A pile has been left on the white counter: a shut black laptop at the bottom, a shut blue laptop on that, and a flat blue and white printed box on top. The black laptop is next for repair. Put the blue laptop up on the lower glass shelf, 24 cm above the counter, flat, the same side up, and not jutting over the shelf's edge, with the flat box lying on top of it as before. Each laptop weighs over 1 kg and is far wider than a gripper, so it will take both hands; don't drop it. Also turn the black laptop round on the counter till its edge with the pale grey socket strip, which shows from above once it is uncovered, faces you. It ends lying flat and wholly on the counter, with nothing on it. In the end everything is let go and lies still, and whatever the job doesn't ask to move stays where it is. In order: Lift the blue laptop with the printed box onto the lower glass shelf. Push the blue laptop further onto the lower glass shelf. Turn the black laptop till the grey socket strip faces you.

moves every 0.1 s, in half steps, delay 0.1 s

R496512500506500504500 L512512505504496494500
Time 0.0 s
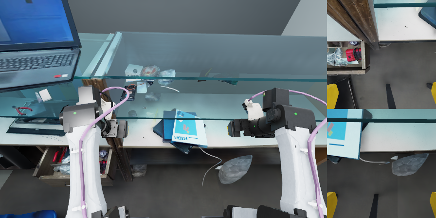C546 R586625346501588548600498501093 L452625344500588547600500500093

R494524502510500509500 L524526507509492488500
R488538501517500517500 L537540512515486481500
R484534507527500522500 L551536517523482475500
R477532511534500530500 L561534525532480468494
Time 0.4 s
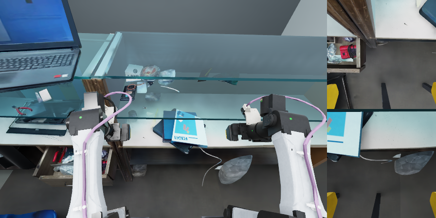C546 R586633345498588547600502500093 L455633344502589546600495505093

R473532519536498534500 L564534534534476462494
R477514523530498528500 L548516533530482468500
R475514525530496532500 L550514537528482464500
R475518525532496536500 L554516539528482460500
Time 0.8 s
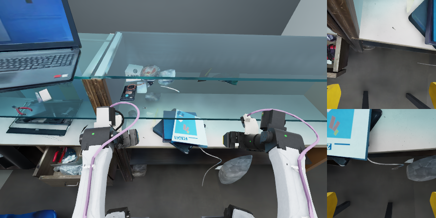C546 R583641345488582556599515500093 L463642345509584554597481514088

R479516515524496531500 L548514529524488467500
R475516517524494535500 L554516529522490463494
R471516520526492540500 L558516535524488457494
R475514513520492533500 L551510527520492465500
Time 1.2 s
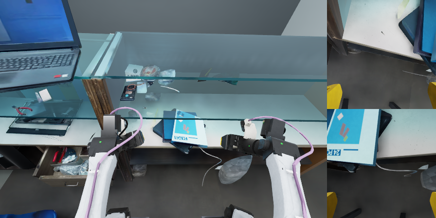C546 R581648346476575561596529502093 L469650348517578560591465520084

R471516510518490537500 L554512529518492461500
R471514514522488541500 L558510535521492455500
R475514511516490535500 L549508527518496463500
R473522509512490541500 L553510527516496459495
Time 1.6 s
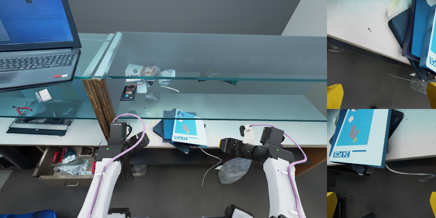C546 R579654346463567564589545505093 L476658350526573563583449524083

R471524512512486545500 L560506535519496455495
R469540508505484552500 L570522536513498449495
R468542506503482556500 L572528536509500446500
R468536506503482556500 L572526540505500444500
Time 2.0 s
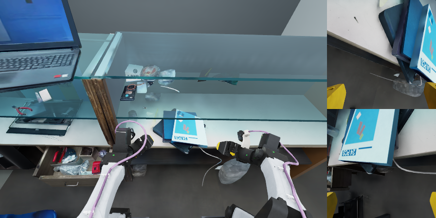C546 R577662347448559562578562507093 L483666353538566565570434527077

R468532504503480554500 L572522540505502444500
R468530502501478552500 L572516542505504444495
R468530498499478552500 L570514542505504446495
R470526496497478550500 L564506544505506452500
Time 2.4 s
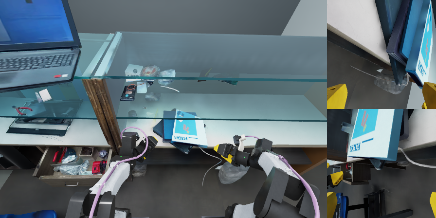C546 R573672348430547554560580508093 L492676357551559562552421533073

R476516497497480546500 L556498543506506460500
R480498499500484538500 L544486537510506470500
R482490497498488534500 L536482534509508476500
R482486495496490534500 L530482532509508482500
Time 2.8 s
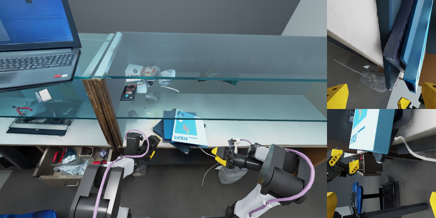C546 R571680349418537544545589509093 L498681362560552561538415536072

R482490495492490532500 L526486532509508486500
R482490493490492530500 L524480531511506489500
R484482493493496526500 L523472527513506491500
R486480493493498524500 L521472527512506493500
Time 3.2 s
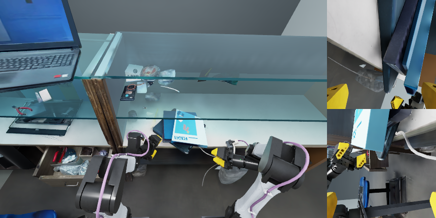C546 R570683348413531538537593509093 L499683364562550560534413537072

R486482495491498526500 L518476529510506493500
R486486497489498525500 L518480531510506495500
R486488497487498525500 L518482529510506495500
R486482495489498523500 L517480523510506497500
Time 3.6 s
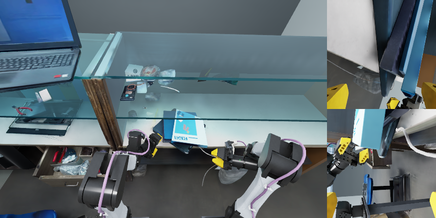C546 R570684348411528535532594508093 L500684367563549561533413536072

R486476497491500520500 L517478519510508497500
R488474497493502518500 L515476515510508497500
R488472497491504518500 L515478515508506496500
R490474499491504516500 L515480513508506496500
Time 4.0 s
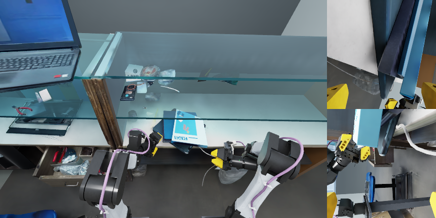C546 R569685348409526533530595508093 L500683368563548561533412535072

R490474499491504516500 L515480513508506496500
R490478499491504514500 L513482511508506496500
R494484498491502512500 L508488504504504498500
R496488496492502508500 L504494502
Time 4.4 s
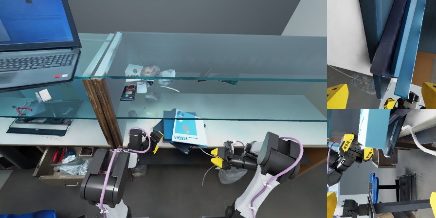C546 R568683348409522534526596507093 L502681369565546561532411532072

R498494496494500506500
R498498496
hold
hold
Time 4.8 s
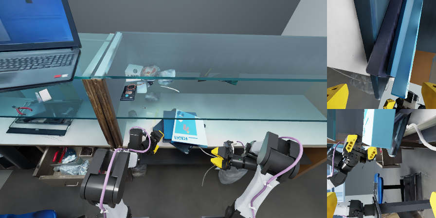C546 R568681348408520534523597504093 L502681369566545561532411531072

hold
R500504500
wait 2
L506504504
L512508509
L519512515
L521514521
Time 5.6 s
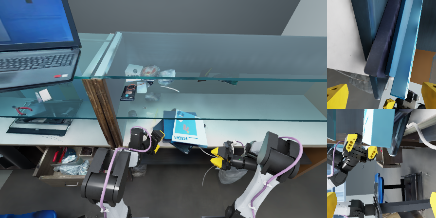C546 R568681348408520534523597504093 L504681370567545559533411531072

L519510527
L516504531504492500500
L512500533504492500500
L512500531504492500500
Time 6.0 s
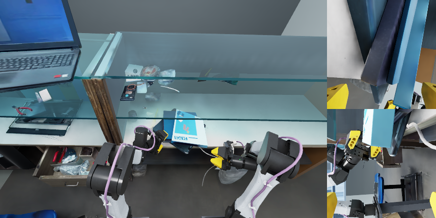C546 R568681348408520534523597504093 L509683372568546557533411532072

L510502531504492500500
L509502527502492500500
L503502522502492500500
L501502520502490500500
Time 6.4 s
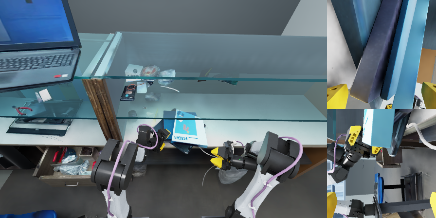C546 R568681348408520534523597504093 L511684375568546558534411531072

L503504520502492500500
L503504520502492500500
L503502520502492500500
L503500520502492500500
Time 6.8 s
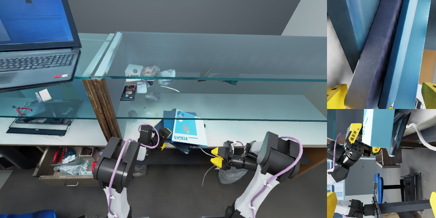C546 R568682348408520534523597504093 L513685377568546558534411531072

L499502516502492500500
L495502514502492500500
L493502512502492500460
L493502510502492500460
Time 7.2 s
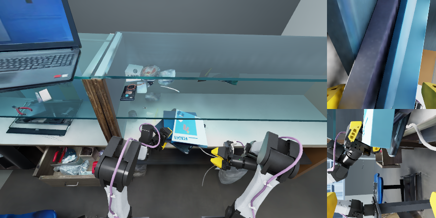C546 R568682348408520534523597504093 L514686377567547558534412532063

L497488514506494496460
L499480516510496497460
L499480516510496497460
L499480516510496497460
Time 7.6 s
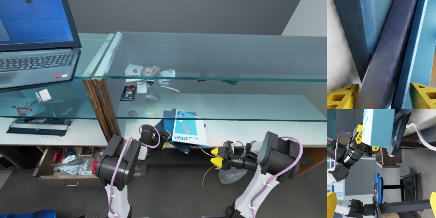C546 R568682348408520534523597504093 L513687377566549557534413534047

L499480516510496497490
L499480516510496497490
L499480516510496497490
L499480516510496497490
L499480516510496497490
L499480516510496497490
L499480516510496497490
L499480516510496497490
L499480516510496497490
L499480516510496497490
L498478506510496495490
L494478496512498493490
L493476482515500491490
L490476469515502491490
L489478453513506491460
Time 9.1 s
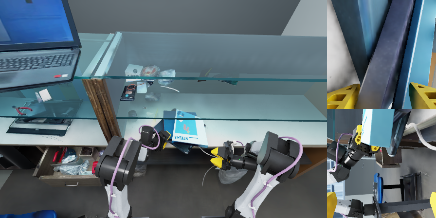C546 R568682348408521534523597504093 L513687376567545559532411532045

L487480439510510493460
L488480427508514492460
L488484421506518494460
L489492417504520496460
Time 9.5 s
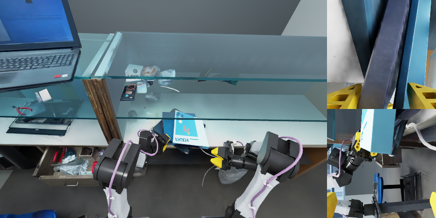C546 R568682348408521534523597504093 L513685371569540560529408528042

L500500500500500500460
L500500500500500500460
L503502520
L499502520
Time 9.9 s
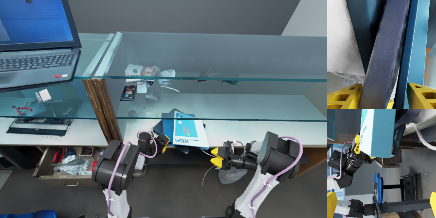C546 R568682348408521534523597504093 L512685369570539560527408527041

L497500518
L497500514
L497500512
L495500512
L493500510
L492500508
L492500506
L492500506
L488500493500500504490
L487498479502502504490
L486498463502506504490
L487498447502510504490
L486498433504514504490
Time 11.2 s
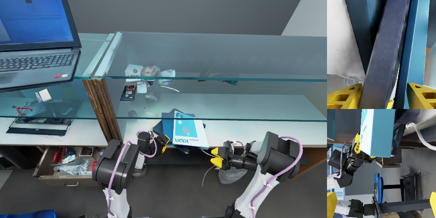C546 R568682348408521534523597504093 L512685369570538560527408527041

L484498427504516504490
L486504419502518504490
L500500500500500500490
L500500500
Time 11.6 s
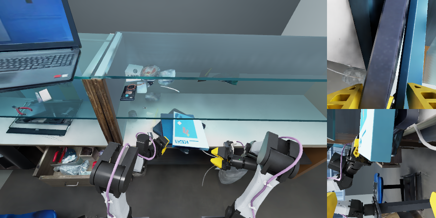C546 R568682348408521534523597504093 L512684366571537560527407526040

L505502510
L499500510
L500500508
L498500508
L496500506
L496500506
L494502492500504502490
L493504478502508502490
L492506463502512502490
L495508446502516502490
L494508432502520502490
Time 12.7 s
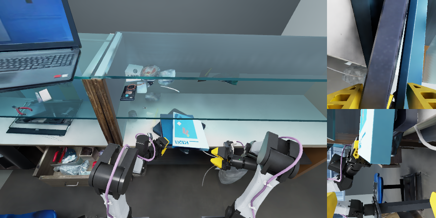C546 R568682348408521534523597504093 L511684365571537560526407526040

L492510421504524502490
L493512411504526504490
L493516403504528504490
L500500500500500500490
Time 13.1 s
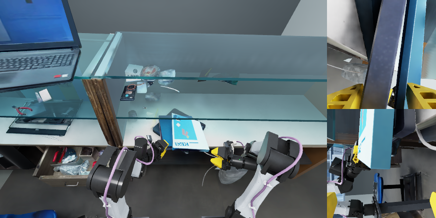C546 R568682348408521534523597504093 L511683361573535559525406524039

L500500500
L504500506
L498500506
L498500506
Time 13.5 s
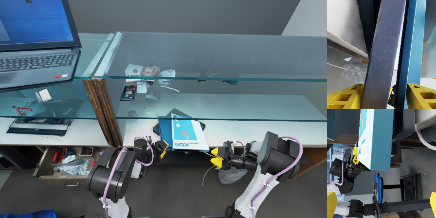C546 R568682348408521534523597504093 L511683360573534559524406524039

L496500504
L494500502
L494500502
L492500492500502500490
L489502481
L488502463500508500490
L491506447502512500490
L490508431502516500490
L489510417502520500490
L491514409502524502490
L493516405502526502490
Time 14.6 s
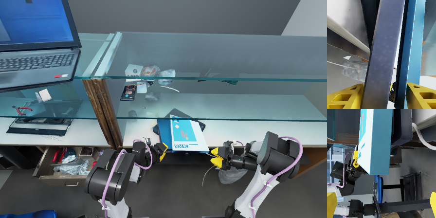C546 R568682348408521534523597504093 L509683356574532559523405523038

L497520402500530504490
L499522402502530504490
L495520402502530504490
L498522394502532504490
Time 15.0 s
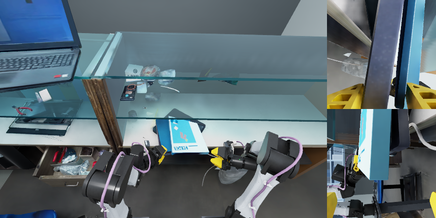C546 R568682348408521534523597504093 L509683352575531558523405521038

L505522404500532504490
L509526416500530504490
L511528418498530504490
L512526425498528504490
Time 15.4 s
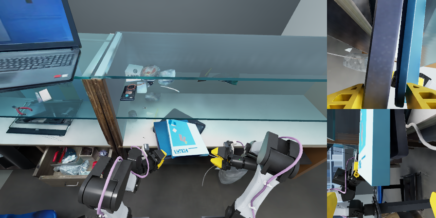C546 R568682348408521534523597504093 L508683347577530556524405519037

L514528425498530504490
L514530421496530504490
L513530419496530504490
L514532421496530504490
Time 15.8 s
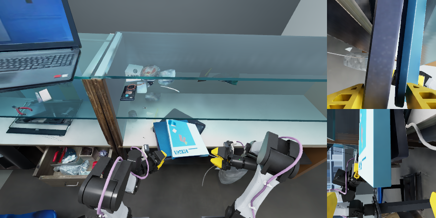C546 R568682348408521534523597504093 L508683346578530555524405518037

L514530425496528504490
L516530429496528504490
L518532431496526504490
L520534433494526504490
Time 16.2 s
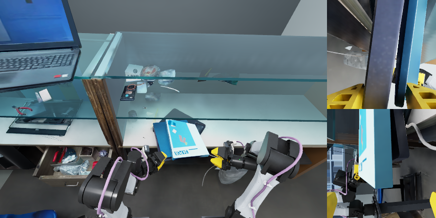C546 R568682348408521534523597504093 L508683345579529554524404517037

L500500500500500500490
hold
hold
L502500498506504504490
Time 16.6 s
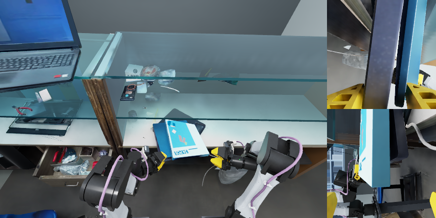C546 R568682348408521534523597504093 L508683345579529555522404519037

L502502498508504506490
L502500498508504506490
L502500498508504506490
L502500498508504506490
L502502498508504506490
L502502498508504506490
L502500498508504506490
L502500498508504506490
L503502488500506500490
L505502478490506495490
L508504462482508491490
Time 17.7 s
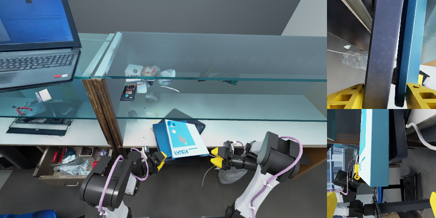C546 R568682348408521534523597504093 L508683345579529555521404520037

L509506448475512489490
L512510433473518488490
L515512419471524488490
L515516419473524488490
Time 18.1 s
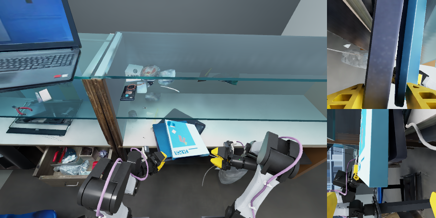C546 R568682348408521534523597504093 L508683344579529554521405521037

L515520413472526490490
L515522409472528490490
L517524405472530492490
L517528403474532493490
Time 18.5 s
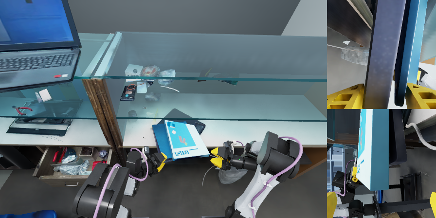C546 R568682348408521534523597504093 L509682342580530552521405522037

L515530409476530493490
L515532409476530495490
L517532403476532495490
L518534399476534495490
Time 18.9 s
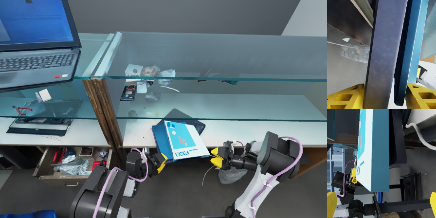C546 R568682348408521534523597504093 L509681340581530551521405522036

L518534399476536495490
L517536403474534495490
L517534405474534495490
L517534405474532495490
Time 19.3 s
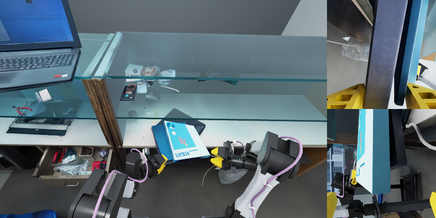C546 R568682348408521534523597504093 L509681339581530550522405521036

L517534407474532495490
L517534409474532493490
L517536409474532493490
L517536409474532493490
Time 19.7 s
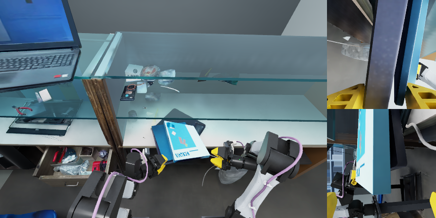C546 R568682348408521534523597504093 L509681339581530550522405521036

L517538409474532493490
R492502504502502500500 L517538417476530495504
R484504505 L514538423480528497500
R473506511506506500500 L512540433486526499500
R471502520512510501500 L511540445490524501500
R474494529516512499500 L509540452492520502507
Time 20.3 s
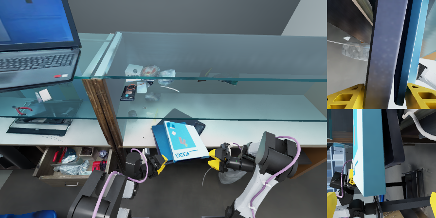C546 R564685346408521532522598500093 L509681339582530550522405520036

R480488539520514499500 L508538460494518504500
R486486543522514501500 L508534468496514506509
R487484545522512501500 L505524480500510504500
R489480547524510501500 L503518490504504504500
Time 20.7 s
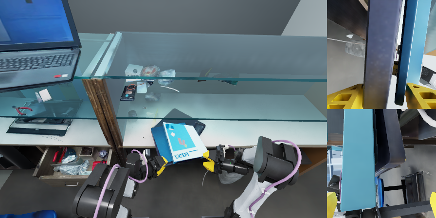C546 R558687346409522536523597498093 L509684338583531546525405519038

R489476547524508501500 L500514498506502504500
R487472547526508501500 L500508506508500504514
R485470547528506502500 L497506512510498507500
R481470547528506498500 L497500514508496504495
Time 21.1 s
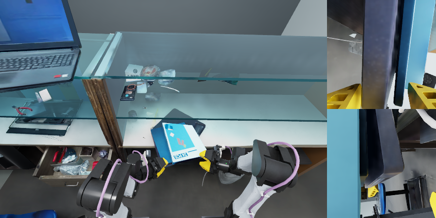C546 R554689348410520539520598497093 L510686337583532545528405516048

R481474549526506495500 L495498512506494502488
R481478549522506495500 L495500510502494500492
R481482547520506495500 L496502508500494500500
R486480541520506495500 L496502508500494500500
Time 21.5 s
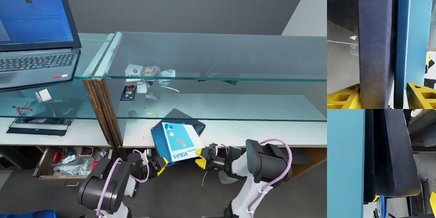C546 R549689351410518540520598500093 L510686338583532546530405513040

R490480535520506495500 L496500508500494500500
R502486530518506495494 L496502508500492500500
R511494527518506495494 L496502508500492500500
R513494523518506495488 L493500510500494500509
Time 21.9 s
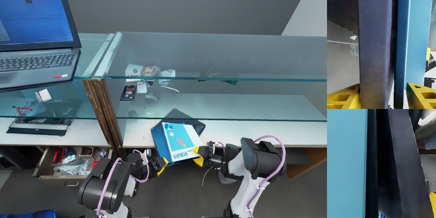C546 R546689354410517541520598502089 L510686338583532545530405513040

R511494523514506495488 L493500514500494500509
R511498521510506495488 L493500518500494500521
R511502519506508496488 L489504519498492500516
R511504517506508494488 L487506523498488504516
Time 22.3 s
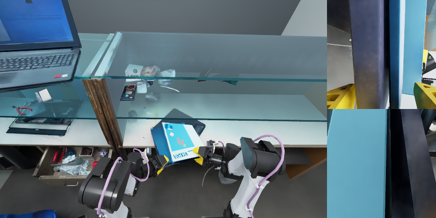C546 R546687354409514539519598507073 L510686340583531546530405511060

R511508517504510494491 L486508527500486508509
R511510517502510494494 L486510535503480512507
R513512517502510494500 L486514535503478516500
R513512517502512494500 L486516527499480514500
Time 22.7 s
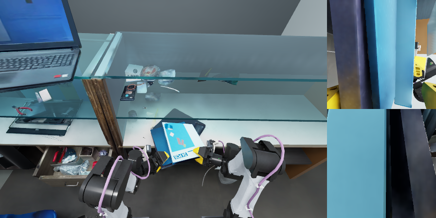C546 R546686354409513539518598509065 L509685344580532551533406507073

R511512517502512494500 L487518523497480514500
R511512517502510492507 L485516523497480514500
R513512517502512492500 L487516521497482514500
R513512517502512492500 L487514519497482512500
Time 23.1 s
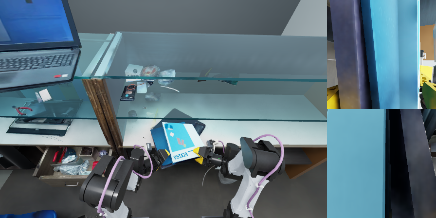C546 R546686354409513539517598508065 L509686348575536556539408506073

R513510517502512492500 L487512519497482512500
R511512517502512492500 L487510519497482512500
R511512517502512492500 L487508517497484510500
R513512517502512492500 L485506513498486506494
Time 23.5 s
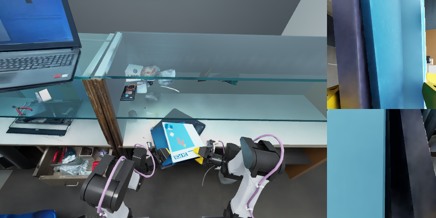C546 R546686354409513539517598508065 L509687351570539560544411506073

R513512517502512492500 L486506507496488502494
R513512517502512492500 L488504503496490500488
R513512517502512492500 L490504503496490500488
R513512517502512492500 L490504501496492500488
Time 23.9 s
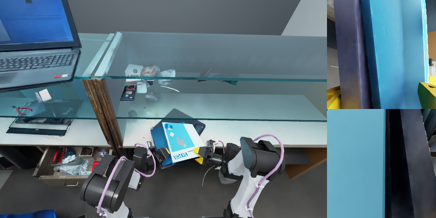C546 R546686354409513539517598508065 L508687351568540561546412507062

R511512517502512492500 L492500504496492498488
R511512517502512492500 L492496502498494498488
R513512517504512492500 L496494502500494496488
R513512517504512492500 L496494502500496496494
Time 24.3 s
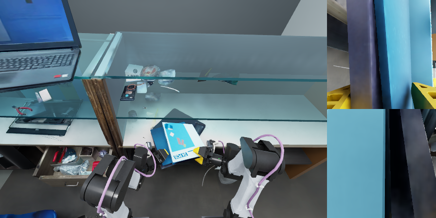C546 R546686354409513539517598508064 L508689352566542562547412509050

R511512517505510490500 L496494502500496496494
R509512517505510490504 L498494500500498498494
R511512517505510490500 L498494500500498498504
R511510517507510490500 L498494500
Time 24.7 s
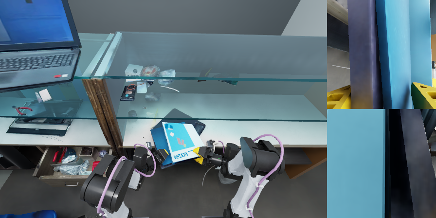C546 R546686354409513539517598507064 L508688352566542562546412510050

R511510517505510490500 L498496500
R509510515505510490500 L498496500
R509510515505510490500 L498496500
R509510515505510490500 L498496500
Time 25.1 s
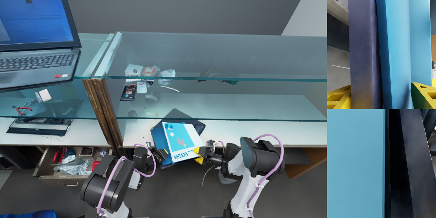C546 R546686354409513539517598507064 L508688352566542562546412510049

R509510515505510490500 L500496498
R509510515505510490500 L500496498
R509510515505510490500
R509510515505510490500
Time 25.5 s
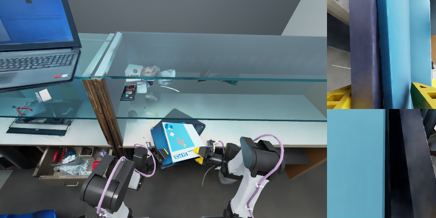C546 R546686354409513539517598507064 L508688352566542562546412511049

R509510515507510490500
R509510515507510490500
R509504513507510490500 L500492498
R511498513507512490500 L502486498
R516490507507514488500 L504480498502504500500
R518484505509518486500 L506476498504508498500
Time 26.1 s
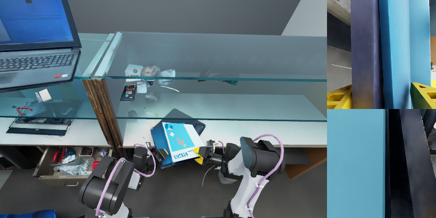C546 R546686354408513538516599505064 L508688351566542562545412512048

R526480499511522485500 L514476499506512498504
R532478496515526485500 L522476501506518498500
R538480492517528485500 L530478502508522498500
R545478490517530487500 L532478508510526501500
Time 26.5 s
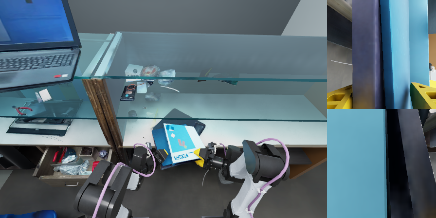C546 R547686350411516542517598499064 L508687349568543559545412513047

R546474493521532487500 L535476512512528501500
R548470495523532485500 L537476516512528501500
R542470504527526485500 L531478518514522501504
R538472506525522485500 L531480522516520501500
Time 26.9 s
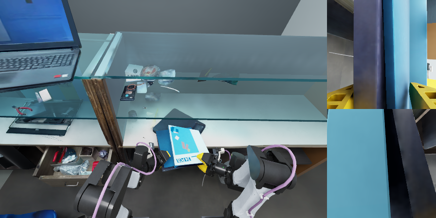C546 R550687345416519551518598494064 L512687347574544551545411512046

R536474508525520485500 L529484524516520501500
R534476506525520485500 L527486526516518501500
R532480508523518485500 L525490525516518503500
R530484510521516487500 L523494525514516503500
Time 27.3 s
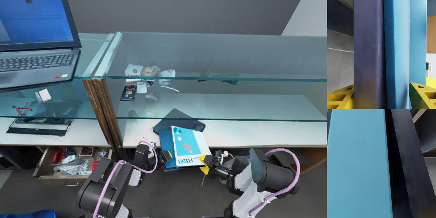C546 R553687343419520556519598492063 L514687346577544547544411510046

R528486510521514487500 L523496525514514503500
R528490510519514487500 L521500525512514503500
R525494511517512487500 L519504525510512505500
R521494513517510487500 L517504525510510505500
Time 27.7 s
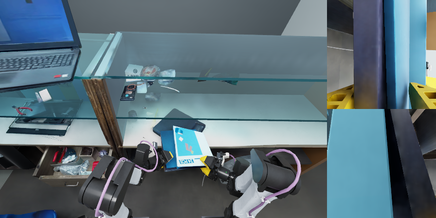C546 R554687342421520558519598492063 L515687347579543544544411509045

R521492513517510487500 L515502525512508505500
R519492513517510487500 L513502525512508505500
R519490513517510487500 L513502525512508505500
R519490513517510487500 L513502525512508505500
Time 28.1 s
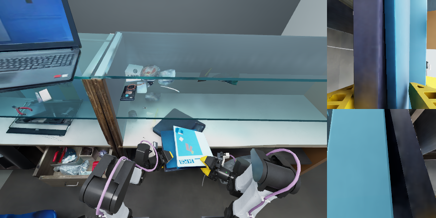C546 R554687342421520558519598492063 L515687347579543543544410509045

R519490513517510487500 L513502525512508505500
R519490513517510487500 L513502525512508505500
R519490513517510487500 L513502525512508505500
R515492511515508489514 L509502519512506507500
R513492511510506493500 L505502514512504507500
R505490510506502496506 L502504506510502507508
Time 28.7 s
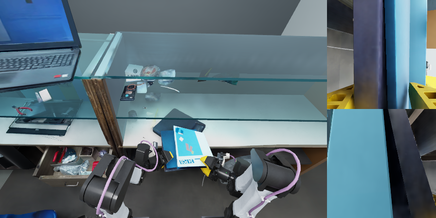C546 R555688342423521560521597492072 L515687347579543543544410508045

R496486508504494502500 L496504496510500507500
R491484514504486504505 L494504494510500507500
R493484522504480504506 L494506492508500506500
R492480532508472502508 L494508492504500504500
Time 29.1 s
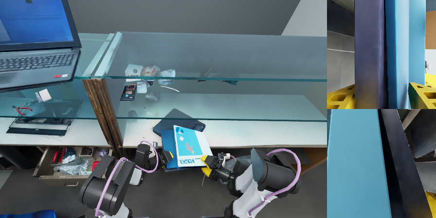C546 R556689344424524560522597490079 L515687347578542545545411506044

R488478531512466503505 L496510492504502504514
R483474523514460505507 L496510492
R481476515512462507505 L500508494502504504494
R480476503507466510500 L500510494500504504488
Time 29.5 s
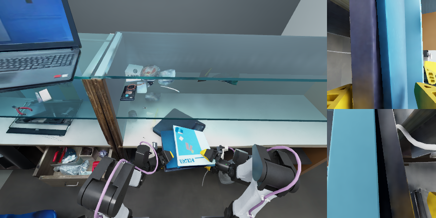C546 R557690351419526552528596495088 L515686346578542547545411505054

R478474497507470512500 L500514494500504504492
R480470497509472515500 L502508494500506502500
R480470499509476515500 L502508494
R486474497509480515494 L504508494
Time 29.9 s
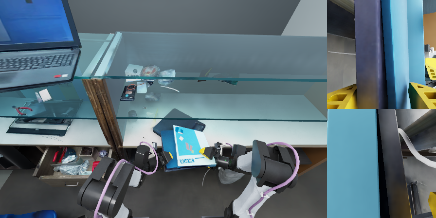C546 R556690353414527543529596498089 L514687346577543547547412504045

R490480495509486515494 L504506494
R494484496507490514488 L504506494
R494486496505494512488 L502506494496504500494
R496486496503496510488 L502506496496502500494
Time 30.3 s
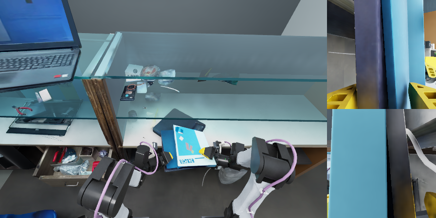C546 R556690353411524539527596503078 L514687346577543547547412502045

R496490496502496508488 L502506496496500500494
R498492498500498506488 L502506498496500500504
R498496498498498504488 L500506498
R500498498496500504488 L500506498
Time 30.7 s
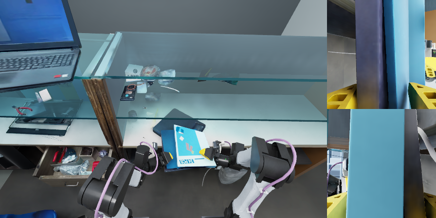C546 R555688353410520538524597506063 L514687346578542546547412502044

R500498500496500504488 L500506498
R500500498498500502488 L500504498
R498500498498500500494 L500504498
R500500498498500500494 L500504498
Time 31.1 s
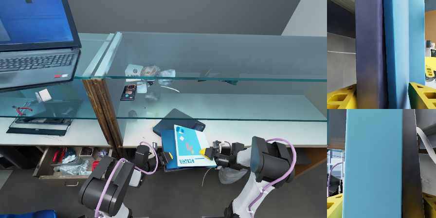C546 R555688353409519538523597505061 L514687346578542546546411503044

R500500498498500500494 L500504498
R500500498498500500504 L500504498
L500504498
L500504498
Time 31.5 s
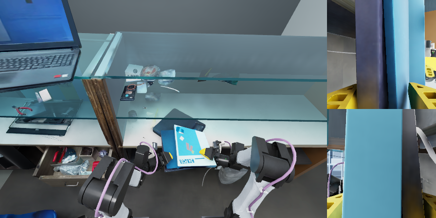C546 R555688353409519538523597505061 L514687346578542546546411503044

L500504498
L500504500
L500504500
L500504498
R498484496506500500500 L500492494504500502500
R498470492510500501500 L499478490510500501500
R499448484518500499500 L499460482516500501500
R497426478526500497500 L499440474524502499500
R496404470534500496500 L498422468530504498500
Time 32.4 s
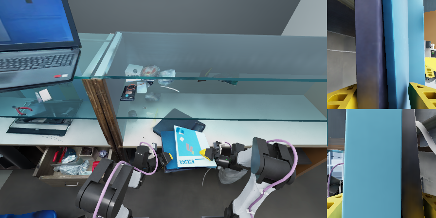C546 R555688351410521538523597501061 L514686344578543546546411505044

R496388472542500496500 L500410468538506498500
R494376466548500495500 L498400462538508496500
R490372457550502495500 L494396456538510496500
R489380451544502494500 L493404450532512496500
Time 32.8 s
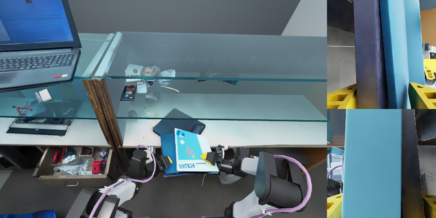C546 R553679341412523540525597498061 L512679336579540547544410503044

R487392447538502494500 L491416445524514497500
R490408459536500494500 L493434454518514497500
R488412455534500494500 L491438449516516499500
R487410451534498494500 L491434445516516499500
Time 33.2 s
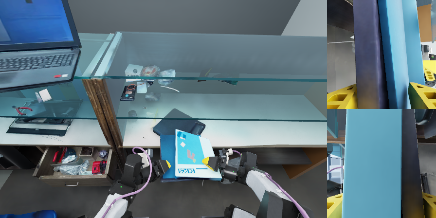C546 R551670330414526544527596495061 L510670327581538545542409501044

R488408459538498494500 L493432454520516499500
R488396457542498494500 L493418452522516499500
R486382455544498494500 L491406449524516499500
R484358461552498495500 L491382453532516500500
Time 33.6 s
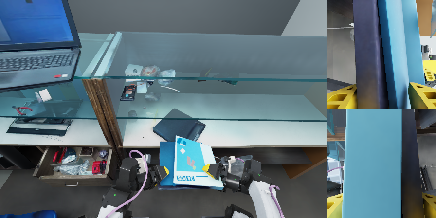C546 R549666319416532545528595486061 L508667318583540539540409507044

R484342467558496493500 L490366459538516498500
R485332481564496494500 L494354472544516498500
R486326493566496494500 L495346480550516499500
R486322501570496496500 L495340488554516501500
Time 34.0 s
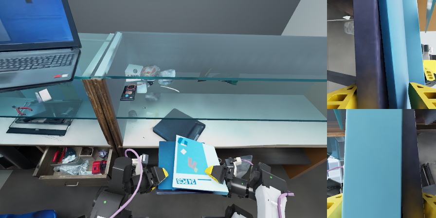C546 R548651312418533546530594486061 L506653311585539537539408507044

R490358507568496498500 L498372496554514501500
R489356511568498498500 L500370496556514501500
R489350509568498498500 L500364494556514501500
R490324507570498496500 L498338494558514501500
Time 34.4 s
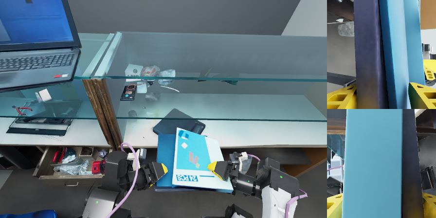C546 R546638311418531548530595491061 L505640310585537538539408502044

R491346510572498496500 L500360494558512501500
R493358510570496496500 L502374494556512501500
R493370510566494496500 L504386492550512501500
R499370518564494494500 L510386501550512501500
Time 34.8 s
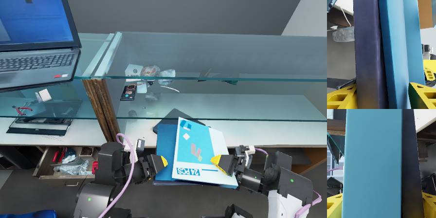C546 R546625311419527552529596497061 L505626311585535539540408495044

R505372524569492492500 L516390507552512499500
R516394541567492492500 L527412522550512499500
R525410551567490492500 L538428534550510499500
R536420566567490492500 L549438549550510499500
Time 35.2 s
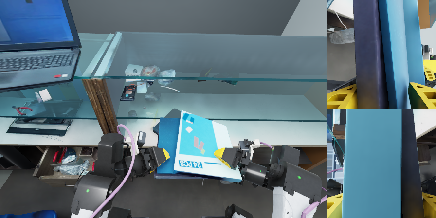C546 R548619315420526554529596496061 L506620314585535539540409495044

R542420574569490490500 L555438559552512499500
R533418560571492490500 L545438549554512497500
R533418560573492490500 L547440551554512497500
R536416564573494492500 L549436553556512497500
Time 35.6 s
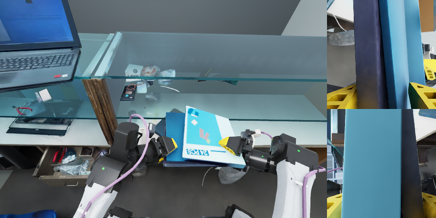C546 R555621325419528551528596493061 L514622324585538538541409499045

R542416574573494492500 L555436563558512497500
R546418581571494492500 L558436569556512497500
R544416581570496494500 L558432571556512497500
R544412581572496494500 L556428571558510497500
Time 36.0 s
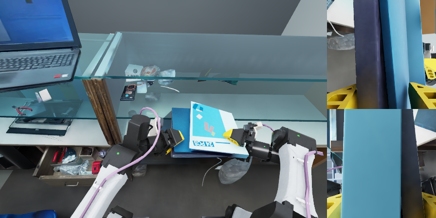C546 R562623335418528550529596494061 L521624334585538537541409499045

R543410583572496494500 L558426571558510497500
R545408585572496494500 L560424573558510495500
R545410585570498494500 L558424575558510495500
R545412585568498494500 L558426575558510495500
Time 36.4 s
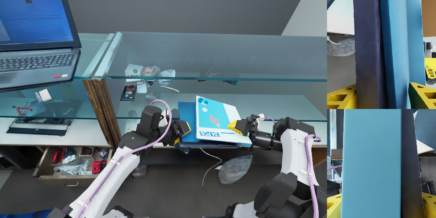C546 R570624347418528550529595495061 L529626345585538536541409499045

R545412587568498496500 L560424575556508495500
R544410581566498496500 L554422571556508495500
R540418576562498495500 L552430567552508497500
R536424572558498495500 L549436563548508497500
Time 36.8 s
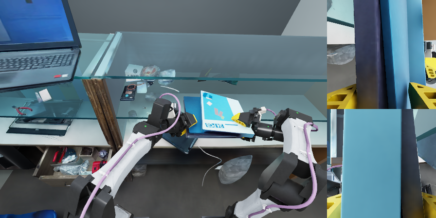C546 R578626358418528550529596495061 L537628357585538536542409499045

R527434558552498495500 L539448548542508496500
R518446545548500495500 L530460536536508496500
R508454531542500494500 L517470521530508496500
R503456522538500494500 L511470515528508494500
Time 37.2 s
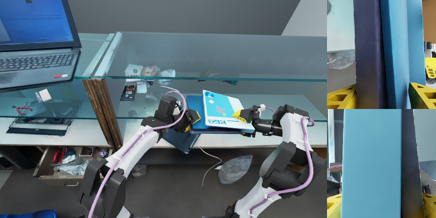C546 R583630365418528549529596493061 L542631364585540535542409501045

R499456522536500494500 L509470513526508495500
R499466520532500496500 L507480510522508495500
R497474520530500496500 L507486510520506495500
R497480518526498495500 L506492508516506495500
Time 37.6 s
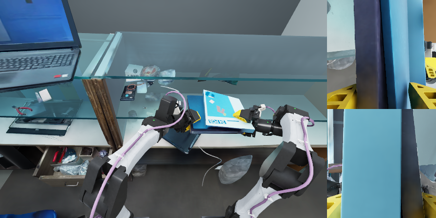C546 R584631366418528550530595494061 L542632364585539535541409500045

R495482518522498495500 L504494506514506497500
R495482516520498497500 L504492506512504497500
R495486516518498495500 L504498506510504497500
R495492516516498497500 L504504506508504496500
R495498516514498497500 L504508506506504496500
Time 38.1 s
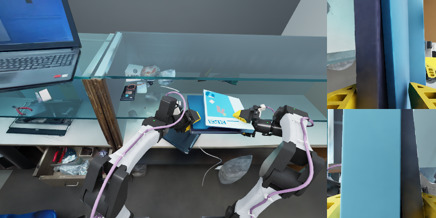C546 R584631366418528550530595495061 L543633365586538534541409500045

R495500516512498497500 L504510506506504498500
R495500516512498497500 L504508504506504498500
R495500516514498497500 L504506504506502498500
R495500516514498497500 L504506504506502498500
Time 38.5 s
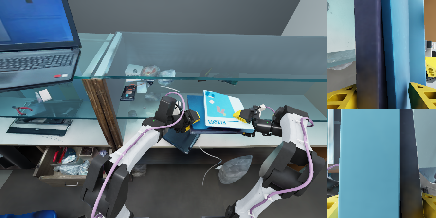C546 R584631366418528550530595495061 L543634365586538534540408500045

R495500516512498497500 L504504504506502500500
R495500516514498497500 L504504504506502500500
R495500516512498497500 L504504504506502500500
R495500516512498497500 L504504504506502500500
R495500516512498497500 L504504504506502500500
R495484518520498495500 L506488506514502501500
R497468520530496496500 L508472506522500499500
R497458524534498496500 L507462512528500500500
R496448530540498496500 L507452516534502500500
R498448532540498496500 L507452518534502500500
R496450532540498496500 L507454520534502500500
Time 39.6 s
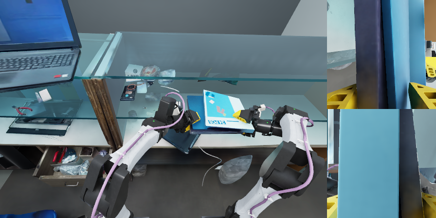C546 R584631366418528550529595495060 L543634365587537533540408500045

R496462534532496496500 L507466520526500499500
R496474534526496495500 L507478520520500499500
R496474532526496495500 L505478518520502499500
R496484530520496495500 L505488516514502501500
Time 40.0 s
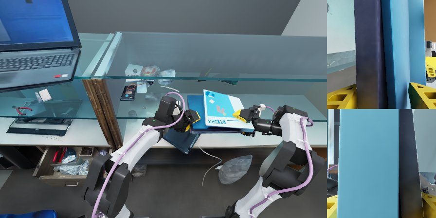C546 R584631367418528550529596495060 L543634366586537534540408500045

R494492528516496495500 L505494516510502501500
R494498528512496495500 L505500514506502500500
R495498526512496495500 L503502512
R493496522512496495514 L505500510506502500514
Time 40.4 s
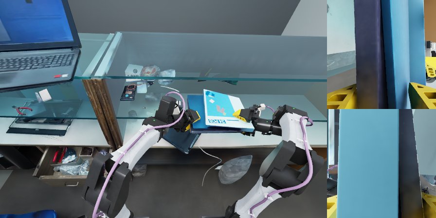C546 R584631367418527550529596495060 L543634366586537534540408500045

R493494520512496495507 L508500506504502500509
R491490516510498495516 L510498503502500500521
R495484510510500497510 L510490499502500498514
R494482508510500499519 L510490497500498498522
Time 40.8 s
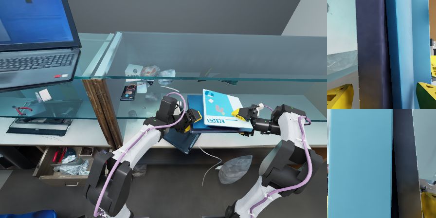C546 R583632368418530549531595495076 L544635366587538533540409498065

R494474506512500501512 L506488500500496498514
R492472506514500503507 L502488504500494498507
R494470508514500503500 L498488508500494498500
R494468508514500503500 L496488508500494498500
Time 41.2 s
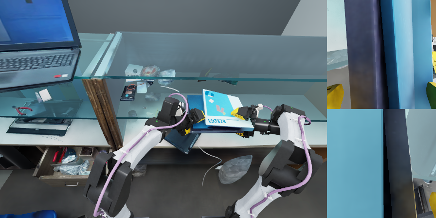C546 R583634368418532548533594494092 L546635364587538531540409498082

R492468508514500505500 L495488510500494498500
R492468508516500505500 L495488510500494498500
R494468508516500505500 L495488510500494498500
R496468508514502505500 L496488508502494498500
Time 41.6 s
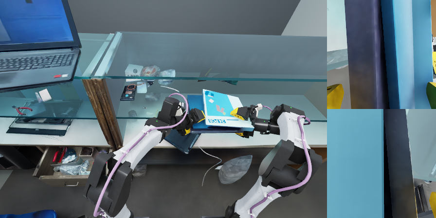C546 R583634368418532548533594494092 L546635364587538531540409498082

R498472506514502503500 L498488508
R498476504510502501500 L498488506
R498482500508500500500 L500488504
R500490500 L500488502
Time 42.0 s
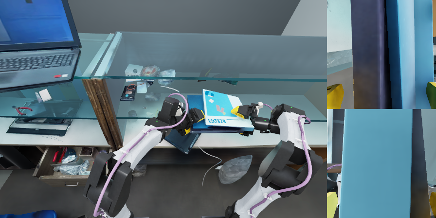C546 R583631369418528550532595498092 L545636365586538533541409500082

L500488502
L500488502
L500488500
L500490500
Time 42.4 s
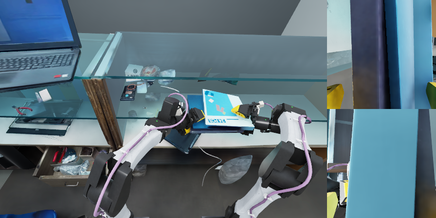C546 R582629369418527550532595500092 L545635365586538533541409500082

L500490500
R500504498 L500492500
R500504498 L500494500
R500504498 L498494498
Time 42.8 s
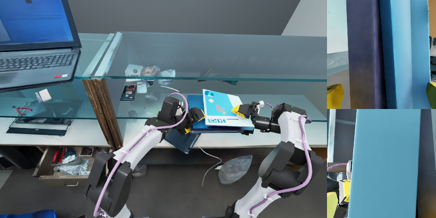C546 R582629369418527550532595501092 L545635366586538533540408499082

R500504500 L498496498
R500504500 L498496498
R502504500 L498496498
R502504500 L498496498
R502504500 L500496498
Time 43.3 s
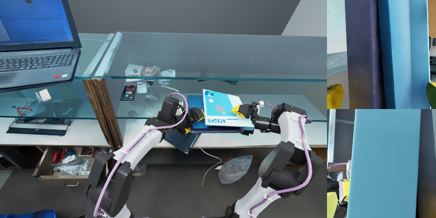C546 R582629369418527550532595500092 L545635366586537534540408499082

R502504502
R502504502
R502504502
R502504502
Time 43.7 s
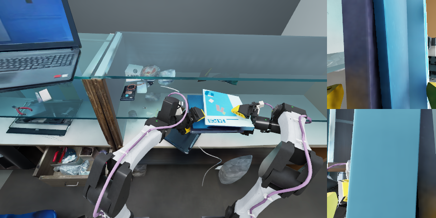C546 R582629369418527550531595500092 L545634365587537534540408498082

R502504502
R504504498500502500500 L494500500
R510502495500504500500 L488500497498498500500
R521500487500510502500 L478494491498492498500
R531498480500516504500 L471494482496488498500
R542496470498520506500 L461498480492484498500
R542488464500522504500 L455508481490480499500
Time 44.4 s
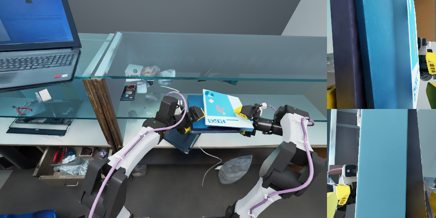C546 R586630367419526553529596497092 L543630363587534536538407497082

R538478462504524504500 L455512483488478497500
R533478456502526504500 L455510479488474497500
R523478451502530506500 L464510472486470495500
R519478449504536506500 L474510466486468495500
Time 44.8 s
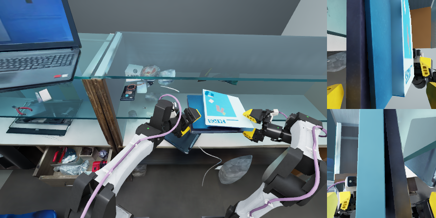C546 R593629362426524563525596492092 L537627358584533544536407502082

R513476445504540508500 L482512459486464493500
R513472445506542506500 L493516452486462493500
R513472453508544506500 L496518458484458493500
R510474459508544508500 L498518468484456493500
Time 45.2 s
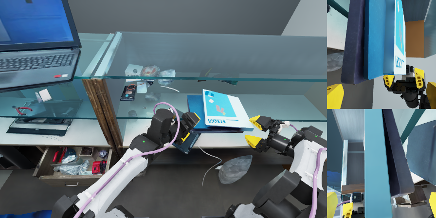C546 R594626351440522577518597487092 L536623349579529554530405508082

R499476474508544508500 L509518486484454493505
R493470488508546508500 L518524501484452495505
R492470504506544504500 L523526515486456497507
R499468514506542502500 L523522525488460497505
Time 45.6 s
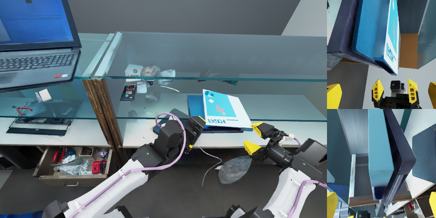C546 R589624344454517587508599485092 L540620342571527565523404515087

R507472520506538502500 L522514533492464498500
R517482519506534500500 L516510529494472498500
R519484519506530498500 L513508527496478498500
R519480519508528496500 L511510527496482500500
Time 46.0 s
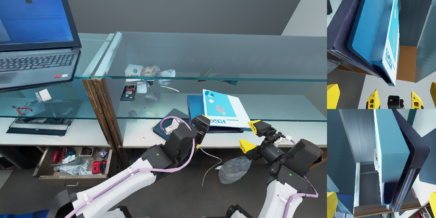C546 R586622344463516592503599484092 L543620344563528573519404520091

R515478519508526494500 L515512525496486502500
R517480515508524492500 L517516519496490502500
R521480517511520491500 L513518519496494504500
R523476517511518491500 L511520521496494504500
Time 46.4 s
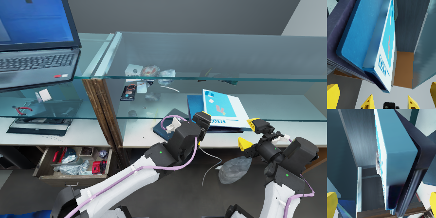C546 R585621346466516593500598483092 L543618347559526576516404521091

R521476517511516491500 L511518519496496504500
R521476515513516491500 L509522517494496504500
R521472511513514489500 L509526515494496506500
R520472509515514487500 L509526513494496506500
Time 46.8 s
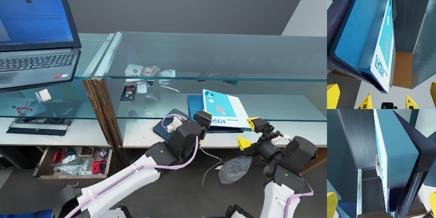C546 R585621347468516593499598482092 L544617347559526576515403520091

R520474509513514489500 L509530513494496506500
R520474509513514489500 L509532513494498506500
R518478509511512491500 L505528510494498506500
R514480507511508491500 L502518506
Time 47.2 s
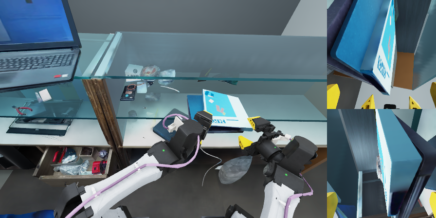C546 R586620348471516594500599483092 L545619348559528576517404522091

R508484504508506492500 L498508502
R504490502506502494500 L498504502
R500494500 L498504502
L498504502
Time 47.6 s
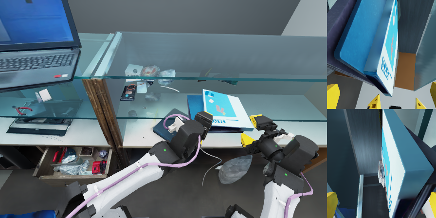C546 R588618349474513596502599487092 L545620348558528576517404523091

L498504502
R498504498 L498504502
R498504498 L498504502
R498504498 L498504502
R498504498
R498504498
R500504500
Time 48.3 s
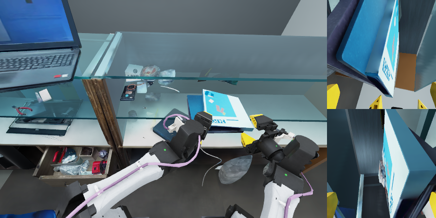C546 R588617349475513596503599488092 L545620349558529576517404523091

R500504500
R502504500
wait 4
R500502504 L500500502
R497502510 L502500508
R499502518 L503500516
R499502524 L507498520
R500498530 L509494521
R504496532 L511492519504504498500
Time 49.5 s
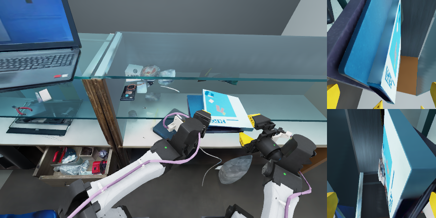C546 R586618350472513595504599488092 L545621352556531577518405525091

R506492532 L513490521504504498500
R508490533504506500500 L511490527504502498500
R506484532506506498500 L506488532506502496500
R506480536506506498500 L506488534506502496500
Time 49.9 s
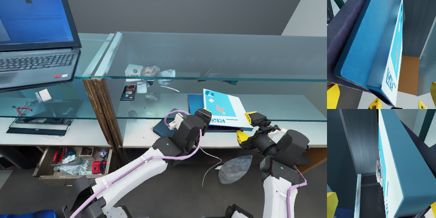C546 R586620355472515595503599485092 L546622355556532576519405526091

R506482540506506498500 L508486537508502496500
R506480542506506498500 L510482539508502496500
R508476544506508498500 L510482545508504496500
R507470546508508496500 L509482547510504495500
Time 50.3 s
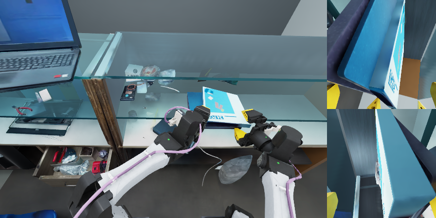C546 R585622359472516595502599484092 L546623360555533576519406527091

R509466555508508496500 L509482551510504495500
R509464561510508497500 L511482553510506495500
R509462563510508497500 L513478557510506495500
R508462565512508497500 L513478557510506495500
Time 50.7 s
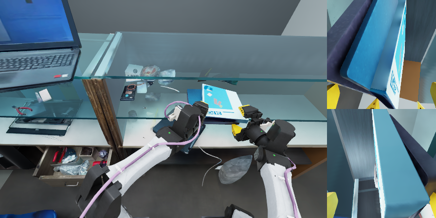C546 R585623367473517595503598483092 L546624367555533576519406527091

R509462563512508499500 L513476555510508495500
R508460565512508499500 L513478555510508495500
R506458564512508499500 L513478555510508497500
R506460566512508499500 L513478555512508497500
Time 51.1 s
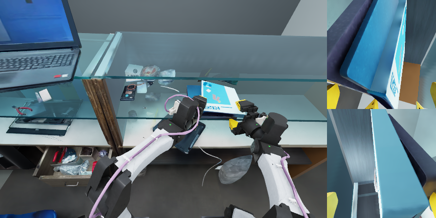C546 R585623375474518595502598482092 L546624376556533576518406527091

R506462564512508497500 L513484559510508497500
R507472560510508499500 L513494561510506499500
R505484552506506498500 L511502553508504498500
R505494548504506500500 L510502541508504500500
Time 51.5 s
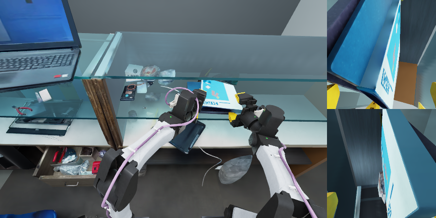C546 R585619382476514596504599487092 L547621384558530575517405525091

R506496540500506502500 L510502535506506500500
R504496542500506502500 L510504533506506500500
R504498540500506502500 L508504533506504500500
R502498532 L509504525504504500500
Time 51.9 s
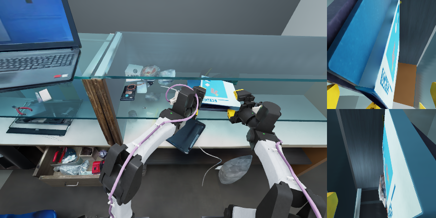C546 R585619387477513596505599488092 L548622389559530575517405524091

R502500530 L509506525504504500500
R502500534498504504500 L509506527504504500500
R502502536498504504500 L508506529504504502500
R502502532498504504500 L509508527504504502500
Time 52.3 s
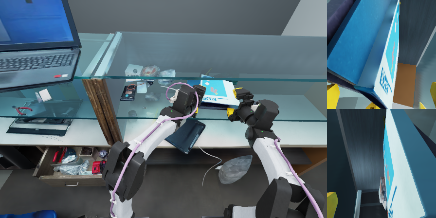C546 R585618390478512597505599489092 L549621391559529575517404524091

R501502524498504504500 L507508518
R501502520496504504500 L507508512
R501504520496502504500 L507508510
R501504522496502504500 L507508512
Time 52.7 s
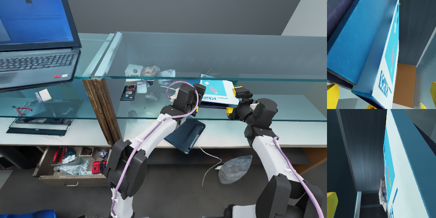C546 R585618391478512597505599489092 L549622393559529575517404524091

R500500500500500500500 L500500500500500500500
R500500500
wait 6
R499500486 L501500484
R499500474 L500498470
R501500454 L499498448
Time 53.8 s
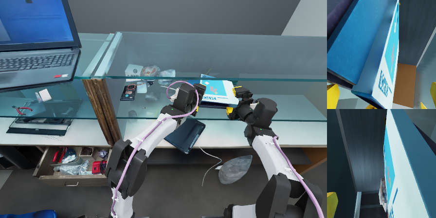C546 R585619391478512597505599489092 L549622393559529575517404524091

R499492442 L498498428
R502492430 L503498408
R500492424 L510496398
R498494420 L510500396
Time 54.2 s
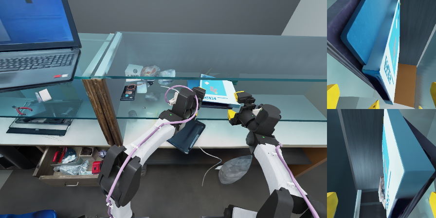C546 R585619382480512597505599489092 L547621385558529576517404524091

R497496418 L506504398
R497498418 L501524410500494498500
R495502418 L497538418502488498500
R492504429496494500500 L493548438504484496495
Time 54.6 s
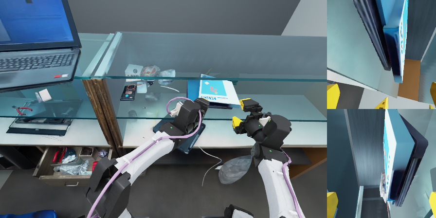C546 R586617369481510598505599491092 L548626370557533575520406526091

R491506439496494500500 L491548453508480492495
R491508453496494500500 L490536469511480491500
R492512463494494502500 L491534475513478489493
R494512472494494502500 L491532479513478487493
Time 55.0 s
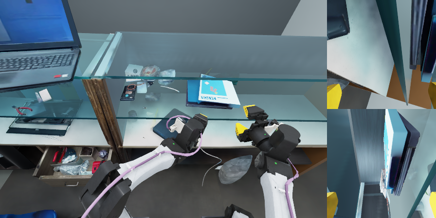C546 R586617360481510598505599491092 L547641363549537579523407530085

R493508474496494500500 L491542479513478487500
R493508480 L495532486511482487500
R493504484 L497542488509482488494
R495504488 L499556490507480490494
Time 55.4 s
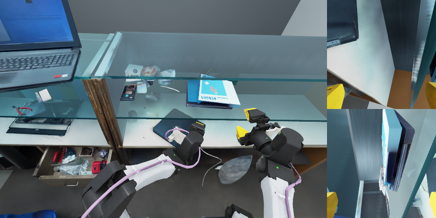C546 R586617357480511597505599490092 L545649360542533584518406528079

R497504490 L499580486504480494500
R497502490 L499568486502484494500
R496502492 L497564488504482492494
R496500492 L495560488505480490494
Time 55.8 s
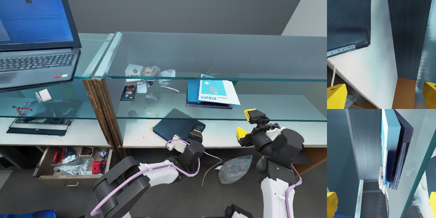C546 R586618356479511597505599490092 L544661359534534588517406530074

R496500494 L495576484504480492500
R496500494 L495566484502484494500
R496500494 L493566486502482492495
R498500496 L493564488503480490495
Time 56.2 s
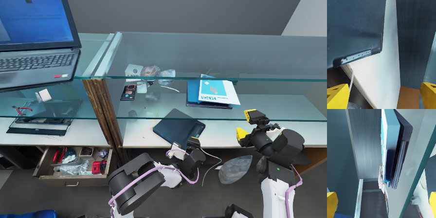C546 R585618356479511597505599489092 L543673358526534590514406531069

L493572486502480492500
L491558483500486496500
L491546485502486494500
L493538486502488494500
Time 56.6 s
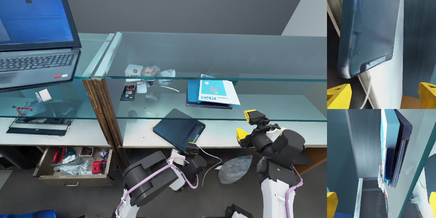C546 R585618355478512597505599489092 L542683358519534592510406533066

L493544486500488496500
L495544484500490498500
L497532486500492496500
L499526486502494496494
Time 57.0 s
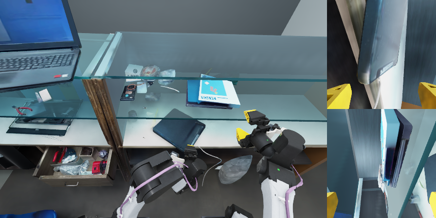C546 R585618355478512597505599489092 L540689358514534593507406533066

L501522488502496496494
L501522488502496498500
L501524486500496498500
L503524486
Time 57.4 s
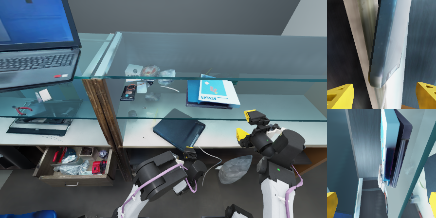C546 R585618355478512597505599489092 L540692358512534593506406533060

L503520486
L505514488
L505508488
L505506488
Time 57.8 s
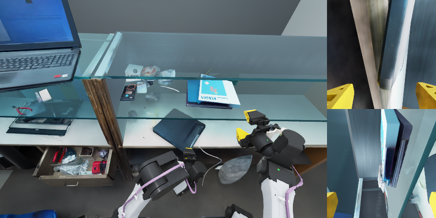C546 R585618355478512597505599489092 L539694357511534593505406534060

L505508488
L505508488
L503508490
L500506494
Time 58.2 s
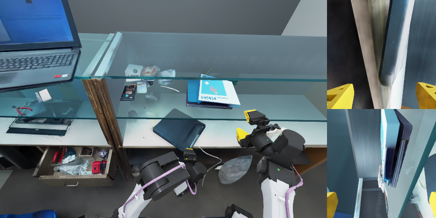C546 R585618355478512597505599489092 L540694356511533594504406533060

L498504496
L496502498
L498502498
L498504498
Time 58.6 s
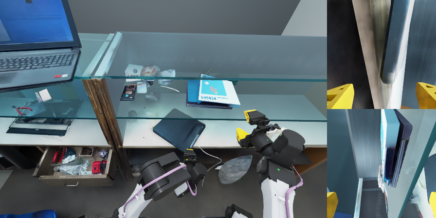C546 R585618355478512597505599489092 L540694356511533594504406533060

L498504498
L498502498
L498502498
L498504498
L498502498
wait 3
L500502508500496500500
L499504518
L498506530500494502500
L502504540500492500500
L506496538500494498500
L502496540500492500500
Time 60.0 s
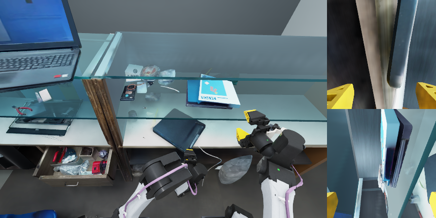C546 R585618355478512597505599489092 L541696357510533594504406533060

L498502536500494502500
L498504536498494502500
L496504534498494502500
L500502534498496502495
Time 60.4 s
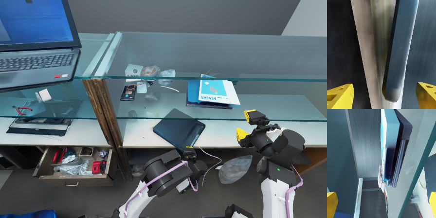C546 R585618355478512597505599489092 L541696361507533594502406533060

L502502532500496502495
L500504532
L499502526498498502492
L501498522498498502495
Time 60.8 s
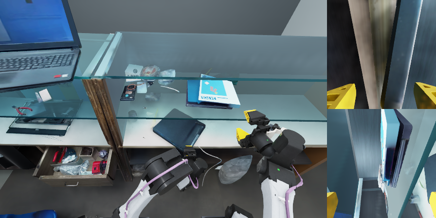C546 R585618355478512597505599489092 L540697364505533594502406533054

L503496518498500502492
L503496516498500502492
L503498516498500502492
L503496516500500502492
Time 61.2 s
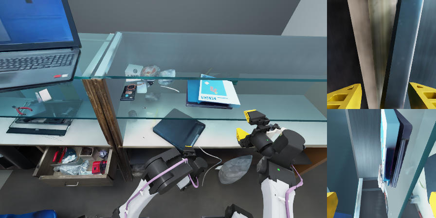C546 R585618355478512597505599489092 L540697364505533594502406533043

L503498514500500500492
L502502508498502502492
L502504502498502502492
L502504500498502502492
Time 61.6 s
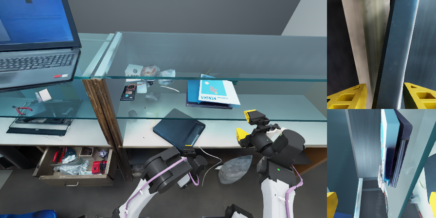C546 R585618355478512597505599489092 L540696366504533594501405533032

L502506498498502502492
L500510498496504504492
L500512496496504504492
L500510496496504504495
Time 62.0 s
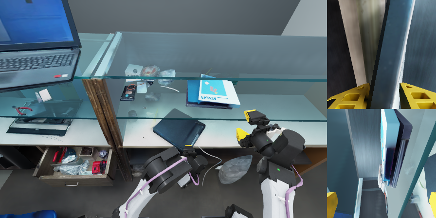C546 R585618355478512597505599489092 L540695367503532595500405532025

L500510496496504504495
L500512496496504504506
L500510496496504504500
L500510496496502504500
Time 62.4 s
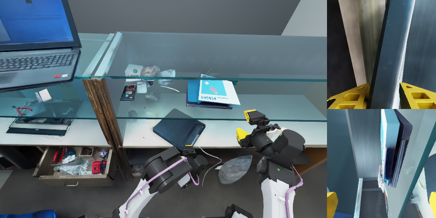C546 R585618355478512597505599489092 L540695367503532595500405532025

L500510496
L500508498
L500508498
L500508498
L500508498
L500508498
L500508498
L488508497498506504500
L478508495498510504500
L460508494496518504500
L444508493496520508500
L428508494495522512500
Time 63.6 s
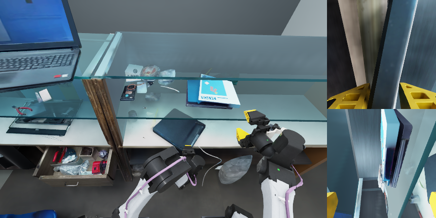C546 R585618355478512597505599489092 L540695366511531594498405532025

L416510497497520514500
L408510501499520516500
L404512505499518516500
L393512506499514516500
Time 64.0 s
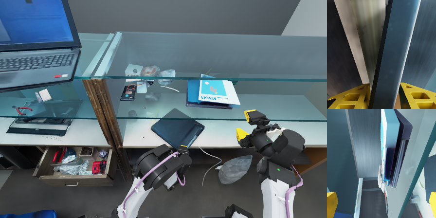C546 R585618355478512597505599489092 L535695366529531591503405532025

L386514506499510516500
L379516507499506516500
L377516509499502516500
L377518511497498516500
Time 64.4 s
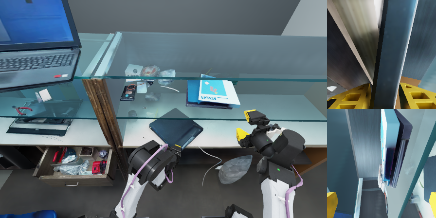C546 R585618355478512597505599489092 L527695365546530584510405529025

L377520511497494516500
L387520512495486514500
L393522514495482514500
L397524516493478514500
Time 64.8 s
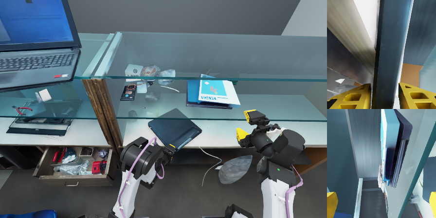C546 R585618355478512597505599489092 L520695365557529577515404525023

L401526518493476512500
L405528521493472512500
L419530519491470512500
L431534514489474511500
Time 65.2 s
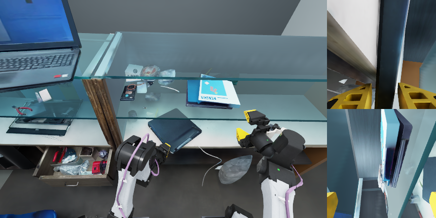C546 R585618355478512597505599489092 L514694367559528576517404522022

L435536512487476511500
L431538514487478511500
L431540516487478511500
L435540514485474511500
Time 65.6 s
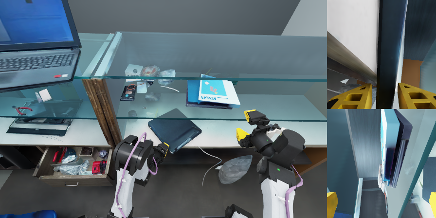C546 R585618355478512597505599489092 L512694368561527574518404521022

L441542515485472509500
L447542517485472509500
L449544519485470509500
L500500500500500500500
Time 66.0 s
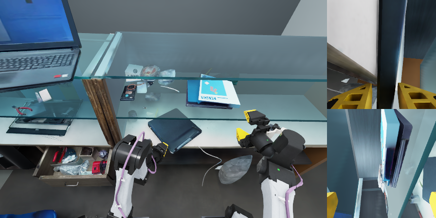C546 R585618355478512597505599489092 L511694368562527573519404520022

hold
hold
L496504502
L496504502
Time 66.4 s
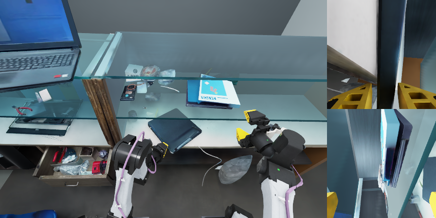C546 R585618355478512597505599489092 L511694368562527573519404519022

L496504502
L496504502
L496504502
L498504500
L498504500
L498504500
L498504500
L498502500
L498502496496492502514
L496500492494486502511
L495498490490476503521
L499490486490470503515
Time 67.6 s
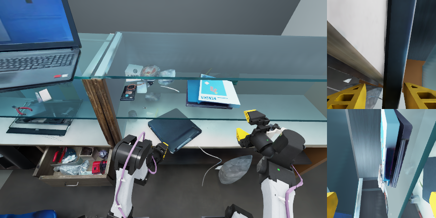C546 R585618355478512597505599489092 L511696367559531574520405524038

L505488488492464502515
L514482493498460498507
L522482499502456496500
L528482504504456496500
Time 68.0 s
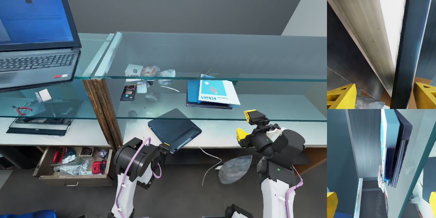C546 R585618355478512597505599489092 L511698366542538582518408533055

L526480503504468494500
L528482506502474494500
L530484508502478492500
L534484508504480492500
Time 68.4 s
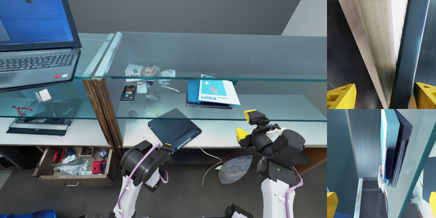C546 R585618355478512597505599489092 L513698365524538589513408536056

L534484508504484492500
L534486508502484492500
L534488508502482492500
L534488508502486492500
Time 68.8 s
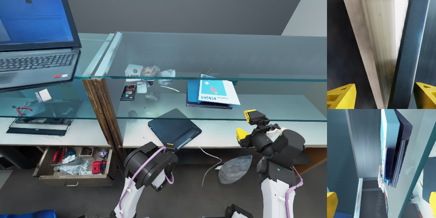C546 R585618355478512597505599489092 L515698366513539591509408538056

L526488507504492492495
L520488505504496492495
L518488505504500492490
L518490505504502492490
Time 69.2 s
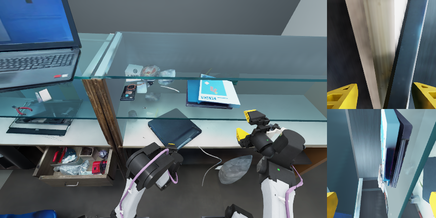C546 R585618355478512597505599489092 L517698366508539592507408538050

L516494503502504492490
L516496501502506494490
L516500499500506494490
L514502499500506496490
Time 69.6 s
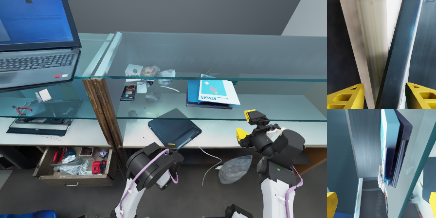C546 R585618355478512597505599489092 L517696367507536593504407536036

L512506497498506498490
L512508497498508500490
L512510495496508500490
L512510495496508500495
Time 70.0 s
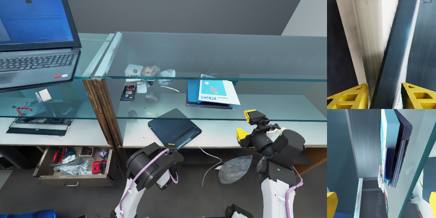C546 R585618355478512597505599489092 L517695367507535593503406535029

L512510495496508500495
L512508495496508500495
L512508495496508500505
L512508495498508500500
L512508497498508498500
L512508497498508500500
L512510495496508500500
L512510495496508500500
L512510495496508500500
L512510495496508500500
L512508495496508500500
L521508491496512498490
L527506487496518498490
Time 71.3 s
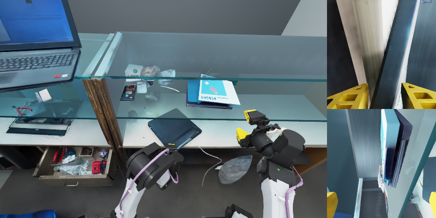C546 R585618355478512597505599489092 L517695367507535593503406535029

L539504482496528496490
L547502475496536496490
L560500467494546494490
L572500460494556494490
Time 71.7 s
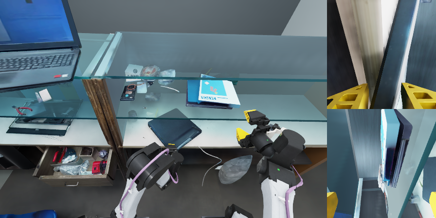C546 R585618355478512597505599489092 L517695367507535593503406535029

L573498452492564494490
L573498446492572496490
L565496440492578496490
L558492435490582497490
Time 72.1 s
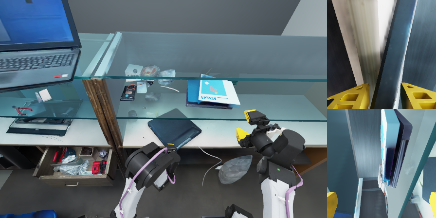C546 R585618355478512597505599489092 L516694367514533593501406533028

L546490430490586499490
L538492424492586502490
L531496420492588502490
L527498417492588502490
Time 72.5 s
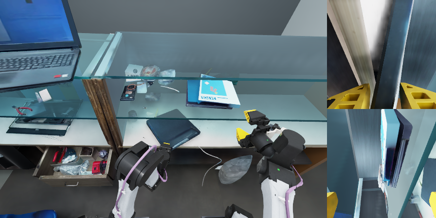C546 R585618355478512597505599489092 L511692367526533590505406533026

L521498417492586502490
L519498417492584502490
L519498419494580502490
L516496421494576502490
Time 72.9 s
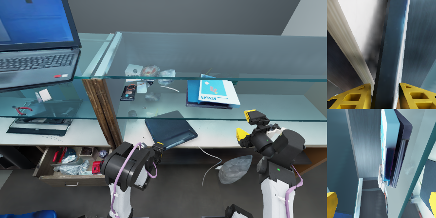C546 R585618355478512597505599489092 L502689366540533585511406532024

L516494429496570500490
L514492435496566500490
L519490445498562498490
L523490455498558498490
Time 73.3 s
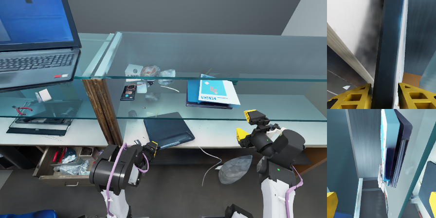C546 R585618355478512597505599489092 L495687365550534579517406530023

L530490468500556498490
L538488474500554496490
L547488485500552496490
L556488493502552496490
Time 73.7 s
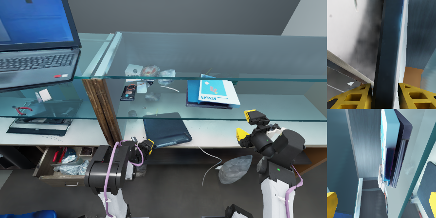C546 R585618355478512597505599489092 L491687368556535575520406529023

L564488504502552496490
L567488514504552496490
L500500500500500500490
L500500500500500500490
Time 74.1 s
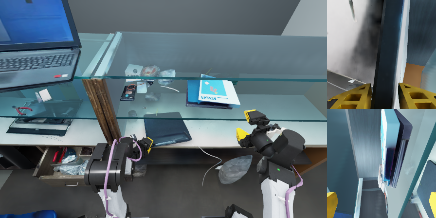C546 R585618355478512597505599489092 L490687370559536572520407529023

hold
L494500502
L506498502502506500490
L520494501502514500490
L532492502504524500490
L546486503506532500490
L558482501508538500490
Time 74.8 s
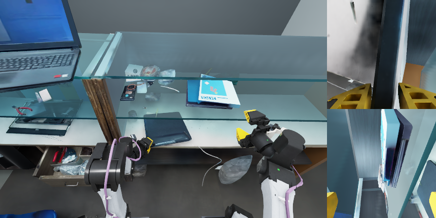C546 R585618355478512597505599489092 L489687370560535572520406529023

L570480498508544500490
L570478508510546499490
L569478518510546499490
L500500500500500500490
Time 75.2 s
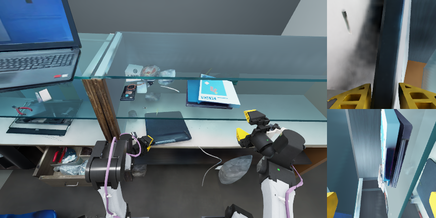C546 R585618355478512597505599489092 L490687373562537569522407529024

L500500500
L497498482
L497498480
L497498482
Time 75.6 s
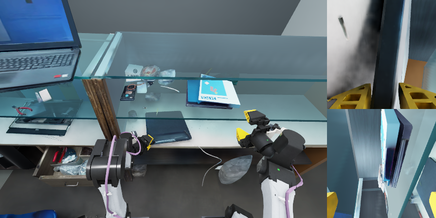C546 R585618355478512597505599489092 L490688374563536568523407528024

L509494480500506498490
L521488481502512498490
L533484480504520498490
L545480480504526496490
L557476479506534496490
L567472480508540496490
L568472494508542496490
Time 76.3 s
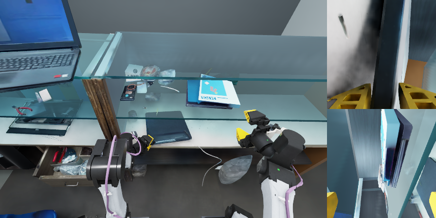C546 R585618355478512597505599489092 L490688374563536568523407528024

L570470508508544496490
L500500500500500500490
L500500500
L503502490
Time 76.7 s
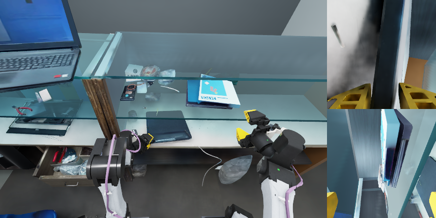C546 R585618355478512597505599489092 L490688376565537567524407528024

L502502492
L502502492
L502500494500500500506
L506500498
L510500505500504500500
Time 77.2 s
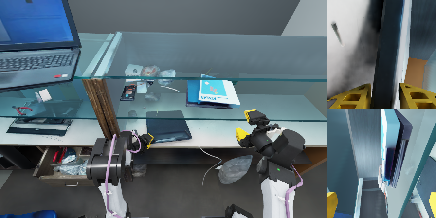C546 R585618355478512597505599489092 L490688376565537567524407528024

L513498511502506500500
L515496515502508500500
L517492517504510502500
L517484521506512502500
L519480523506512502500
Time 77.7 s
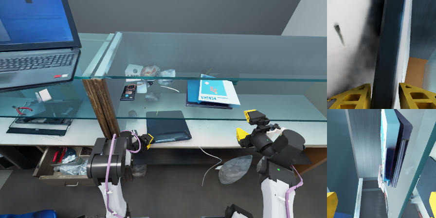C546 R585618355478512597505599489092 L490688376565537566524407528024

L521476525508514500500
L521474525510514501500
L523470523510516501500
L523468523512516501500
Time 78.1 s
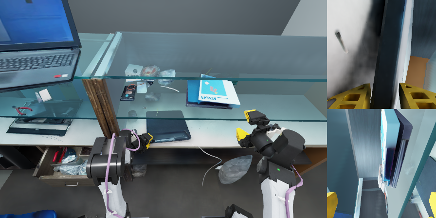C546 R585618355478512597505599489092 L489688377566538565526408528025

L525464525514518501500
L527462526514518501500
L527458526516520501500
L529456526518522501500
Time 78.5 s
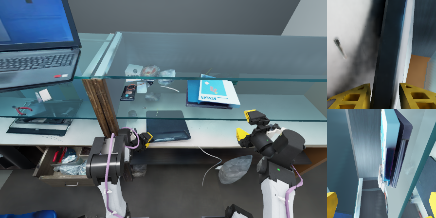C546 R585618355478512597505599489092 L489688378567539563527408529025

L531454526520522501500
L531452524520522499500
L531452522522522499500
L531450520522522499500
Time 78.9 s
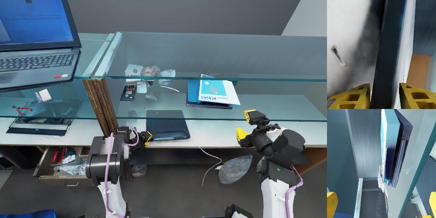C546 R585618355478512597505599489092 L488688379568540561528408529025

L531450518524522499500
L531450516524520499500
L529450514524520499500
L529450514524520499500
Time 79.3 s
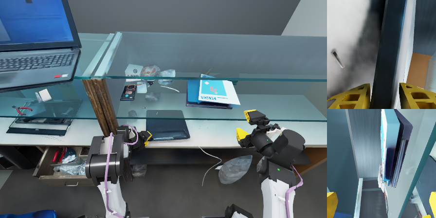C546 R585618355478512597505599489092 L488688380568541561528409529025

L500500500500500500500
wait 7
L504498502
L510500507
L515500511502502500500
L521500515
L523498519504502500500
L527494522506504500500
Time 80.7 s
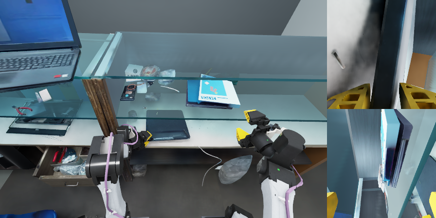C546 R585618355478512597505599489092 L488688380569540560528409529025

L529490522506504500500
L529486522506504500506
L533482524508504502500
L535480526508506502500
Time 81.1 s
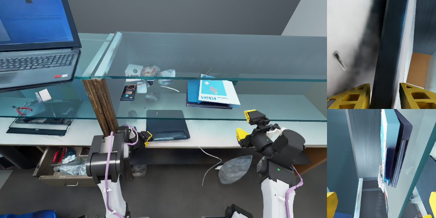C546 R585618355478512597505599489092 L488688380569540560528408529026

L538480528508506502500
L542478532510506503500
L544476535510506501500
L540470532512506501500
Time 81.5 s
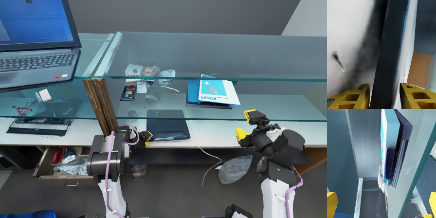C546 R585618355478512597505599489092 L489689380569541560528409530026

L534468530512506501500
L534468530514506501500
L534468530514506501500
L532468528514506501500
L530468528514506501500
L531466526514506501500
L500500500500500500500
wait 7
L506496504
L508492508504502500500
L513486515506502500500
L519480519510502501500
L523474525512504501500
L526470532516504501500
L532462538518504501500
L536458544522504501500
L541452548524506501500
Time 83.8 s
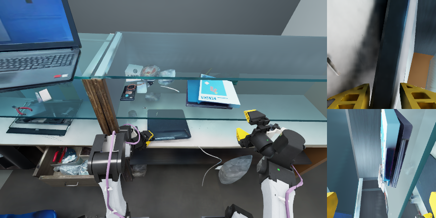C546 R585618355478512597505599489092 L490689381569541560529409530026

L543446552526506501500
L500500500500500500500
L500500500
L498498498
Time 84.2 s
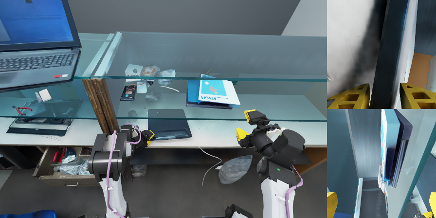C546 R585618355478512597505599489092 L491689382569541560529409529026

hold
L498494500502498500514
L498488500502496500500
L496482502502490500511
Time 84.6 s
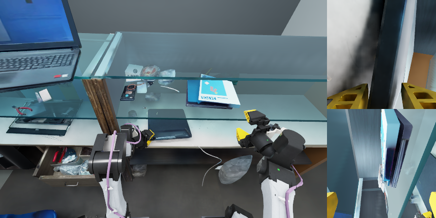C546 R585618355478512597505599489092 L491688382569540560529408528034

L494484500500486500500
L488480499500476500506
L484478499502468500506
L476480495500460498500
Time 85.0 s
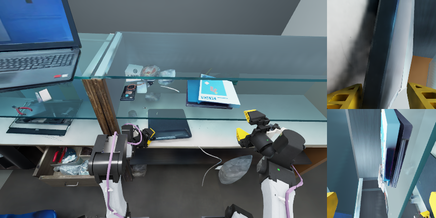C546 R585618355478512597505599489092 L491687382565540564528409529043

L470482490500454498500
L465482488500450496500
L459482488500448496500
L457480486502448496500
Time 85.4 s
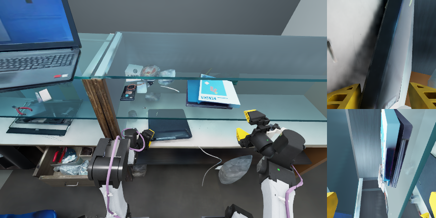C546 R585618355478512597505599489092 L490687381551541575524409534045

L453480483502448496500
L455476473504456498500
L458472466504466498500
L465462452506480498500
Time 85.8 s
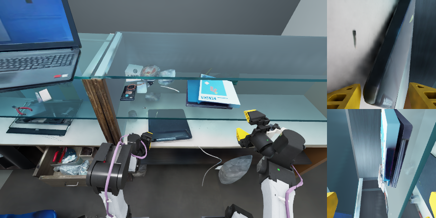C546 R585618355478512597505599489092 L487688376537544582516410541045

L476440455512492499500
L485432475518498499500
L489430481520500499500
L491440481518504499500
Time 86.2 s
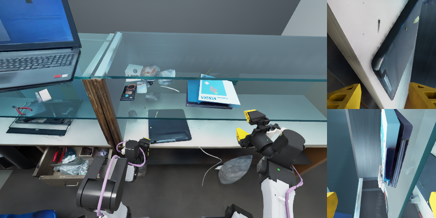C546 R585618355478512597505599489092 L485686366534546582514411544045

L493444476516506501500
L497442480518508501500
L496448492518506501500
L494454494518506501500
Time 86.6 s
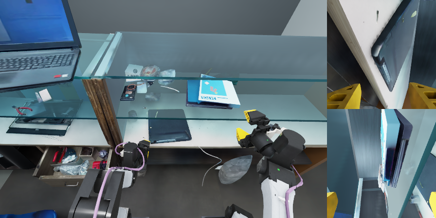C546 R585618355478512597505599489092 L485684361536546581514411544045

L492456496518504501500
L492450494520504501500
L492446496522504501500
L492446498522504503500
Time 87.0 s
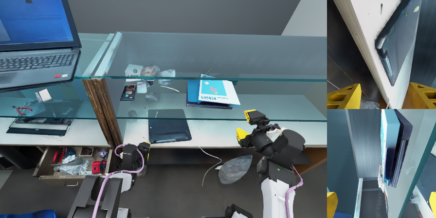C546 R585618355478512597505599489092 L486683358538547580514412545045

L492450500520504503500
L490454505520504503500
L489456509520502501500
L489458511520502501500
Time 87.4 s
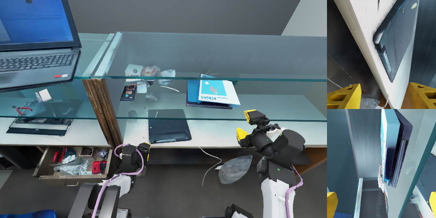C546 R585618355478512597505599489092 L486682356539547579515412544045

L491458512520502503500
L491456512520502503500
L493460512518500501500
L495470510514500501500
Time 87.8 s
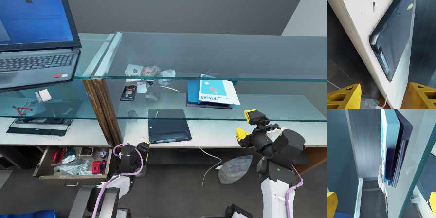C546 R585618355478512597505599489092 L485680357539544581516410541045

L498482508510500501500
L500486506508500500500
L500488506506500500500
L500492504
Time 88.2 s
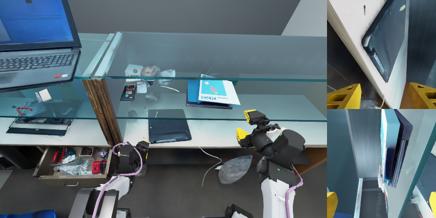C546 R585618355478512597505599489092 L485678357539541582517409538045

L500496502
hold
hold
hold
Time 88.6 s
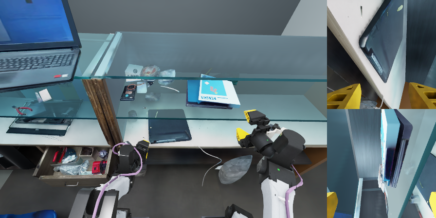C546 R585618355478512597505599489092 L485677358539540583517408537045

hold
hold
hold
hold
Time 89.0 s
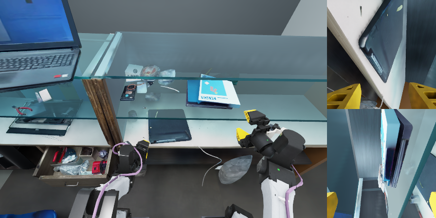C546 R585618355478512597505599489092 L485677358539540583517408537045

hold
hold
hold
hold
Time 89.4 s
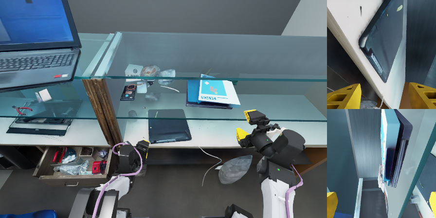C546 R585618355478512597505599489092 L485677358539540583517408537045

hold
hold
hold
hold
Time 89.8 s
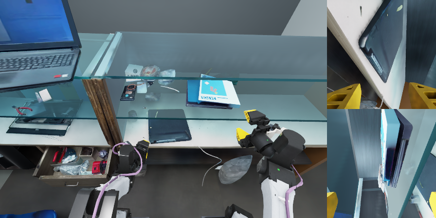C546 R585618355478512597505599489092 L485677358539540583517408537045

done
